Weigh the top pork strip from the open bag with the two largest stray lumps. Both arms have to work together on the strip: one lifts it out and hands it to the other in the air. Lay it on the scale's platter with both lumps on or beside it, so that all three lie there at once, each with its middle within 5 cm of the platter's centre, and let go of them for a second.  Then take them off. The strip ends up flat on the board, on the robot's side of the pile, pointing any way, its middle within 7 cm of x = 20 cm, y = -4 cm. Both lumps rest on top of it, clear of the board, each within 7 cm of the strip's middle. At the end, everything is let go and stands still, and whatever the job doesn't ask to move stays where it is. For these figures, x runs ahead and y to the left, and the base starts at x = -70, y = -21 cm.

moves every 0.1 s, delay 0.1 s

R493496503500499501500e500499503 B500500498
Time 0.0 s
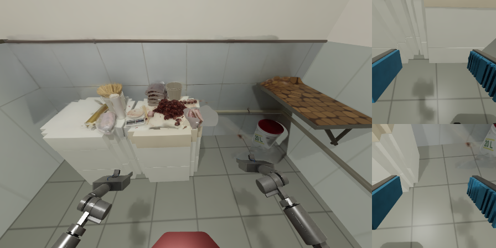C540 R590672367498568573600504499074e598631249 L405685349499567575600498503074e403634228 E500539

R472483510501497503500e499496514
R449468517501494506500e499492526
R430456518500491507500e499486537
R419451512499490506500e498481544
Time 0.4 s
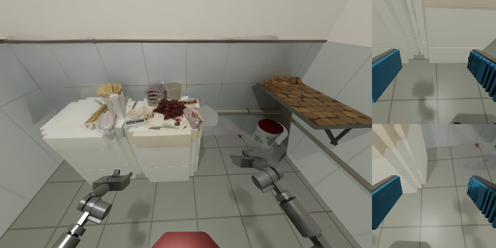C540 R571661371487568572599512506074e598627258 L405685349499567575600498503074e403634228 E500539

R417452502497489504500e498475547
R423457492496489500500e497470548
R435466483495490496500e497467546
R452476478494492492500e496465542
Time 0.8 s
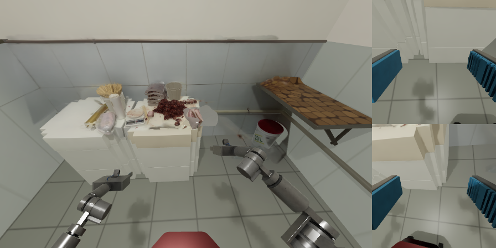C540 R539645368476572565597516519074e597617275 L405685349499567575600498503074e403634228 E500539

R471486477495495489500e496466536
R485492480496497488500e497469528
R495495485497498489500e497476521
R499496492499499493500e498485512
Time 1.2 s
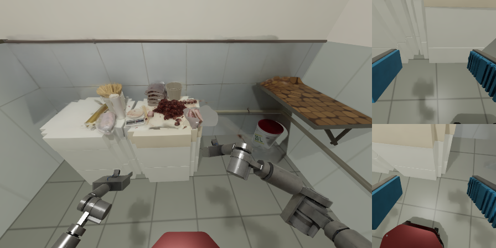C540 R531641359484580558597503523074e596606287 L405685349499567575600498503074e403634228 E500539

R500498498e499494505
hold
R499498500
R499498500
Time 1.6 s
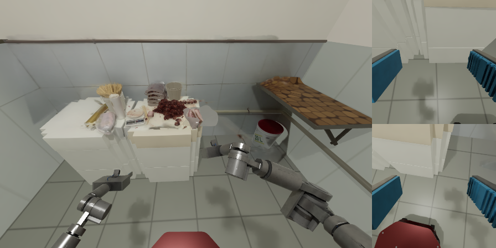C540 R531641358486580558597501523074e596603289 L405685349499567575600498503074e403634228 E500539

hold
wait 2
L505499502499501499500e500500503
L518496507498504498500e500500513
L536491513495507497500e500499525
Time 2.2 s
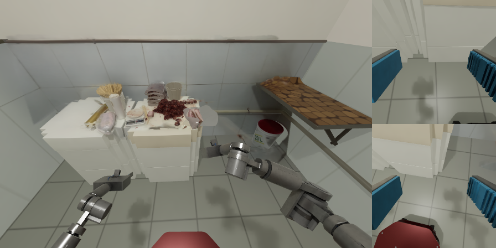C540 R531641358486580558597501523074e596603289 L409685350502568573600496501074e403634232 E500539

L553485515493512497500e500497537
L564479514491517498500e500494545
L570474507490520499500e500490551
L569470497490524502500e500486552
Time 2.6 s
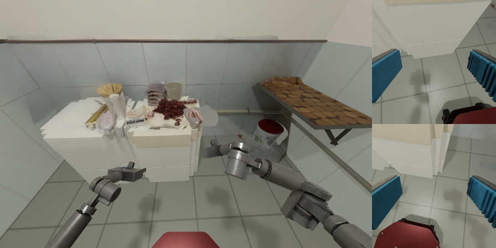C540 R531641358486580558597501523074e596603289 L434677355520577561597492479074e403631248 E500539

L562470488490526506500e501482551
L550471480490526508500e502478549
L536473476491525510500e501477543
L523478477493522511500e501478536
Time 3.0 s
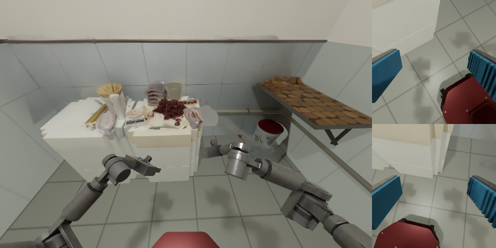C540 R531641358486580558597501523074e596603289 L456665348530587539583496445074e403624266 E500539

L513483482495517509500e501483526
L505490489497510506500e500489515
L501496496499503502500e500496505
hold
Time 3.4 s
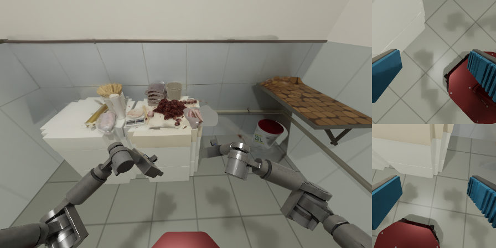C540 R531641358486580558597501523074e596603289 L460661342528591530573500432074e403619275 E500539

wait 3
B505500499
B510500498
B515500498
B518500498
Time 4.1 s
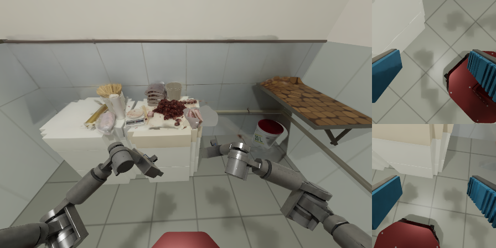C539 R531640359486580558598501522074e595602289 L460659344528591529573500432074e402618277 E500539

B519500498
B518500498
B518500498
B518500498
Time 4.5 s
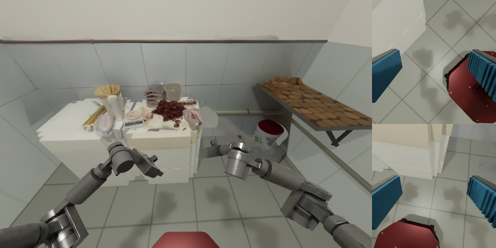C539 R532639368486580558598501522074e596601299 L460659353528591530573500432074e403617286 E500539

B518500498
B519500498
B519499498
B519499497
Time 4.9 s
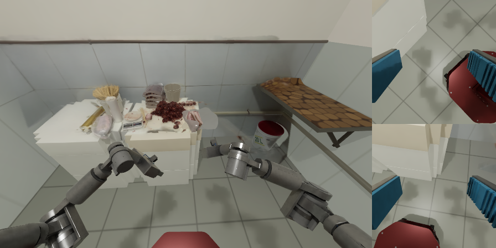C538 R536637368487580559598501520074e599599297 L464657353528591529572500431074e406615287 E500539

B518499497
B518499498
B518499498
B518499498
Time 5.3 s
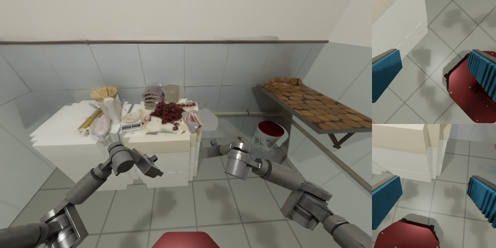C539 R534638361486580558597501523074e599601292 L463658345528591530574500432074e406616277 E500539

B518499498
B518499498
B519499497
B519499497
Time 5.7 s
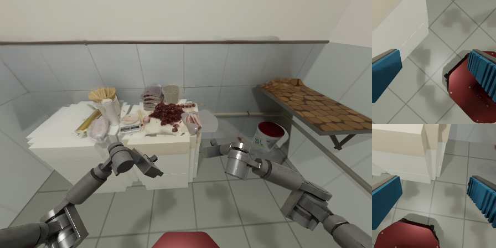C539 R532643363487580559598501521074e596606293 L461663348528591529573500431074e403621281 E500539

B519499498
B518499498
B518499498
B518499498
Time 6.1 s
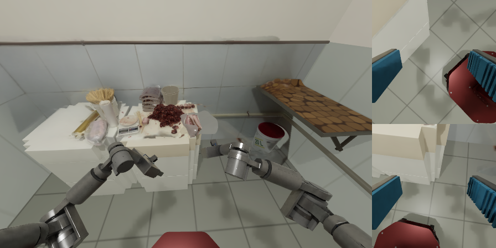C540 R533640356487580559598501521074e597602286 L461659341528591529573500431074e404617274 E500539

B518499498
B519499497
B519499497
B519499498
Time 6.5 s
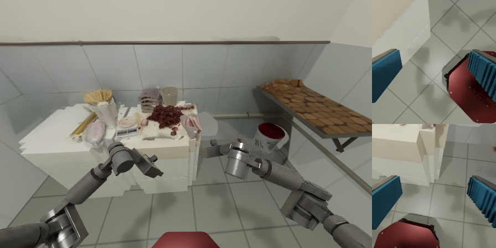C539 R530641360487580559598501521074e594603290 L458660345528591529573500431074e401619278 E500539

B518499498
B518499498
B518499498
B518499498
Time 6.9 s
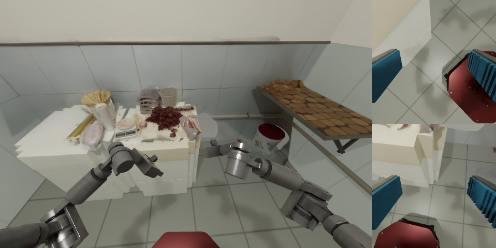C539 R532638364486580558597501523074e597600295 L461658348528591530574500432074e404616281 E500539

B519499497
B518499497
B518499498
B518499498
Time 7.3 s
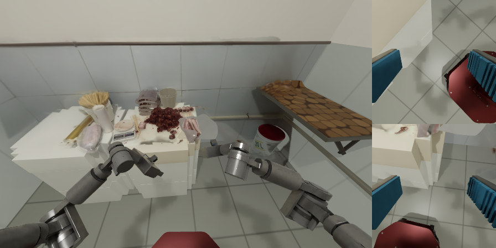C539 R534637363486580558598501522074e599599294 L463656348528591530573500432074e406615280 E500539

B518499498
B519499498
B519499498
B519499497
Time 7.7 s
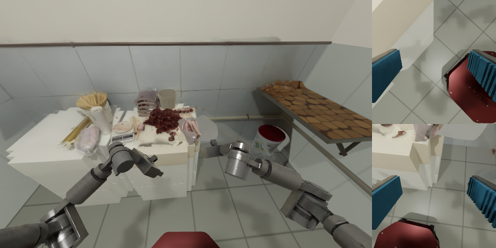C539 R531637360486580558598501522074e595600290 L460657345528591529573500432074e402615278 E500539

B519499498
B518499498
B518499498
B518499498
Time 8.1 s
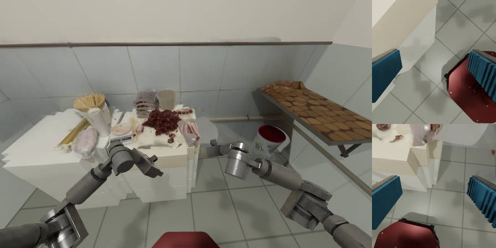C539 R534638361487580559598501521074e597600291 L462658347528591529572500431074e404616280 E500539

B518499497
B519499497
B519499498
B519499498
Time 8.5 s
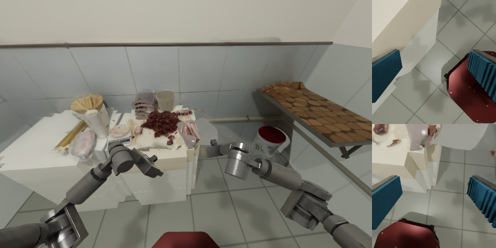C539 R535639365486580558598501522074e599601295 L464658349528591529573500432074e406616282 E500539

B518499498
B518499498
B518499498
B518499498
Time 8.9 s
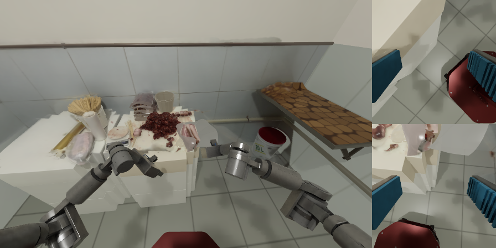C539 R531639362486580558598501522074e596601293 L460659347528591530573500432074e403617280 E500539

B519499498
B518500497
B519500498
B518499498
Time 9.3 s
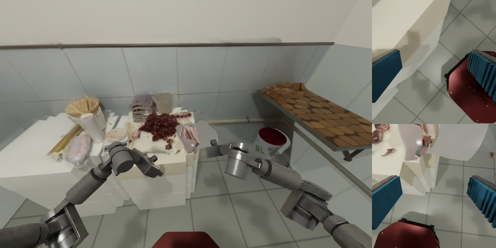C539 R531640362487580559598501521074e596602292 L460659347528591529573500431074e402618280 E500539

B519499498
B518499497
B519499497
B518499498
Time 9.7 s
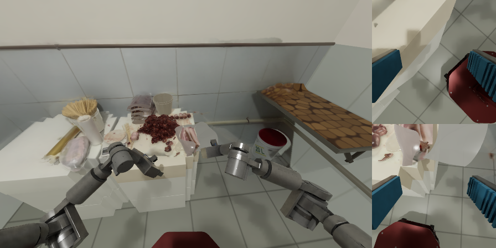C540 R531641361487580559598501521074e595603291 L459661346528591529572500431074e401619279 E500539

B519499498
B519499498
B519499498
B518499498
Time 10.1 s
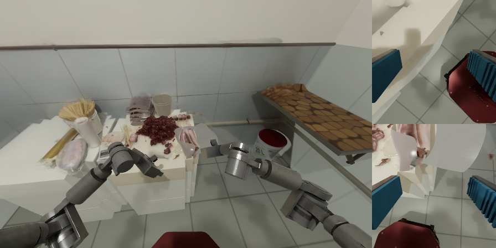C539 R531639361487580559598501521074e595601291 L460658346528591529572500431074e402617279 E500539

B518499498
B518499497
B518499497
B519499497
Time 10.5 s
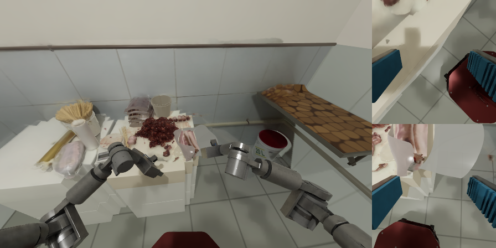C539 R532638362486580559598501521074e596600292 L461657347528591529573500431074e403615280 E500539

B519499498
B519499498
B519499498
B518499498
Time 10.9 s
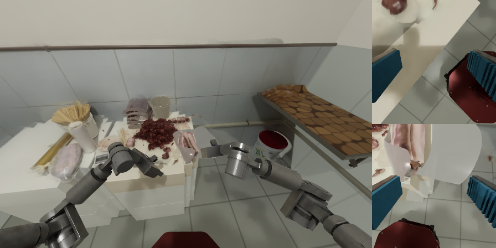C540 R534640359487580559598501521074e598603289 L462660344528591529573500431074e405618277 E500539

B518499498
B518499498
B518499498
B519499498
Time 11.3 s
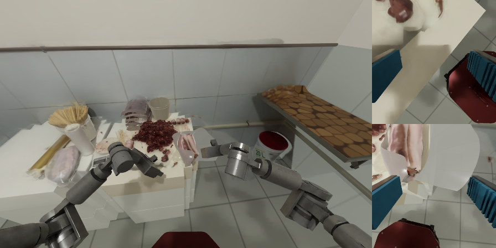C539 R534638362487580559598501521074e598600292 L462658347528591529573500431074e405616280 E500539

B519499497
B519499498
B518499498
B518499498
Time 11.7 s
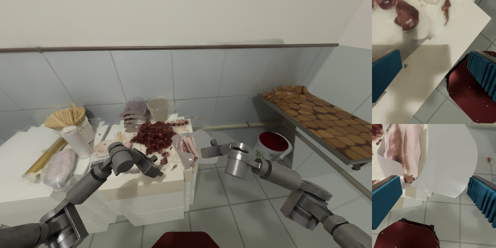C539 R535636362487580559598501520074e599598292 L464655348529591529572500430074e405614282 E500539

B518499498
B518499497
B519499497
B519499498
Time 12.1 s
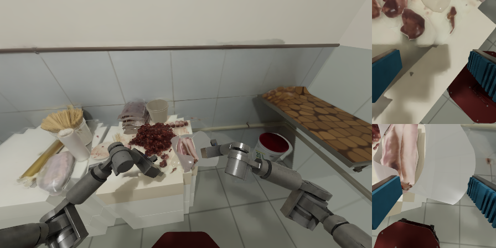C539 R532638363487580559598501521074e596600293 L461657348528591529572500431074e403615281 E500539

B519499498
B518499498
B518500498
B518500498
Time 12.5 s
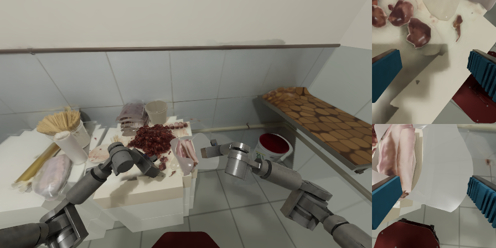C539 R530638360486580558598501522074e595600291 L459658345528591530573500432074e402616278 E500539

B518499497
B519499497
B519499498
B519499498
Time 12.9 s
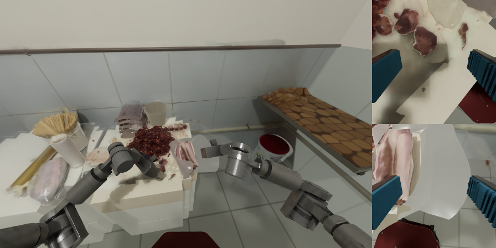C539 R532638361486580558598501522074e596600292 L460658346528591529573500432074e403616279 E500539

B518499498
B518499498
B518499498
B513499498
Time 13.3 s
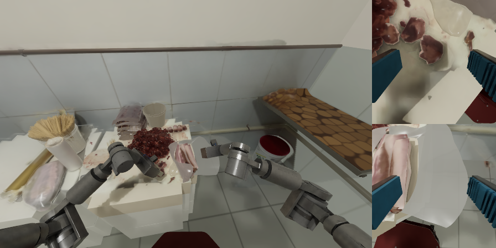C539 R534640360487580559598501521074e597602290 L462659345528591529573500431074e404618278 E500539

B509499499
hold
hold
hold
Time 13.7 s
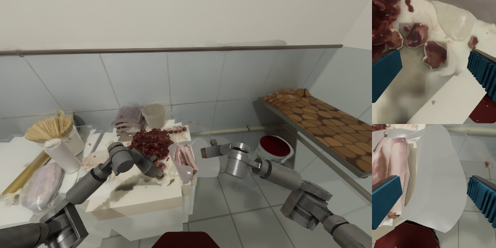C539 R532637362487580559598501521074e596600292 L460657347528591529573500431074e403615280 E500539

hold
L501506501
L502512501500498500500
L502514501
L502514502500498500500
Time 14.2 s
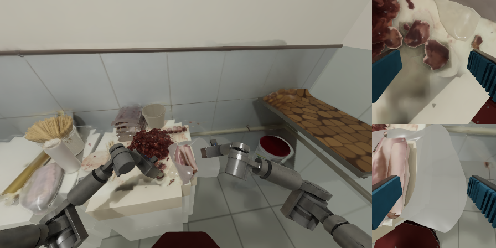C539 R532637362487580559598501521074e596600292 L460661348528591530574500432074e403616279 E500539

L501509502
L501510501500498500495
L502513501500497500495
L502514501500497500500
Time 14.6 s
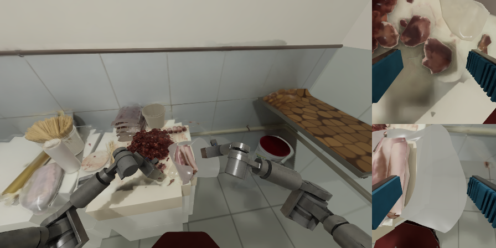C539 R532637362487580559598501521074e596600292 L461666348526591531576500435070e404617277 E500539

L502514501500498500500
L501510501
L501510501
L500512500
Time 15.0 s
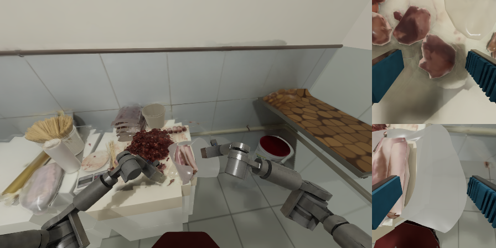C539 R532637362487580559598501521074e596600292 L461671349526591531577500437070e405619276 E500539

L500508499
L500505500
L501506500
L500505500
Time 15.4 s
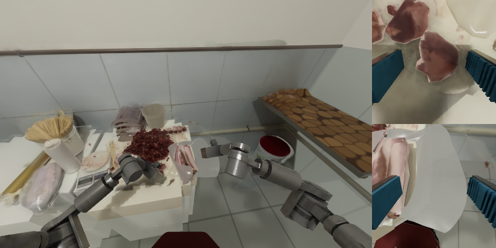C539 R532637362487580559598501521074e596600292 L461674349526591531577500437070e405619275 E500539

L500503500
L500502500500499500460
L500501500500500500460
L501500499500500500474
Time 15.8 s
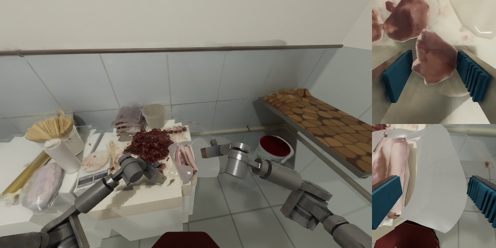C539 R532637362487580559598501521074e596600292 L461674349526591532578500437042e405619275 E500539

L501501498500500500480
L500500499500500500480
L500500500500500500480
L501483500
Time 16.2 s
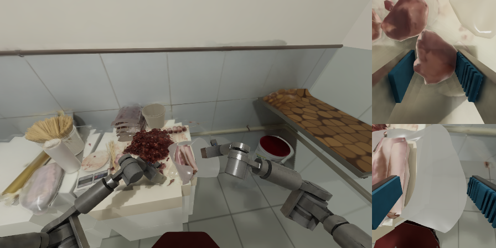C539 R532637362487580559598501521074e596600292 L461674349525591532578501437042e405619275 E500539

L501466499
L487464503500497500490
L473469506500494500490
L468471507500492500490
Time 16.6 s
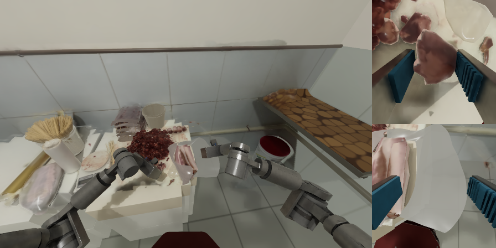C539 R532637362487580559598501521074e596600292 L456661349524591533580500440042e403617278 E500539

L468471507500492500490
L481483504500496500490
L495495502
hold
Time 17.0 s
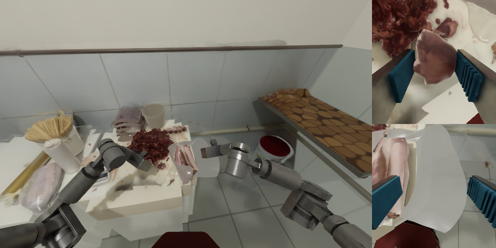C539 R532637362487580559598501521074e596600292 L447653352521591534584500446042e400615280 E500539

hold
hold
L484505505499496501490e492499499
L441514518497485502490e473495498
L388517530497473502490e452489495
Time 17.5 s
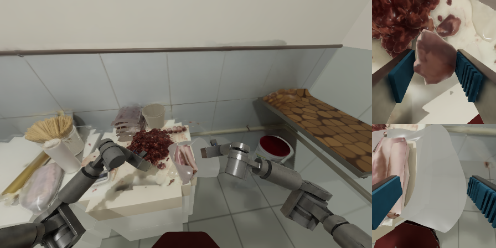C539 R532637362487580559598501521074e596600292 L438657354518593534589500454042e393613279 E500539

L352509533499465502490e440482492
L343495527501463500490e441476491
L363482518504467499490e451475491
L411482509504478499490e469483493
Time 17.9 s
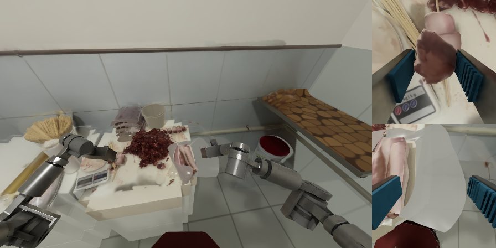C539 R532637362487580559598501521074e596600292 L376656365498592539600500504042e375607276 E500539

L465491503502492500490e488493497
L494498500
hold
hold
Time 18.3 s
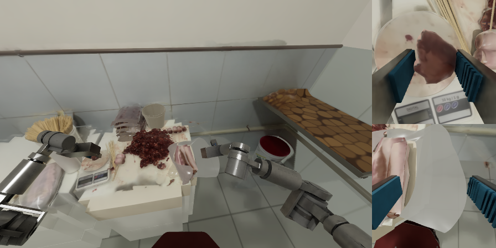C539 R532637362487580559598501521074e596600292 L368654366495591540599500511042e369604275 E500539

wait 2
L499503495
L499507490
L499508488
L498507489
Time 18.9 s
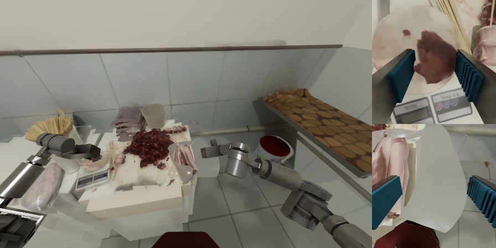C539 R532637362487580559598501521074e596600292 L368655363496591540599500510042e368606272 E500539

L498510494
L500513498
L500514499
L500509500
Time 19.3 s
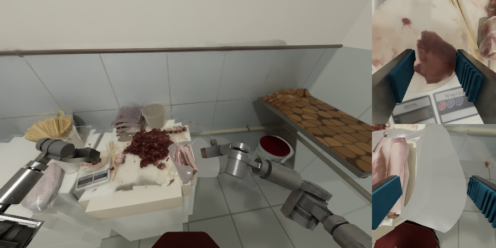C539 R532637362487580559598501521074e596600292 L367660362496591540599500511042e368607270 E500539

L500506500
L500506500
L500505500
L500503500
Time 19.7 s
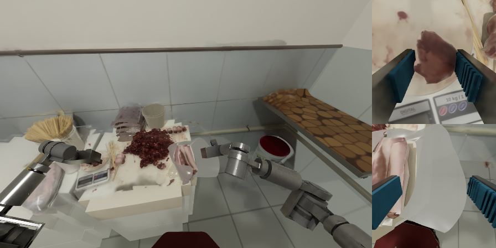C539 R532637362487580559598501521074e596600292 L367662362496591540599500511042e369608269 E500539

L500501500500500500521
L500500500500500500521
L500500500500500500510
hold
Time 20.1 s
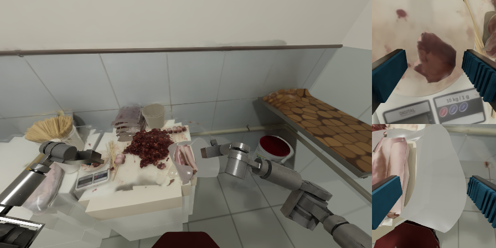C539 R532637362487580559598501521074e596600292 L367663362496591540599500511062e368608269 E500539

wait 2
L500483500
L500466500
L516461502
L533464501
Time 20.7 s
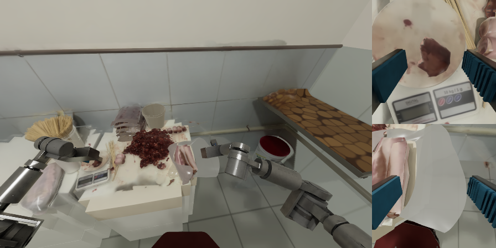C539 R532637362487580559598501521074e596600292 L369652362495591540599500511062e369606272 E500539

L540465500500499500506
L538464501500499500506
L522479501
L506494501
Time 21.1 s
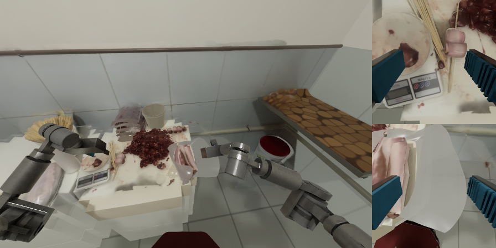C539 R532637362487580559598501521074e596600292 L385639362496591540599499511068e373604279 E500539

hold
hold
L506505500500499500500e503502501
L522516502497497498500e513504505
L545529503494495496500e526506512
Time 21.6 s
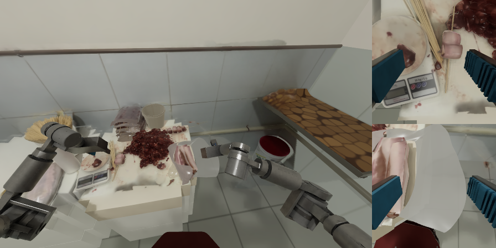C539 R532637362487580559598501521074e596600292 L387643362495592538599499515068e377605281 E500539

L565537503494495496500e537507516
L580539502494495498500e546506517
L589534500495495500500e553502519
L593525499499496502500e557498517
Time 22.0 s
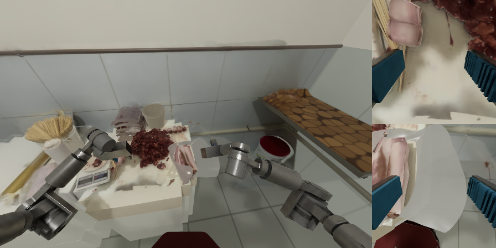C539 R532637362487580559598501521074e596600292 L419659362495596529597497524068e394606287 E500539

L591516498503497503500e557495514
L583506499505499503500e554492510
L570498500507500503500e547490507
L553494500507500502500e535490505
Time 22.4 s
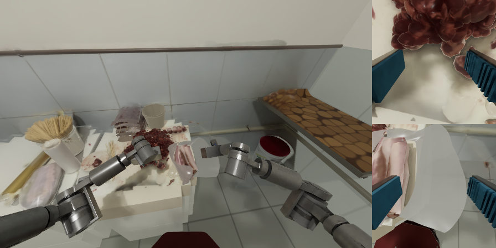C539 R532637362487580559598501521074e596600292 L453663362490593535596500528068e414605292 E500539

L532495500505500502500e521493502
L512497500e509497501
L502499500
hold
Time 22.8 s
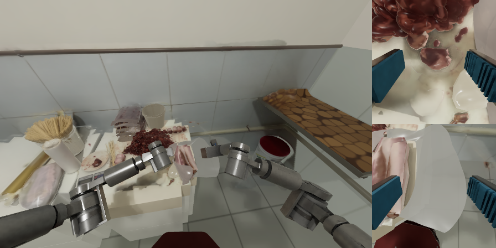C539 R532637362487580559598501521074e596600292 L462661362489592539596500527068e422602292 E500539

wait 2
L500506501500500500506
L500512502500500500506
L500514503
L500514503
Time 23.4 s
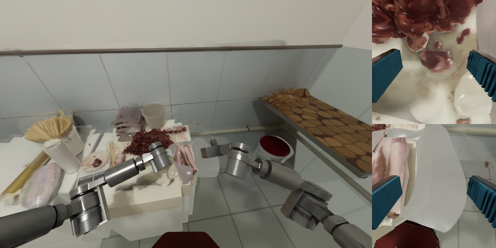C539 R532637362487580559598501521074e596600292 L461665363488591539596501528073e422603292 E500539

L500514502
L500511501
L500511500e505506494
L500513500e505506493
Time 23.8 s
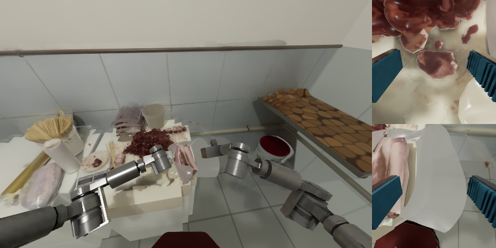C539 R532637362487580559598501521074e596600292 L461670364488591539596501528073e422604291 E500539

L500512500
L500508500
L500505500
L500504500
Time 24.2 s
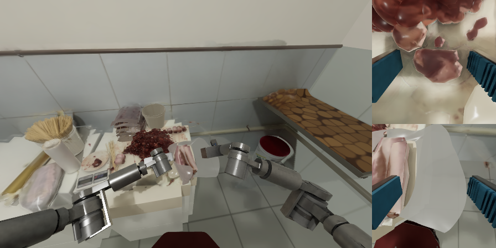C539 R532637362487580559598501521074e596600292 L461674364488591539596501528073e423605290 E500539

L501502500500500500460
L501501500500500499460
L500500500500500500470
L500500499500500500473
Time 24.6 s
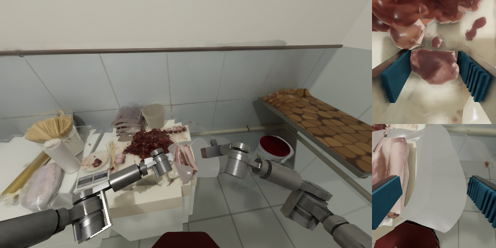C539 R532637362487580559598501521074e596600292 L461674364489591539596500528050e423605290 E500539

L500500500500500500473
L499500500500500500473
L500483500
L500466500
L486463502
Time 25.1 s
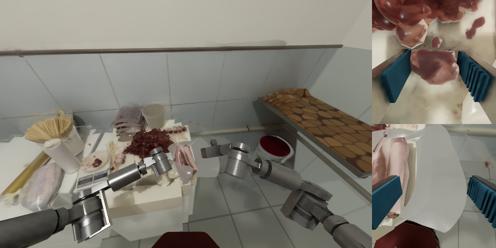C539 R532637362487580559598501521074e596600292 L461668364488591539596500528050e421605291 E500539

L471467504500501500490
L464470505499502500490
L465469505
L465468504500501500490
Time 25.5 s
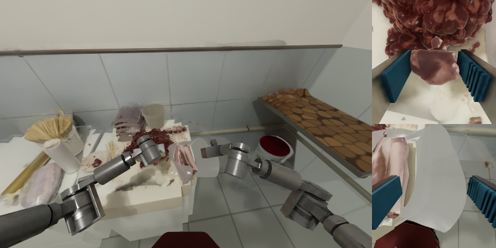C539 R532637362487580559598501521074e596600292 L448654365490592539597500526050e412603293 E500539

L465468504501502500490
L479482503
L494496501
hold
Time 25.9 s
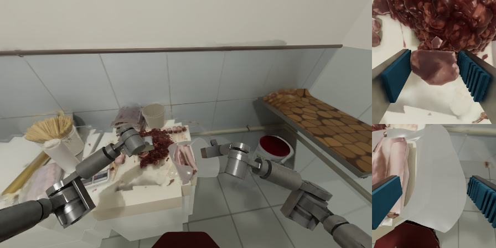C539 R532637362487580559598501521074e596600292 L439646367490591540597500524049e405601295 E500539

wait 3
L495502501499500501490e497499500
L480510504497502501490e487499499
L461519507495504501490e473500496
L442524509495504500490e461499494
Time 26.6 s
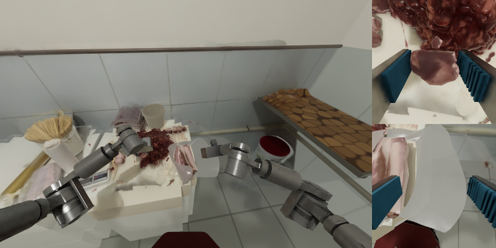C539 R532637362487580559598501521074e596600292 L431650368491593536598502520049e399600294 E500539

L428524510495505499490e453496490
L417520510497504499490e449492488
L411511510499503499490e449488485
L410502510502503499490e452485483
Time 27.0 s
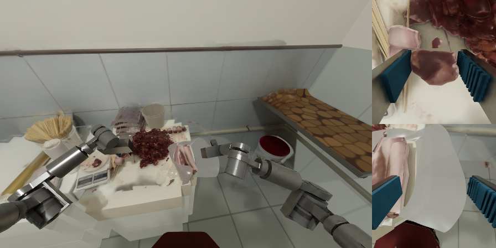C539 R532637362487580559598501521074e596600292 L398658372494594532599502513049e380597289 E500539

L416493510505501499490e456484482
L426488508506500500490e464484484
L442487506505500500490e474487487
L465490503503500500490e485492492
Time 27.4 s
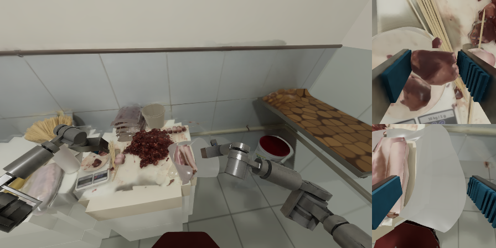C539 R532637362487580559598501521074e596600292 L367654376496592539599500511049e365592283 E500539

L486495501e494497496
L498499500
hold
hold
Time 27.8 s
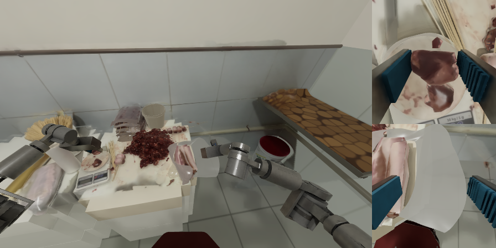C539 R532637362487580559598501521074e596600292 L364653376495591540599500511049e363591282 E500539

hold
L499506501
L500512501
L501514501
L500508501
L500508500
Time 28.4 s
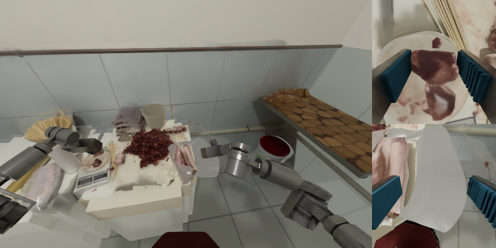C539 R532637362487580559598501521074e596600292 L364658376496592540599500511049e364592282 E500539

L500512500
L501509500
L501506500
L500506500
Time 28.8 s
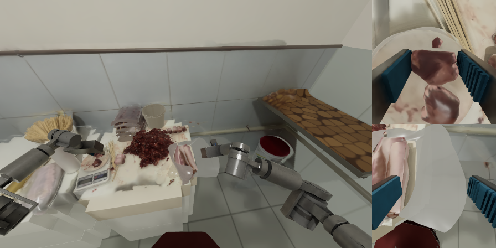C539 R532637362487580559598501521074e596600292 L364661377496591540599499511049e365593282 E500539

L500505500
L500503500
L500502500500500500521
L500500500500500500521
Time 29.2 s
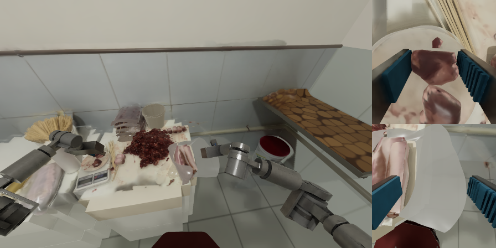C539 R532637362487580559598501521074e596600292 L364663377496591540599499511058e365594282 E500539

L500500500500500500511
hold
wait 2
L500483500
L500466500
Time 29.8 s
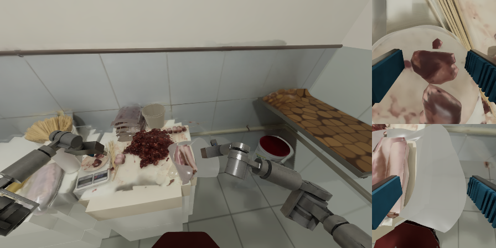C539 R532637362487580559598501521074e596600292 L365661376496592539599500511069e364593281 E500539

L513462496501505501500
L528466491502509501500
L533468489502510501500
L534469488501510502500
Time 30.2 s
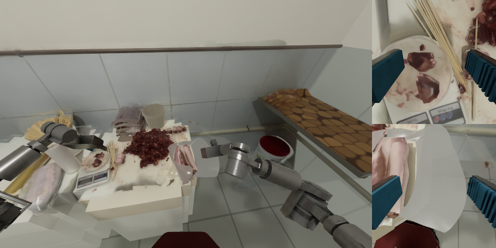C539 R532637362487580559598501521074e596600292 L374645374499590543600501500069e361590281 E500539

L533468489501510502500
L533468489501510502500
L533468489501510502500
L534468489502510501500
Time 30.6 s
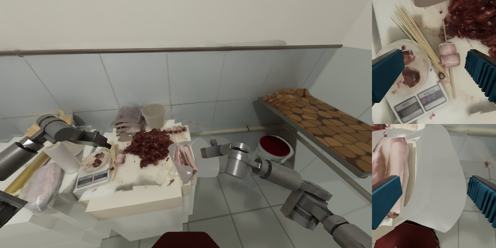C539 R532637362487580559598501521074e596600292 L388632369502590543599505485069e361588282 E500539

L519481494501506501500
L505495499
hold
hold
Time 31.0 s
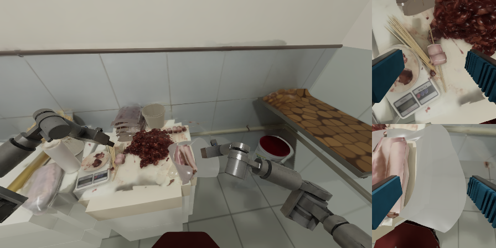C539 R532637362487580559598501521074e595600292 L393627367504590544598505480069e361586284 E500539

hold
R494504502501501500500e496500500
R479515508502502501500e485500501
R462527513504502501500e472500501
R451530516507502501500e464499500
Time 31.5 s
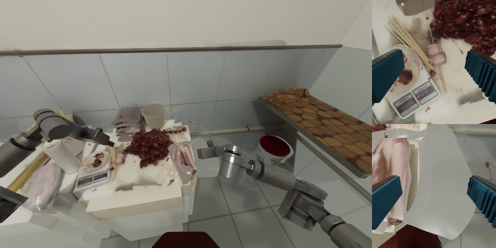C539 R524644365488578561598501519074e589599292 L393627367504590544598505480069e361586284 E500539

R450527516509500501500e462499498
R457519512509498501500e468499496
R472510507507498501500e480499497
R488503502503499501500e493500499
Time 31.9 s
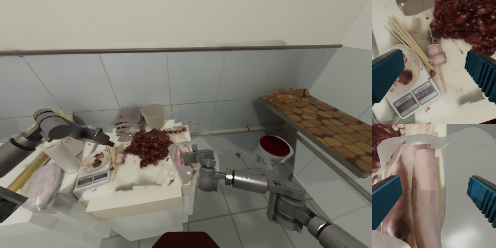C539 R506652371486570570598500520074e578599292 L393627367504590544598505480069e361586284 E500539

R498500501
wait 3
R500502499
R499503499
R499504500500499500500
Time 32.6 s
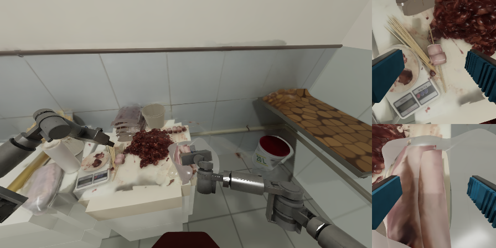C539 R506653371486569571598501519074e576599291 L393627367504590544598505480069e361586284 E500539

R499504500
R499503500
R500503500500499500500
R500504499e499506495
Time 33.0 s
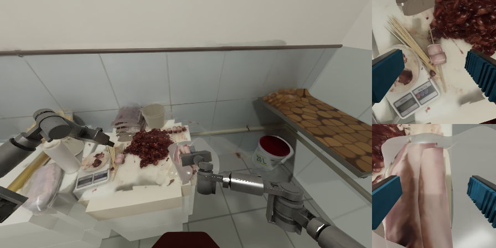C539 R505654371484569570598501521074e576600291 L393627367504590544598505480069e361586284 E500539

R500504499e498506495
R499504500500499500500
R499503500
R500503500
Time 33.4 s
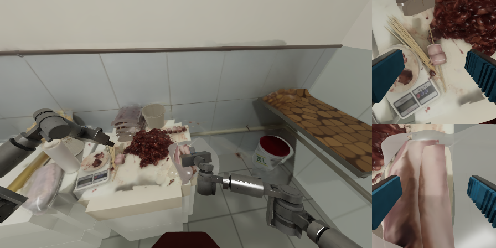C539 R505655370483569570598501522074e576601290 L393627367504590544598505480069e361586284 E500539

R500503500
R501503500
R500504500
R500504500
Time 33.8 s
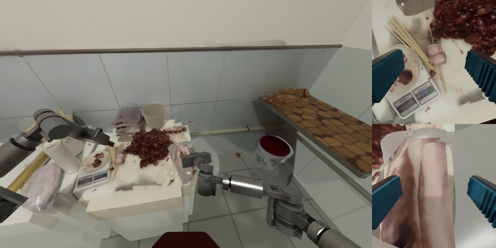C539 R506657371484569570598501522074e576602289 L393627367504590544598505480069e361586284 E500539

R500504500
R500504500
R500502500
R500502500
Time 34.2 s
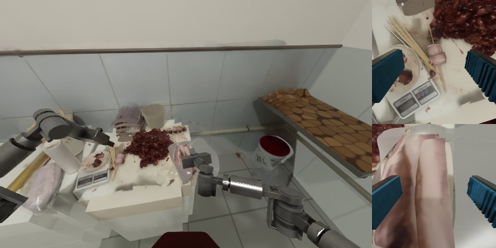C539 R506658371484569570598501522074e576602289 L393627367504590544598505480069e361586284 E500539

R500503500
R500504500
R500504500
R500502500
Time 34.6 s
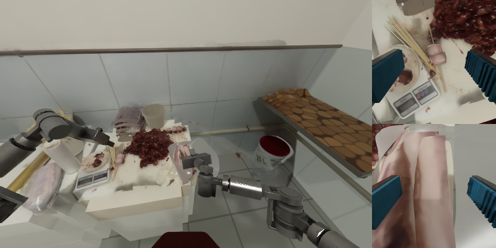C539 R506660371484569570598501522074e576602289 L393627367504590544598505480069e361586284 E500539

hold
hold
hold
hold
R500500500500500500460
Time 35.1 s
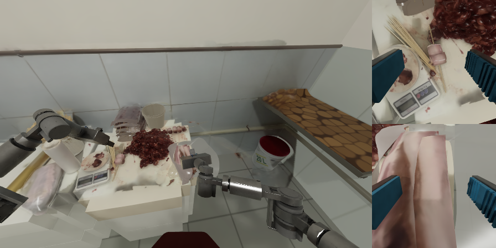C539 R506660371484569570598501522074e576603289 L393627367504590544598505480069e361586284 E500539

R500500500500500500460
R500500500500500500469
R500500500500500500482
R500500500500500500485
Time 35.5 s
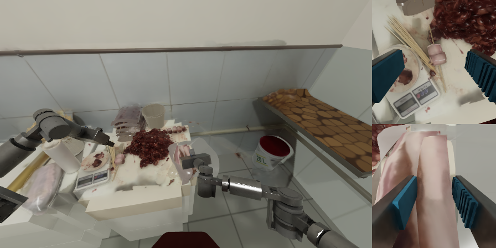C539 R505660371483569570598501522037e576602289 L393627367504590544598505480069e361586284 E500539

R500500500500500500486
R500500500500500500486
R500500500500500500486
R500483500
R500466500
R501457495
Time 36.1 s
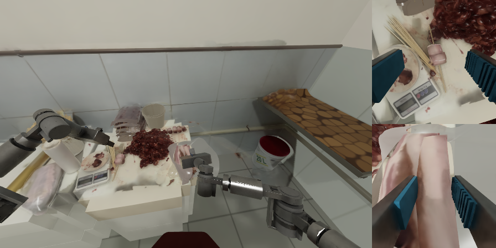C539 R505653370484570570598501522037e577601290 L393627367504590544598505480069e361586284 E500539

R501455489
R501474493
R500492499
hold
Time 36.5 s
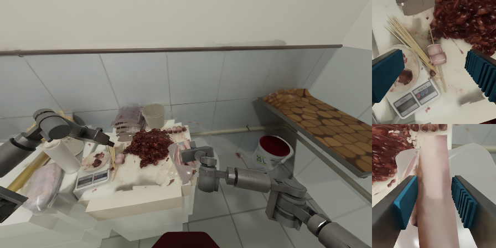C539 R505642368483569570598501522037e578598293 L393627367504590544598505480069e361586284 E500539

Re499504497
Re499504497
hold
hold
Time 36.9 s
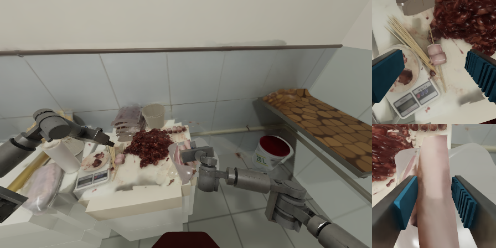C539 R506642368483569570598501522037e578598292 L393627367504590544598505480069e361586284 E500539

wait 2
R495499499501496499490e501501500
R481497494504486497490e504501500
R463494485508474495490e508501501
R452493475512466493490e510501501
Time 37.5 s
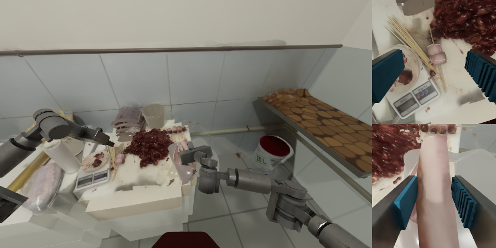C539 R497640365472566570591495542037e580599292 L393627367504590544598505480069e361586284 E500539

R447493465514461492490e511500501
R449494456515461492490e512500501
R457496452514465494490e511500501
R468498457511471496490e510501500
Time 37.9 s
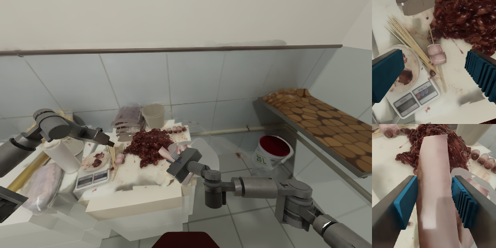C539 R476638346442557558553473580037e584599293 L393627367504590544598505480069e361586284 E500539

R482499472507482498490e506501500
R494499490502494499490e502500500
hold
hold
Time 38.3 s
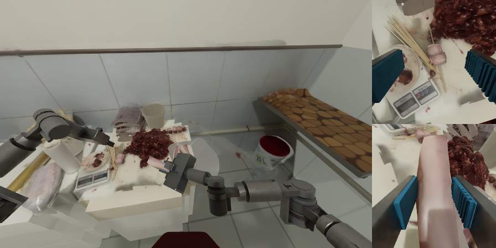C539 R472638340434555551540467586037e586599293 L393627367504590544598505480069e361586284 E500539

hold
hold
L502500500500501500500e500500500
L508500499500505500500e501500501
L515501498500511502500e502500502
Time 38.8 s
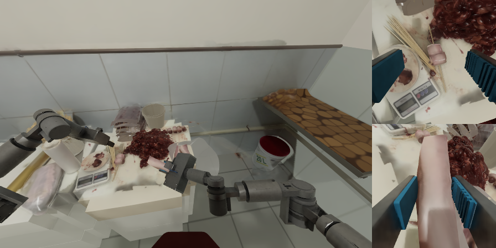C539 R472638340434555551540467586037e586599293 L394627367505590544597506477069e361586284 E500539

L523502498500516503500e504499504
L530502497500520503500e506499506
L535502495500523503500e507499507
L539502493501526504500e507498508
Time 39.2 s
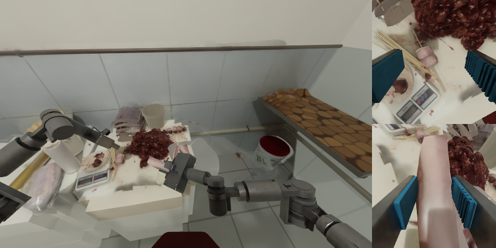C539 R472638340434555551540467586037e586599293 L406628365513590541586510450069e363585286 E500539

L542501491502529505500e508497508
L544501489502531505500e509497509
L545501487502532504500e510497509
L545501484503533504500e510497509
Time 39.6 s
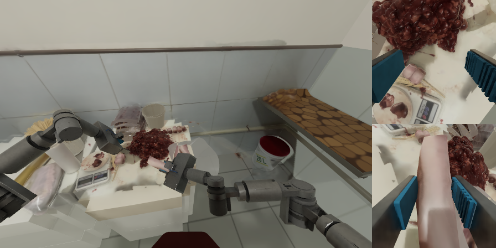C539 R472638340434555551540467586037e586599293 L424629361524590535554518417069e367584290 E500539

L544500482504533504500e509497509
L542500481505533503500e510496509
L540499481505532503500e509496508
L536499480505529503500e510496509
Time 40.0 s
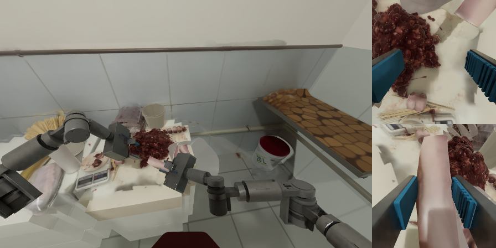C539 R472638340434555551540467586037e586599293 L442629353535590527507526404069e371583293 E500539

L533499480505527502500e509496507
L528500481504524502500e508496507
L523499484504520501500e507496506
L519499487503517501500e506497504
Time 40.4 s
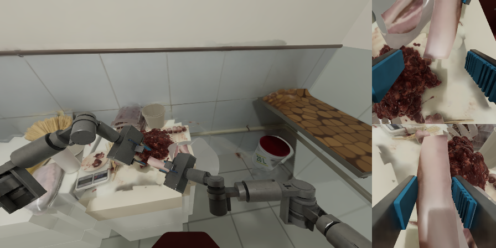C539 R472638340434555551540467586037e586599293 L454629345540589519472532410069e374581296 E500539

L514499490502512501500e505498504
L508499494501507500500e502499502
L502500498e500500500
hold
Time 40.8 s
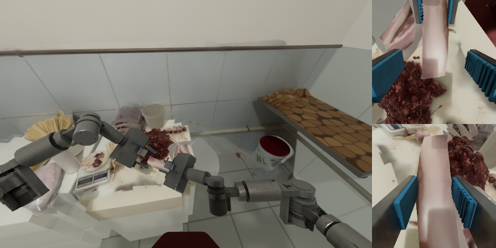C539 R472638340434555551540467586037e586599293 L458628343542589516460533414069e376581297 E500539

hold
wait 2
L501504501500500500494
L502508502500500500494
L502508502
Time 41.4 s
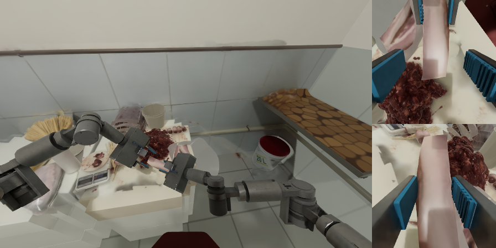C539 R472638340434555551540467586037e586599293 L458629343542589516461534415064e376582297 E500539

L502507502e510516497
L502506502e511518497
L502506501500501500500
L501505501
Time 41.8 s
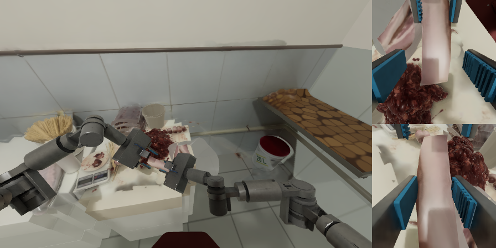C539 R472638340434555551540467586037e586599293 L459632344542589515460534415064e379586296 E500539

L501505501
L501504501e506509498
L501504501e507509498
L501504501
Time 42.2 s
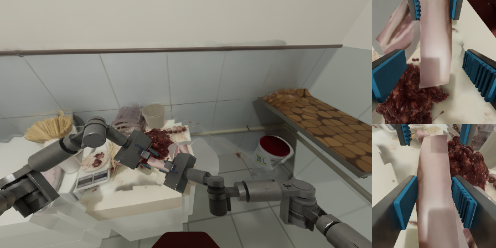C539 R472638340434555551540467586037e586599293 L459634344542589515459534415064e380588296 E500539

L500503501
L500503502
L500503502
L500503501
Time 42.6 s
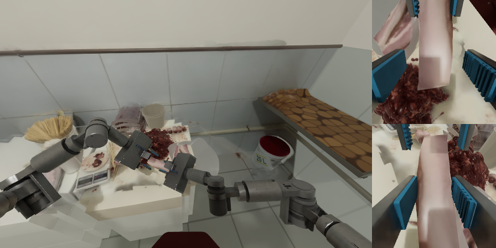C539 R472638340434555551540467586037e586599293 L459635345542589515459534415064e381590295 E500539

L500503501e504506498
L500503501e505506499
L500503501
L500503501
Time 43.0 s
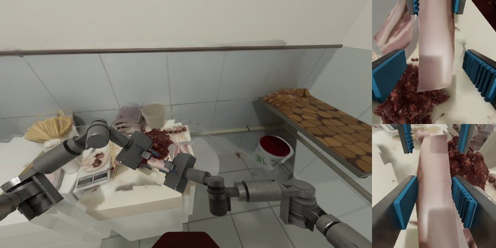C539 R472638340434555551540467586037e586599293 L459637345542589515459534415064e382591295 E500539

L500503501
L500502501
L500501501500500500460
L500500500500500500460
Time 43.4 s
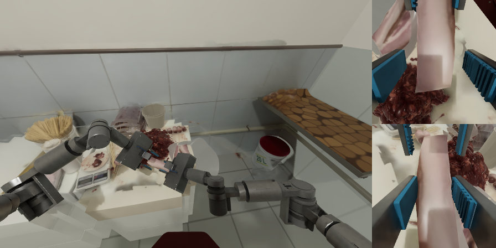C539 R472638340434555551540467586037e586599293 L459637345542589515459534415042e382592295 E500539

L500501500500500500480
L500500500500500500483
L500500500500500500484
L500500500500500500484
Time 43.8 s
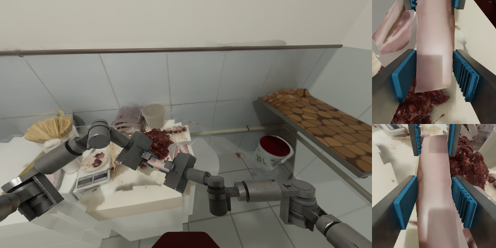C539 R472638340434555552540467586037e586599293 L459638346542589515459534415038e382592295 E500539

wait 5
R500500500500500500527
R500500500500500500527
R500500500500500500512
hold
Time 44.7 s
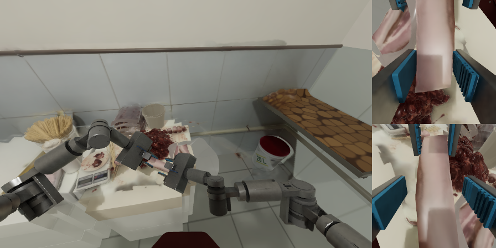C539 R472638340434555552540467586063e586598293 L459638346542589515459534415038e382592295 E500539

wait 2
R506484492
R512468483
R520463490e516496503
R526465499e520496502
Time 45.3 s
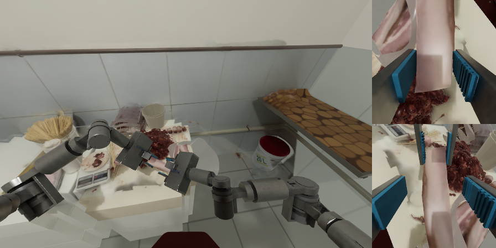C539 R476626335434555551539467586063e590596295 L459638346542589515459534415038e382592295 E500539

R530466505500501501508
R531468506500500500508
R531467507500500500506
R530467507e522487503
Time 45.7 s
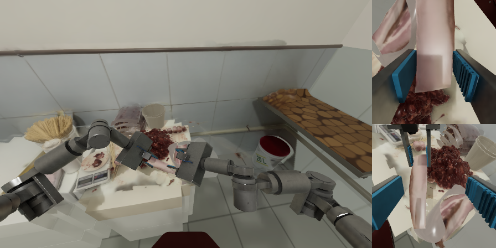C539 R488613337434555551539468586072e599592296 L459638346542589515459534415038e382592295 E500539

R518481505e511496500
R505495501
hold
hold
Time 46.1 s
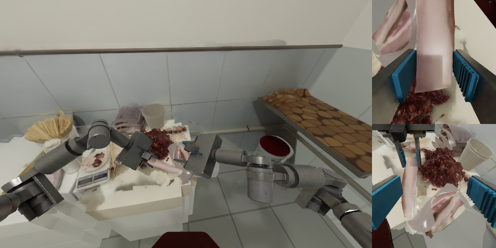C539 R493608338434554552540467586073e603590297 L459638346542589515459534415038e382592294 E500539

hold
L498500502500498500490e500501499
L493499508499493498490e499504497
L485498516498485496490e498509493
L476498522497478495490e497513489
L465499526496472494490e495516486
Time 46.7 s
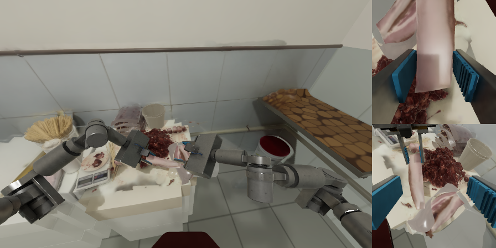C539 R493608338434554552540467586073e603590297 L454637352543588521479533408038e381596292 E500539

L454501529495466492490e494519482
L442505528494462491490e494521478
L430509523493459491490e494522476
L420513516493456492490e494521474
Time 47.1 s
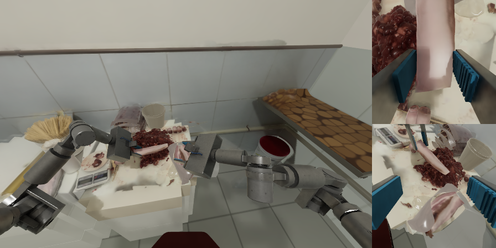C539 R493608338434554552540467586073e603590297 L430638363538585537536523409038e379603283 E500539

L412516508493454492490e494521472
L408519498493454492490e495519471
L407520487493456493490e496517471
L410520478494458494490e496515472
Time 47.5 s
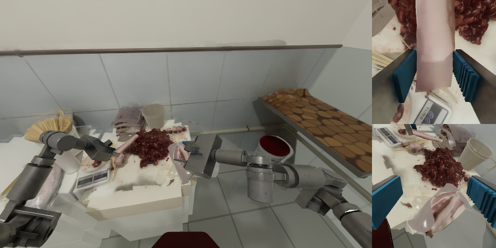C539 R493608338434554552540467586073e603590297 L392645363519586547587508451038e377611272 E500539

L417518472495461495490e497513474
L427516469496466496490e498510477
L441512471497472497490e499508481
L457509476498479499490e499505486
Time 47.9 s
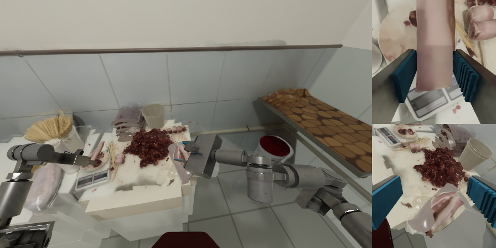C539 R493608338434554552540467586073e603590297 L361652351500588547600500500038e376616263 E500539

L476505485499488500490e499503492
L491502494499496500490e500501497
L498500499
hold
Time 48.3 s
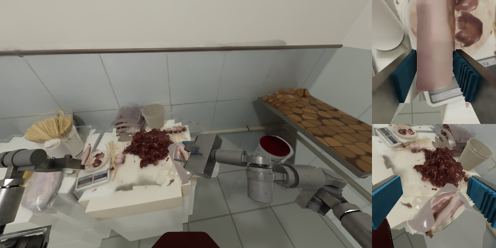C539 R493608338434554552540467586073e603590297 L355654347495589545599500511038e376617260 E500539

hold
hold
L500506499
L500512499
L500514498
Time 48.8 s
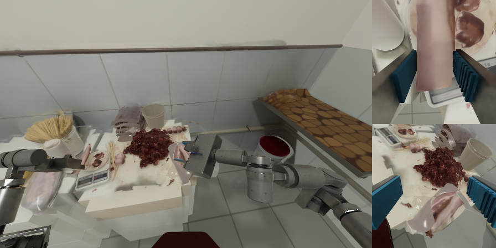C539 R493608338434554552540467586073e603590297 L355655347495589545599500511038e376617260 E500539

L500513499
L500512500
L500512500
L500509499
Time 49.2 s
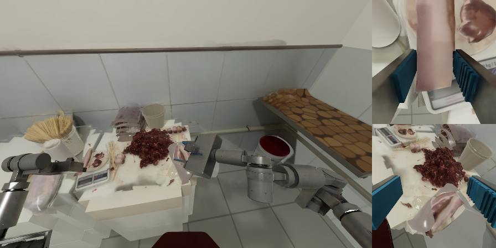C539 R493608338434554552540467586073e603590297 L355661347495589545599500511038e377619258 E500539

L501507499
L500506500
L500505500
L500503500
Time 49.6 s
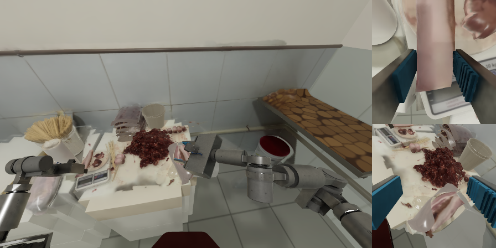C539 R493608338434554552540467586073e603590297 L355663347495589545599500511038e378619257 E500539

L500502500500500500522
L500501500500500500522
L500500500500500500510
hold
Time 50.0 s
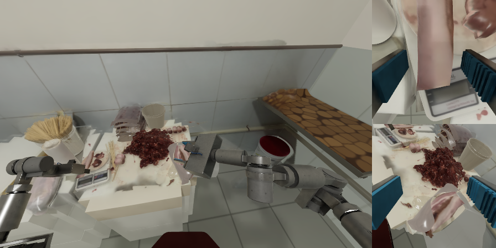C539 R493608338434554552540467586073e603590297 L355664347495589545599500511059e378619257 E500539

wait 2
L500483500
L500466500
L500476501
L500493501
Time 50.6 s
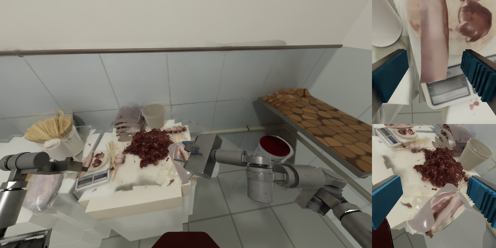C539 R493608338434554552540467586073e603590297 L354655347495589545599501511059e377618259 E500539

hold
hold
hold
hold
hold
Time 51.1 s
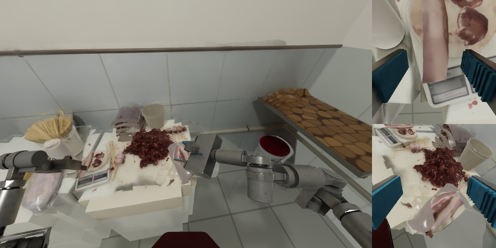C539 R493608338434554552540467586073e603590297 L354655347495589545599500511059e376617260 E500539

hold
hold
hold
hold
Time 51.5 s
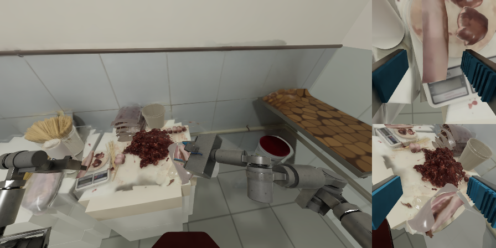C539 R493608338434554552540467586073e603590297 L354655347495589545599500511059e376617260 E500539

hold
hold
hold
hold
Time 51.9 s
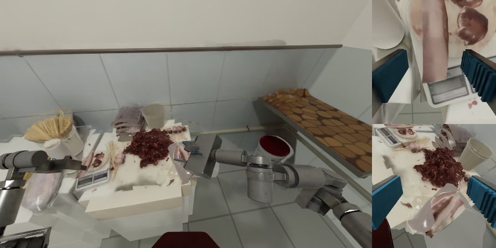C539 R493608338434554552540467586073e603590297 L354655347495589545599500511059e376618259 E500539

L500506498
L501512497
L502515496500499500500
L501510497
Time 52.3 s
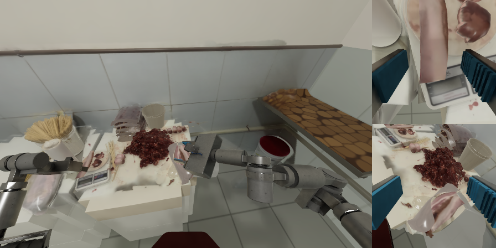C539 R493608338434554552540467586073e603590297 L355659346495589545599500511059e377619258 E500539

L500510498
L500512500
L500511500
L500508500
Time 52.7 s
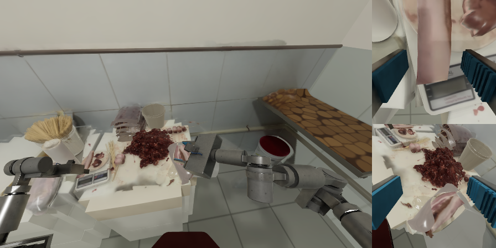C539 R493608338434554552540467586073e603590297 L355663346495589545599500512059e378620256 E500539

L500505500
L500503500
L500502500500500500463
L500501500500500500463
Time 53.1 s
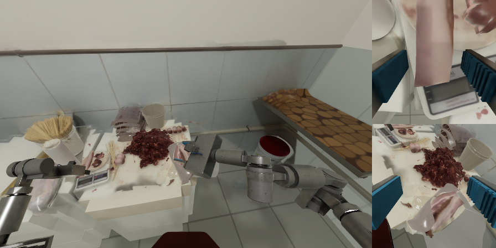C539 R493608338434554552540467586073e603590297 L355665346495589545599500512041e379620256 E500539

L500500500500500500482
L499500500500500500483
L500500500500500500484
L500500500500500500484
L500483500
L500466500
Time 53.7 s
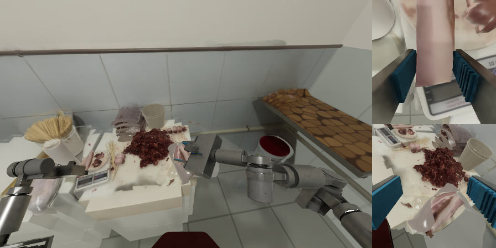C539 R493608338434554552540467586073e603590297 L355663345495590544599500512039e378620256 E500539

L515461497500507500490
L532463492500514500490
L538465491500516500490
L538465491500516500490
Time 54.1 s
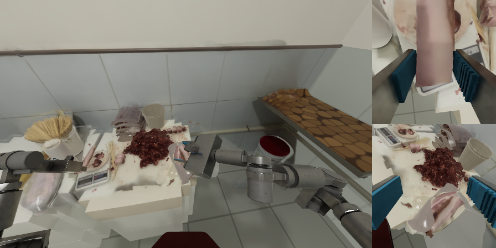C539 R493608338434554552540467586073e603590297 L366647343502589545600500496038e376617259 E500539

L522480495500509500490
L505494499
hold
hold
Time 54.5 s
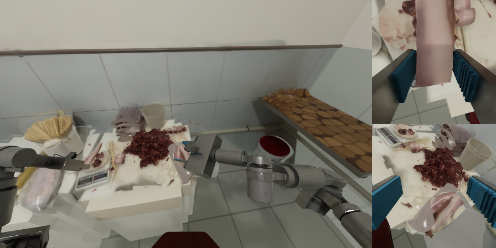C539 R493608338434554552540467586073e603590297 L372641342506589545599499488038e376617261 E500539

hold
L502502500500501500490e502502499
L508506499500504500490e507504499
L516512497499509501490e514508499
L524517495498513501490e521510500
L531520493498516500490e527512500
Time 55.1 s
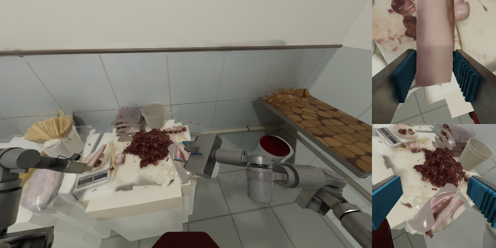C539 R493608338434554552540467586073e603590297 L377646341510590543597501476038e381619261 E500539

L536522491498518500490e532512499
L541522490499519500490e535512499
L544521489499520499490e537510498
L546519488500521499490e538508499
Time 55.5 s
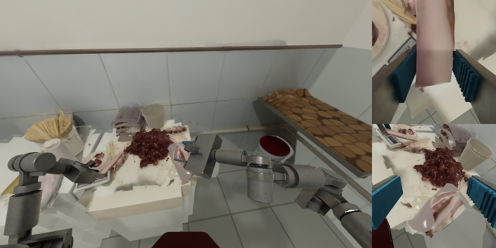C539 R493608338434554552540467586073e603590297 L394655337521591537586500449038e395623261 E500539

L545516488500521499490e537506498
L543514488500519498490e534504498
L539511490501517498490e531502498
L533508491502514498490e527501498
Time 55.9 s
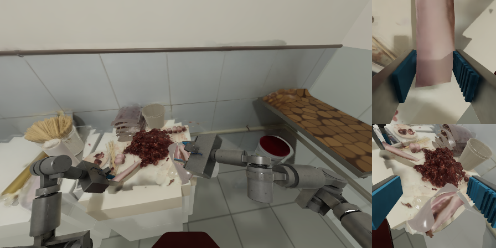C539 R493608338434554552540467586073e603590297 L412661332533590530567500426038e408625260 E500539

L525505492501511498490e520500498
L515502495500506499490e511500500
L505501499e504500500
hold
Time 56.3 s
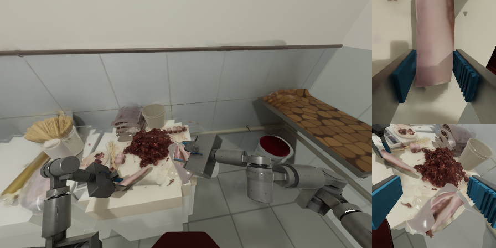C539 R493608338434554552540467586073e603590297 L419662329537589527559500419038e415626260 E500539

hold
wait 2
L500506500
L500512500
L501514499
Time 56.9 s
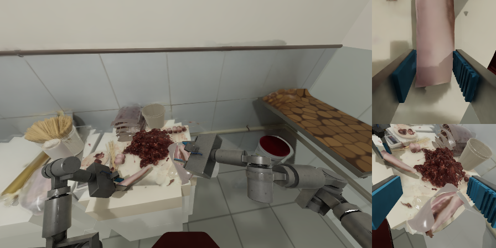C539 R493608338434554552540467586073e603590297 L419665330537589527559500419038e414626259 E500539

L501514500
L500509500e489503492
L500509500e488504492
L500512499
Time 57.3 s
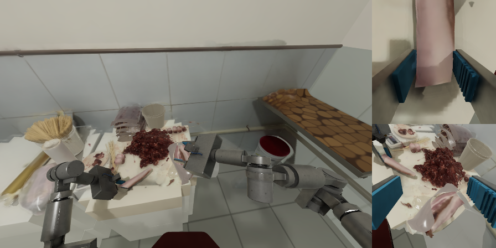C539 R493608338434554552540467586073e603590297 L419669330536589527559500420038e413627256 E500539

L500511499
L500508500
L500505500
L500503500e492501496
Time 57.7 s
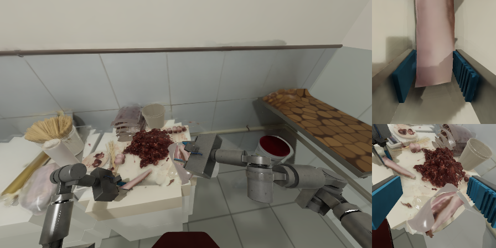C539 R493608338434554552540467586073e603590297 L419673330537589527559500419038e411628254 E500539

L500502500500500500522e492501497
L499501500500501500522
L500500500500500500510
hold
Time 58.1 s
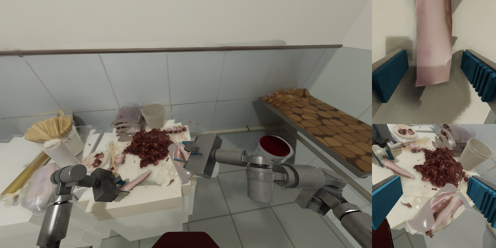C539 R493608338434554552540467586073e603590297 L419674329537589526559500419060e410628254 E500539

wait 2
L500483500
L500466500
L491467507500495500500
L481474513500489500500
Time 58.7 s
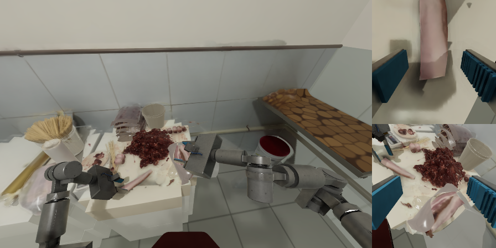C539 R493608338434554552540467586073e603590297 L418664330536589527561499421060e410626258 E500539

L478476515500487500507
L478476515500488501507
L487486509500493501500
L496496502
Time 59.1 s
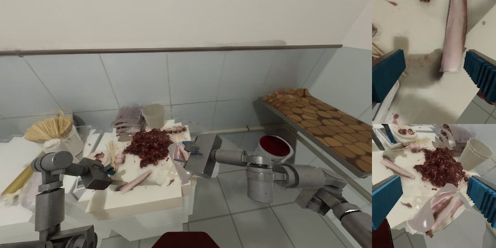C539 R493608338434554552540467586073e603590297 L410655336531589533573500432066e409624264 E500539

hold
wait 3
L495500505499496500500e499498503
L479500519498487500500e497494511
L460500533498476501500e496489520
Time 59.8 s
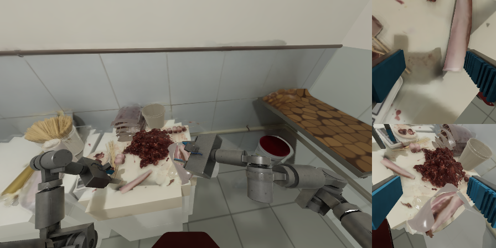C539 R493608338434554552540467586073e603590297 L406656339528590533579498438066e408622267 E500539

L445499542498467502500e495485526
L436496543498463502500e493481529
L435493539499464502500e493479530
L441492531500469501500e494479526
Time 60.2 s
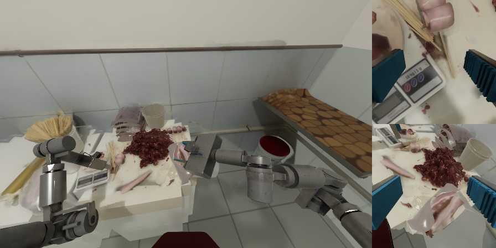C539 R493608338434554552540467586073e603590297 L381655356507592539599499486066e406616277 E500539

L454493522501476501500e495483520
L472495513501485501500e498489511
L490497505501494500500e499496505
L498499501
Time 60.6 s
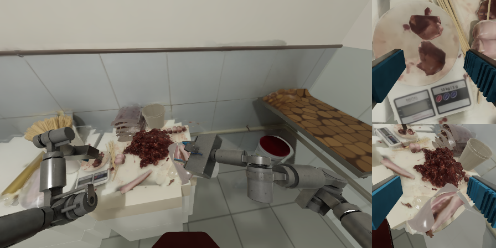C539 R493608338434554552540467586073e603590297 L368653362496591540599499510066e404610284 E500539

hold
hold
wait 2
L499506500
L499512500
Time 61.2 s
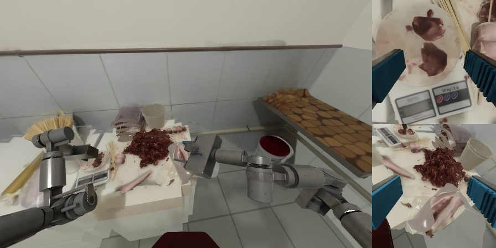C539 R493608338434554552540467586073e603590297 L368653362496591541599500511066e404611283 E500539

L498514499
L498514499
L499509499
L500509500
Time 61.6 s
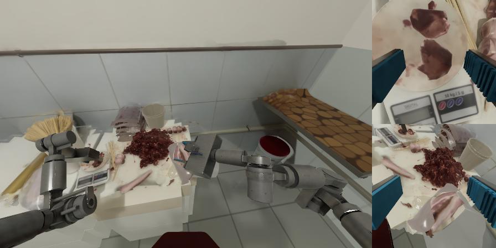C539 R493608338434554552540467586073e603590297 L367659362496591541599499511066e404612282 E500539

L500512500
L500509499
L500506500
L500506500
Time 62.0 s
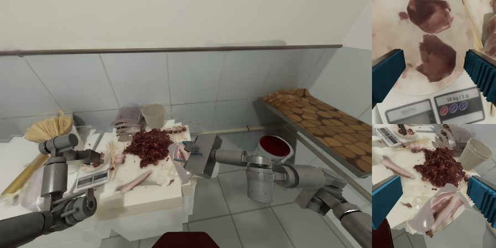C539 R493608338434554552540467586073e603590297 L367662362496591541599499511066e404613281 E500539

L500505500
L500503500
L500502500500500500460
L500501500500500500460
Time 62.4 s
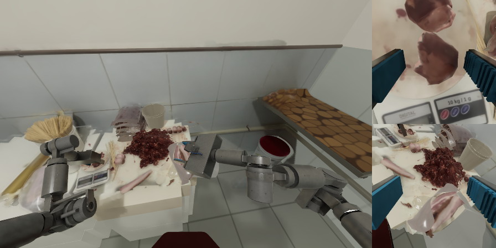C539 R493608338434554552540467586073e603590297 L367664362496591541599499511045e404613280 E500539

L500500500500500500478
L500500500500500500481
L500500500500501500481
L500500500500500500481
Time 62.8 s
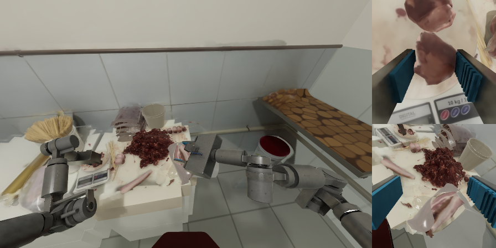C539 R493608338434554552540467586073e603590297 L367664362496591541599499510041e404613281 E500539

L500483500
L500466500
L511466498500505500490
L522473494500510500490
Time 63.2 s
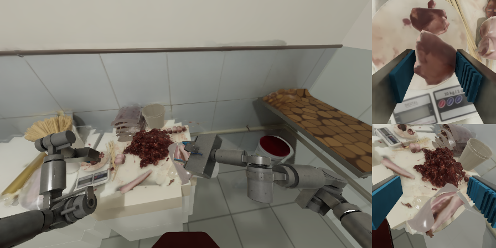C539 R493608338434554552540467586073e603590297 L368654361497591541600500508041e404611283 E500539

L515487496500507500490
L504497500
hold
hold
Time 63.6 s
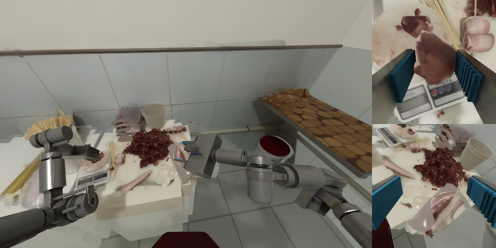C539 R493608338434554552540467586073e603590297 L372651360500592540600500502041e405611283 E500539

hold
L512503499500506501490e502504497
L544511496499521503490e507512488
L584521488498538503490e513519478
L614527473498549501490e517523471
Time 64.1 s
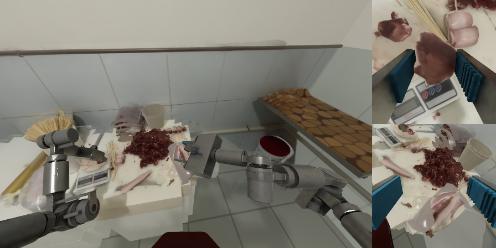C539 R493608338434554552540467586073e603590297 L390654358508592539596503472041e408615278 E500539

L622526458498551499490e518523468
L607519453499545497490e516518471
L570510464500529496490e511511481
L527504484500511498490e505504492
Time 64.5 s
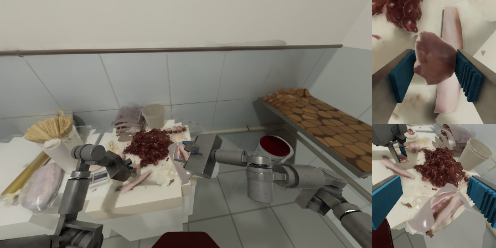C539 R493608338434554552540467586073e603590297 L433662342532591525561500421041e414622269 E500539

L505501496
hold
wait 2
L501506501
L502512501
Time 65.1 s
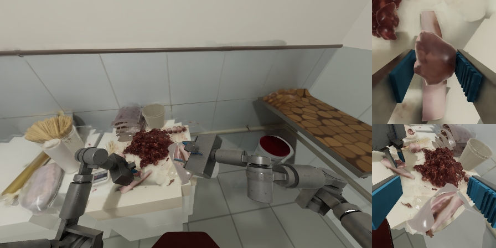C539 R493608338434554552540467586073e603590297 L434663341533591525560500420041e414623266 E500539

L502514501
L501509501e488502497
L500508500e485502497
L499512500
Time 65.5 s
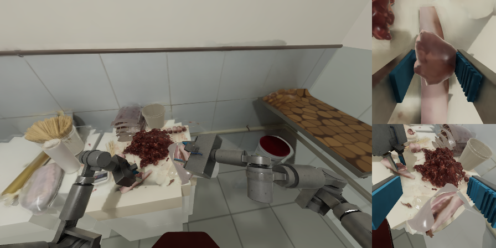C539 R493608338434554552540467586073e603590297 L434668342532591525560501420041e412624265 E500539

L500509500
L500506500
L500506500
L500505499e492501499
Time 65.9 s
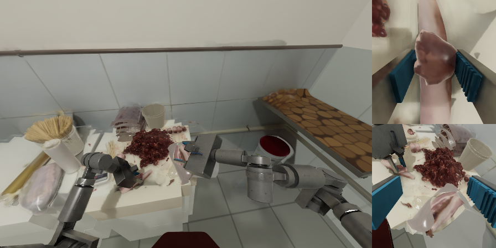C539 R493608338434554552540467586073e603590297 L435671342533591525560500420041e410625264 E500539

L500503500e491501499
L500501500500500500521
L500500500500500500521
L500500500500500500510
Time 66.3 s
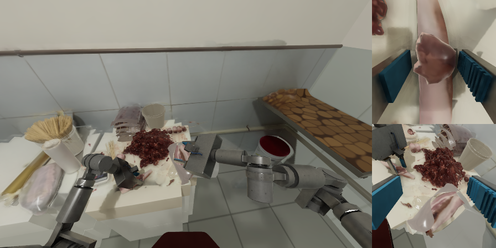C539 R493608338434554552540467586073e603590297 L435672342532591525560500420061e409625264 E500539

hold
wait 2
L500483500
L500466500
L485462508500494500505
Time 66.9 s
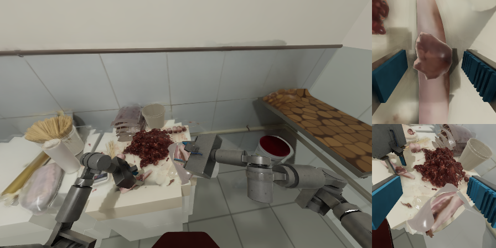C539 R493608338434554552540467586073e603590297 L434665341532592524560500420061e408624266 E500539

L470464515500487500505
L479479511500491500500
L495494504
hold
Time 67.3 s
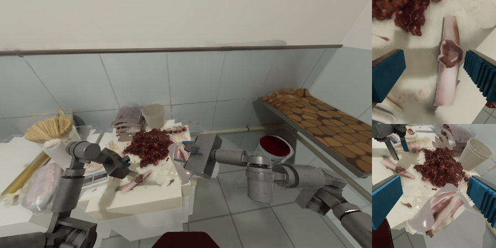C539 R493608338434554552540467586073e603590297 L427656345529591528569500428066e408621271 E500539

hold
hold
L493500505500497500500e498499501
L476502518499489502500e492495508
L454503533499479503500e485489516
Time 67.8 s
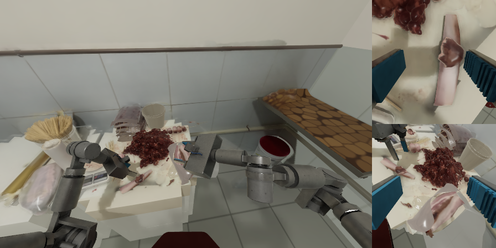C539 R493608338434554552540467586073e603590297 L423657348527592528574499432066e406619273 E500539

L433501543499472503500e480484521
L419497547500466502500e477479524
L412493544501464501500e476476524
L412490536502465500500e477475522
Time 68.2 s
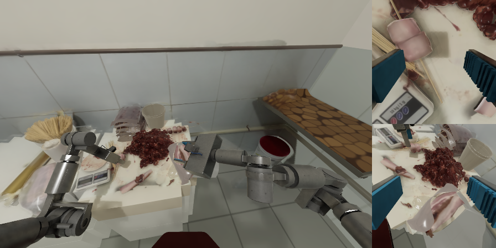C539 R493608338434554552540467586073e603590297 L392657366509593536597501474066e398612281 E500539

L422488528503469499500e479476518
L439489519503476499500e484481513
L463493510502486499500e490488507
L486497503501495499500e496496502
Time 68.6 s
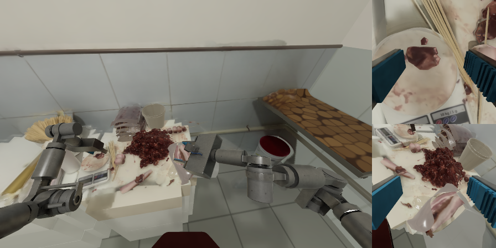C539 R493608338434554552540467586073e603590297 L366653375496592540600500509066e391604287 E500539

L497499501
hold
hold
hold
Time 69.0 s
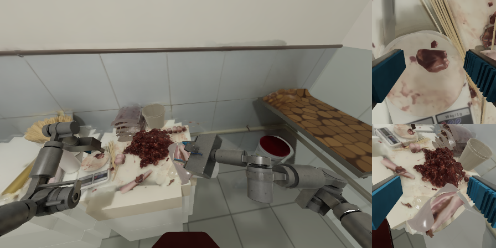C539 R493608338434554552540467586073e603590297 L365653375496592540599500510066e390603288 E500539

L499506500500500500508
L498512501500500500508
L498514501
L498513501
L499510501
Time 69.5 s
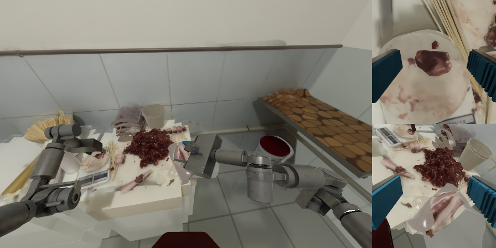C539 R493608338434554552540467586073e603590297 L364658376496591540599499511073e390604287 E500539

L499510500
L500513500
L500511500
L500508500
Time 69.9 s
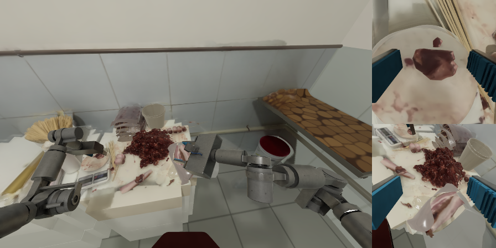C539 R493608338434554552540467586073e603590297 L364662376496591540599499511073e390605287 E500539

L500505500
L500503500
L500502500500500500460
L500501500500500500460
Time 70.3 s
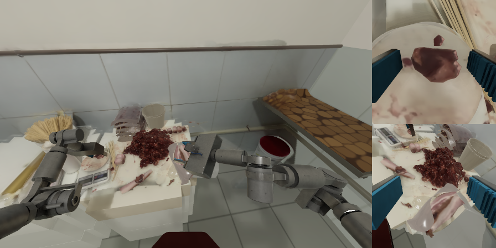C539 R493608338434554552540467586073e603590297 L364664376496591540599499511052e390605286 E500539

L500500500500500500470
L500500500500500500474
L500500500500500500474
L500500500500500500474
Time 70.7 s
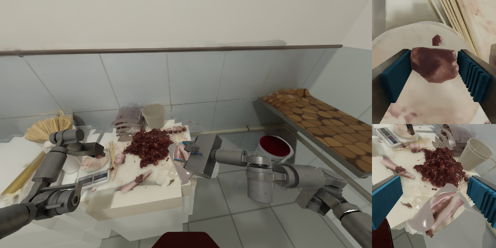C539 R493608338434554552540467586073e603590297 L364664376496591540599499511049e390605287 E500539

L500483500
L500466500
L509466494500505500490
L518474488500509500490
L512488491500506500490
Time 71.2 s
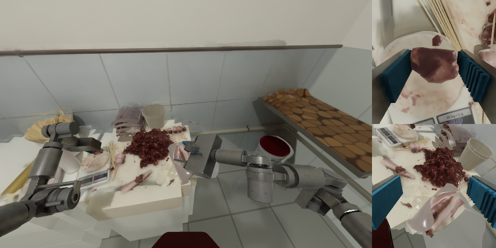C539 R493608338434554552540467586073e603590297 L367651373499591541600500504049e390604287 E500539

L504497497
hold
hold
hold
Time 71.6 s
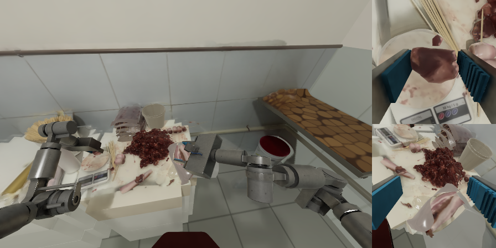C539 R493608338434554552540467586073e603590297 L368650373499591541600500502049e391606286 E500539

L507503497500503501490e503504498
L525510488498511501490e509512492
L548518476497522501490e517520485
L565522463497531501490e523528476
L575523450497536501490e528530469
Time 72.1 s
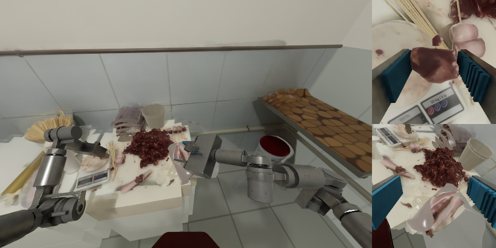C539 R493608338434554552540467586073e603590297 L386656363509593537596502472049e397612280 E500539

L577520442498538499490e530529465
L571515440500536497490e529525464
L560509443501531497490e526520466
L545504453501524497490e521514472
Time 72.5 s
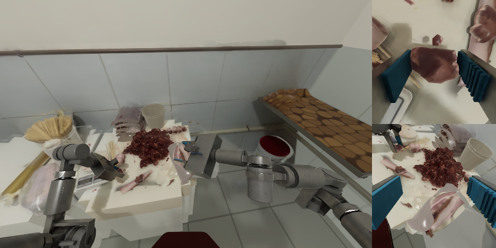C539 R493608338434554552540467586073e603590297 L415662339528592527569501427049e408622267 E500539

L527501471501514498490e513507483
L510500489501505499490e505503493
L502500498
hold
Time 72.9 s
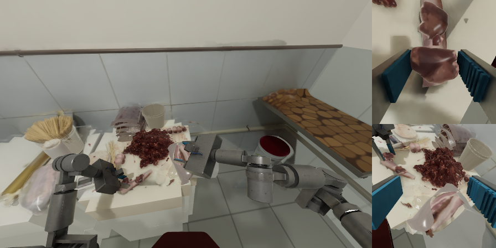C539 R493608338434554552540467586073e603590297 L422662332533591524559500419049e412625261 E500539

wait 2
L499506499
L498512498
L498514498
L499509499
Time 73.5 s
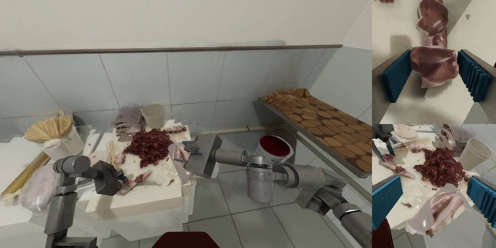C539 R493608338434554552540467586073e603590297 L422666332533591524559500419049e412626259 E500539

L500509499
L500512500e492503493
L500508500e491502495
L500505500
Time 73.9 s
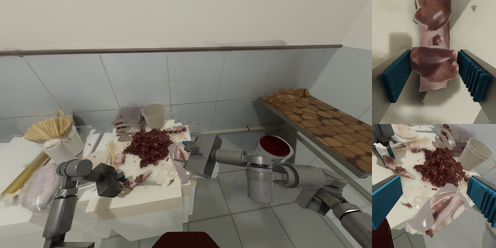C539 R493608338434554552540467586073e603590297 L422670331533591524559500419049e410627257 E500539

L500506500
L500505500
L500503500
L500502500500500500521
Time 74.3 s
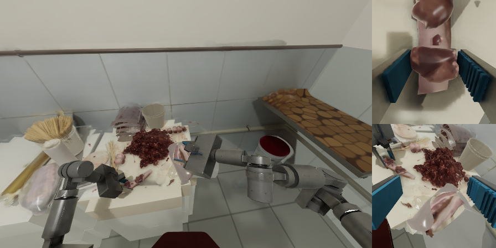C539 R493608338434554552540467586073e603590297 L422671332533591524559500419049e409627256 E500539

L500501500500500500521
L500500500500500500511
hold
hold
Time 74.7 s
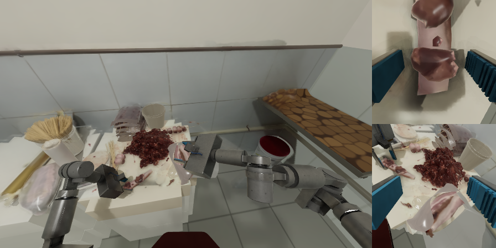C539 R493608338434554552540467586073e603590297 L422672332533591524559500419069e409627257 E500539

hold
L500483500
L500466500
L496461496
L493463491
L492465490
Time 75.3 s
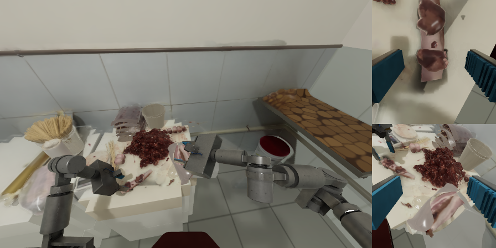C539 R493608338434554552540467586073e603590297 L420657329533591524559500419069e409625262 E500539

L491464490
L491464490500500500505
L491464490500500500505
L495479495
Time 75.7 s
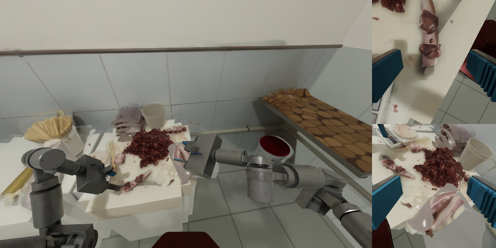C539 R493608338434554552540467586073e603590297 L417642324533591524559500419073e408622269 E500539

L499494500
hold
hold
hold
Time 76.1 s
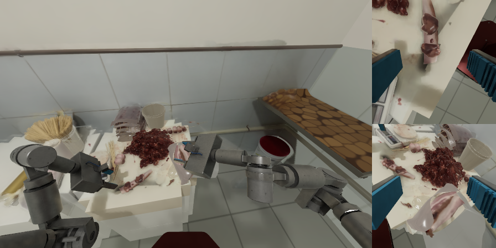C539 R493608338434554552540467586073e603590297 L416641325533591524559500419073e408620271 E500539

hold
hold
hold
hold
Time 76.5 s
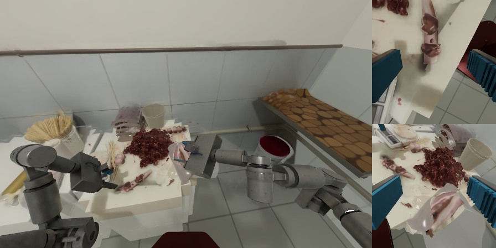C539 R493608338434554552540467586073e603590297 L416641325533591524559500419073e408620271 E500539

hold
hold
hold
hold
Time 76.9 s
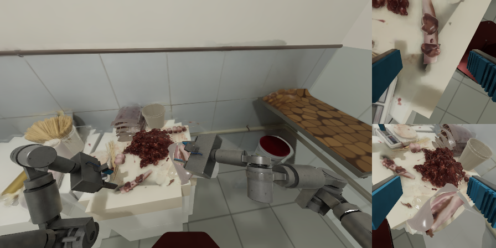C539 R493608338434554552540467586073e603590297 L416641325533591524559500419073e408620271 E500539

hold
hold
hold
hold
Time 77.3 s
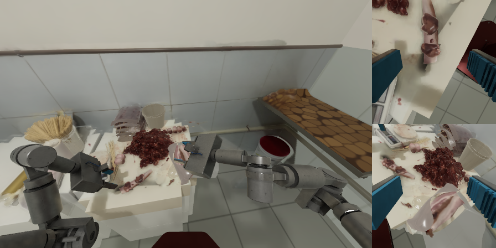C539 R493608338434554552540467586073e603590297 L416641325533591524559500419073e408620271 E500539

done
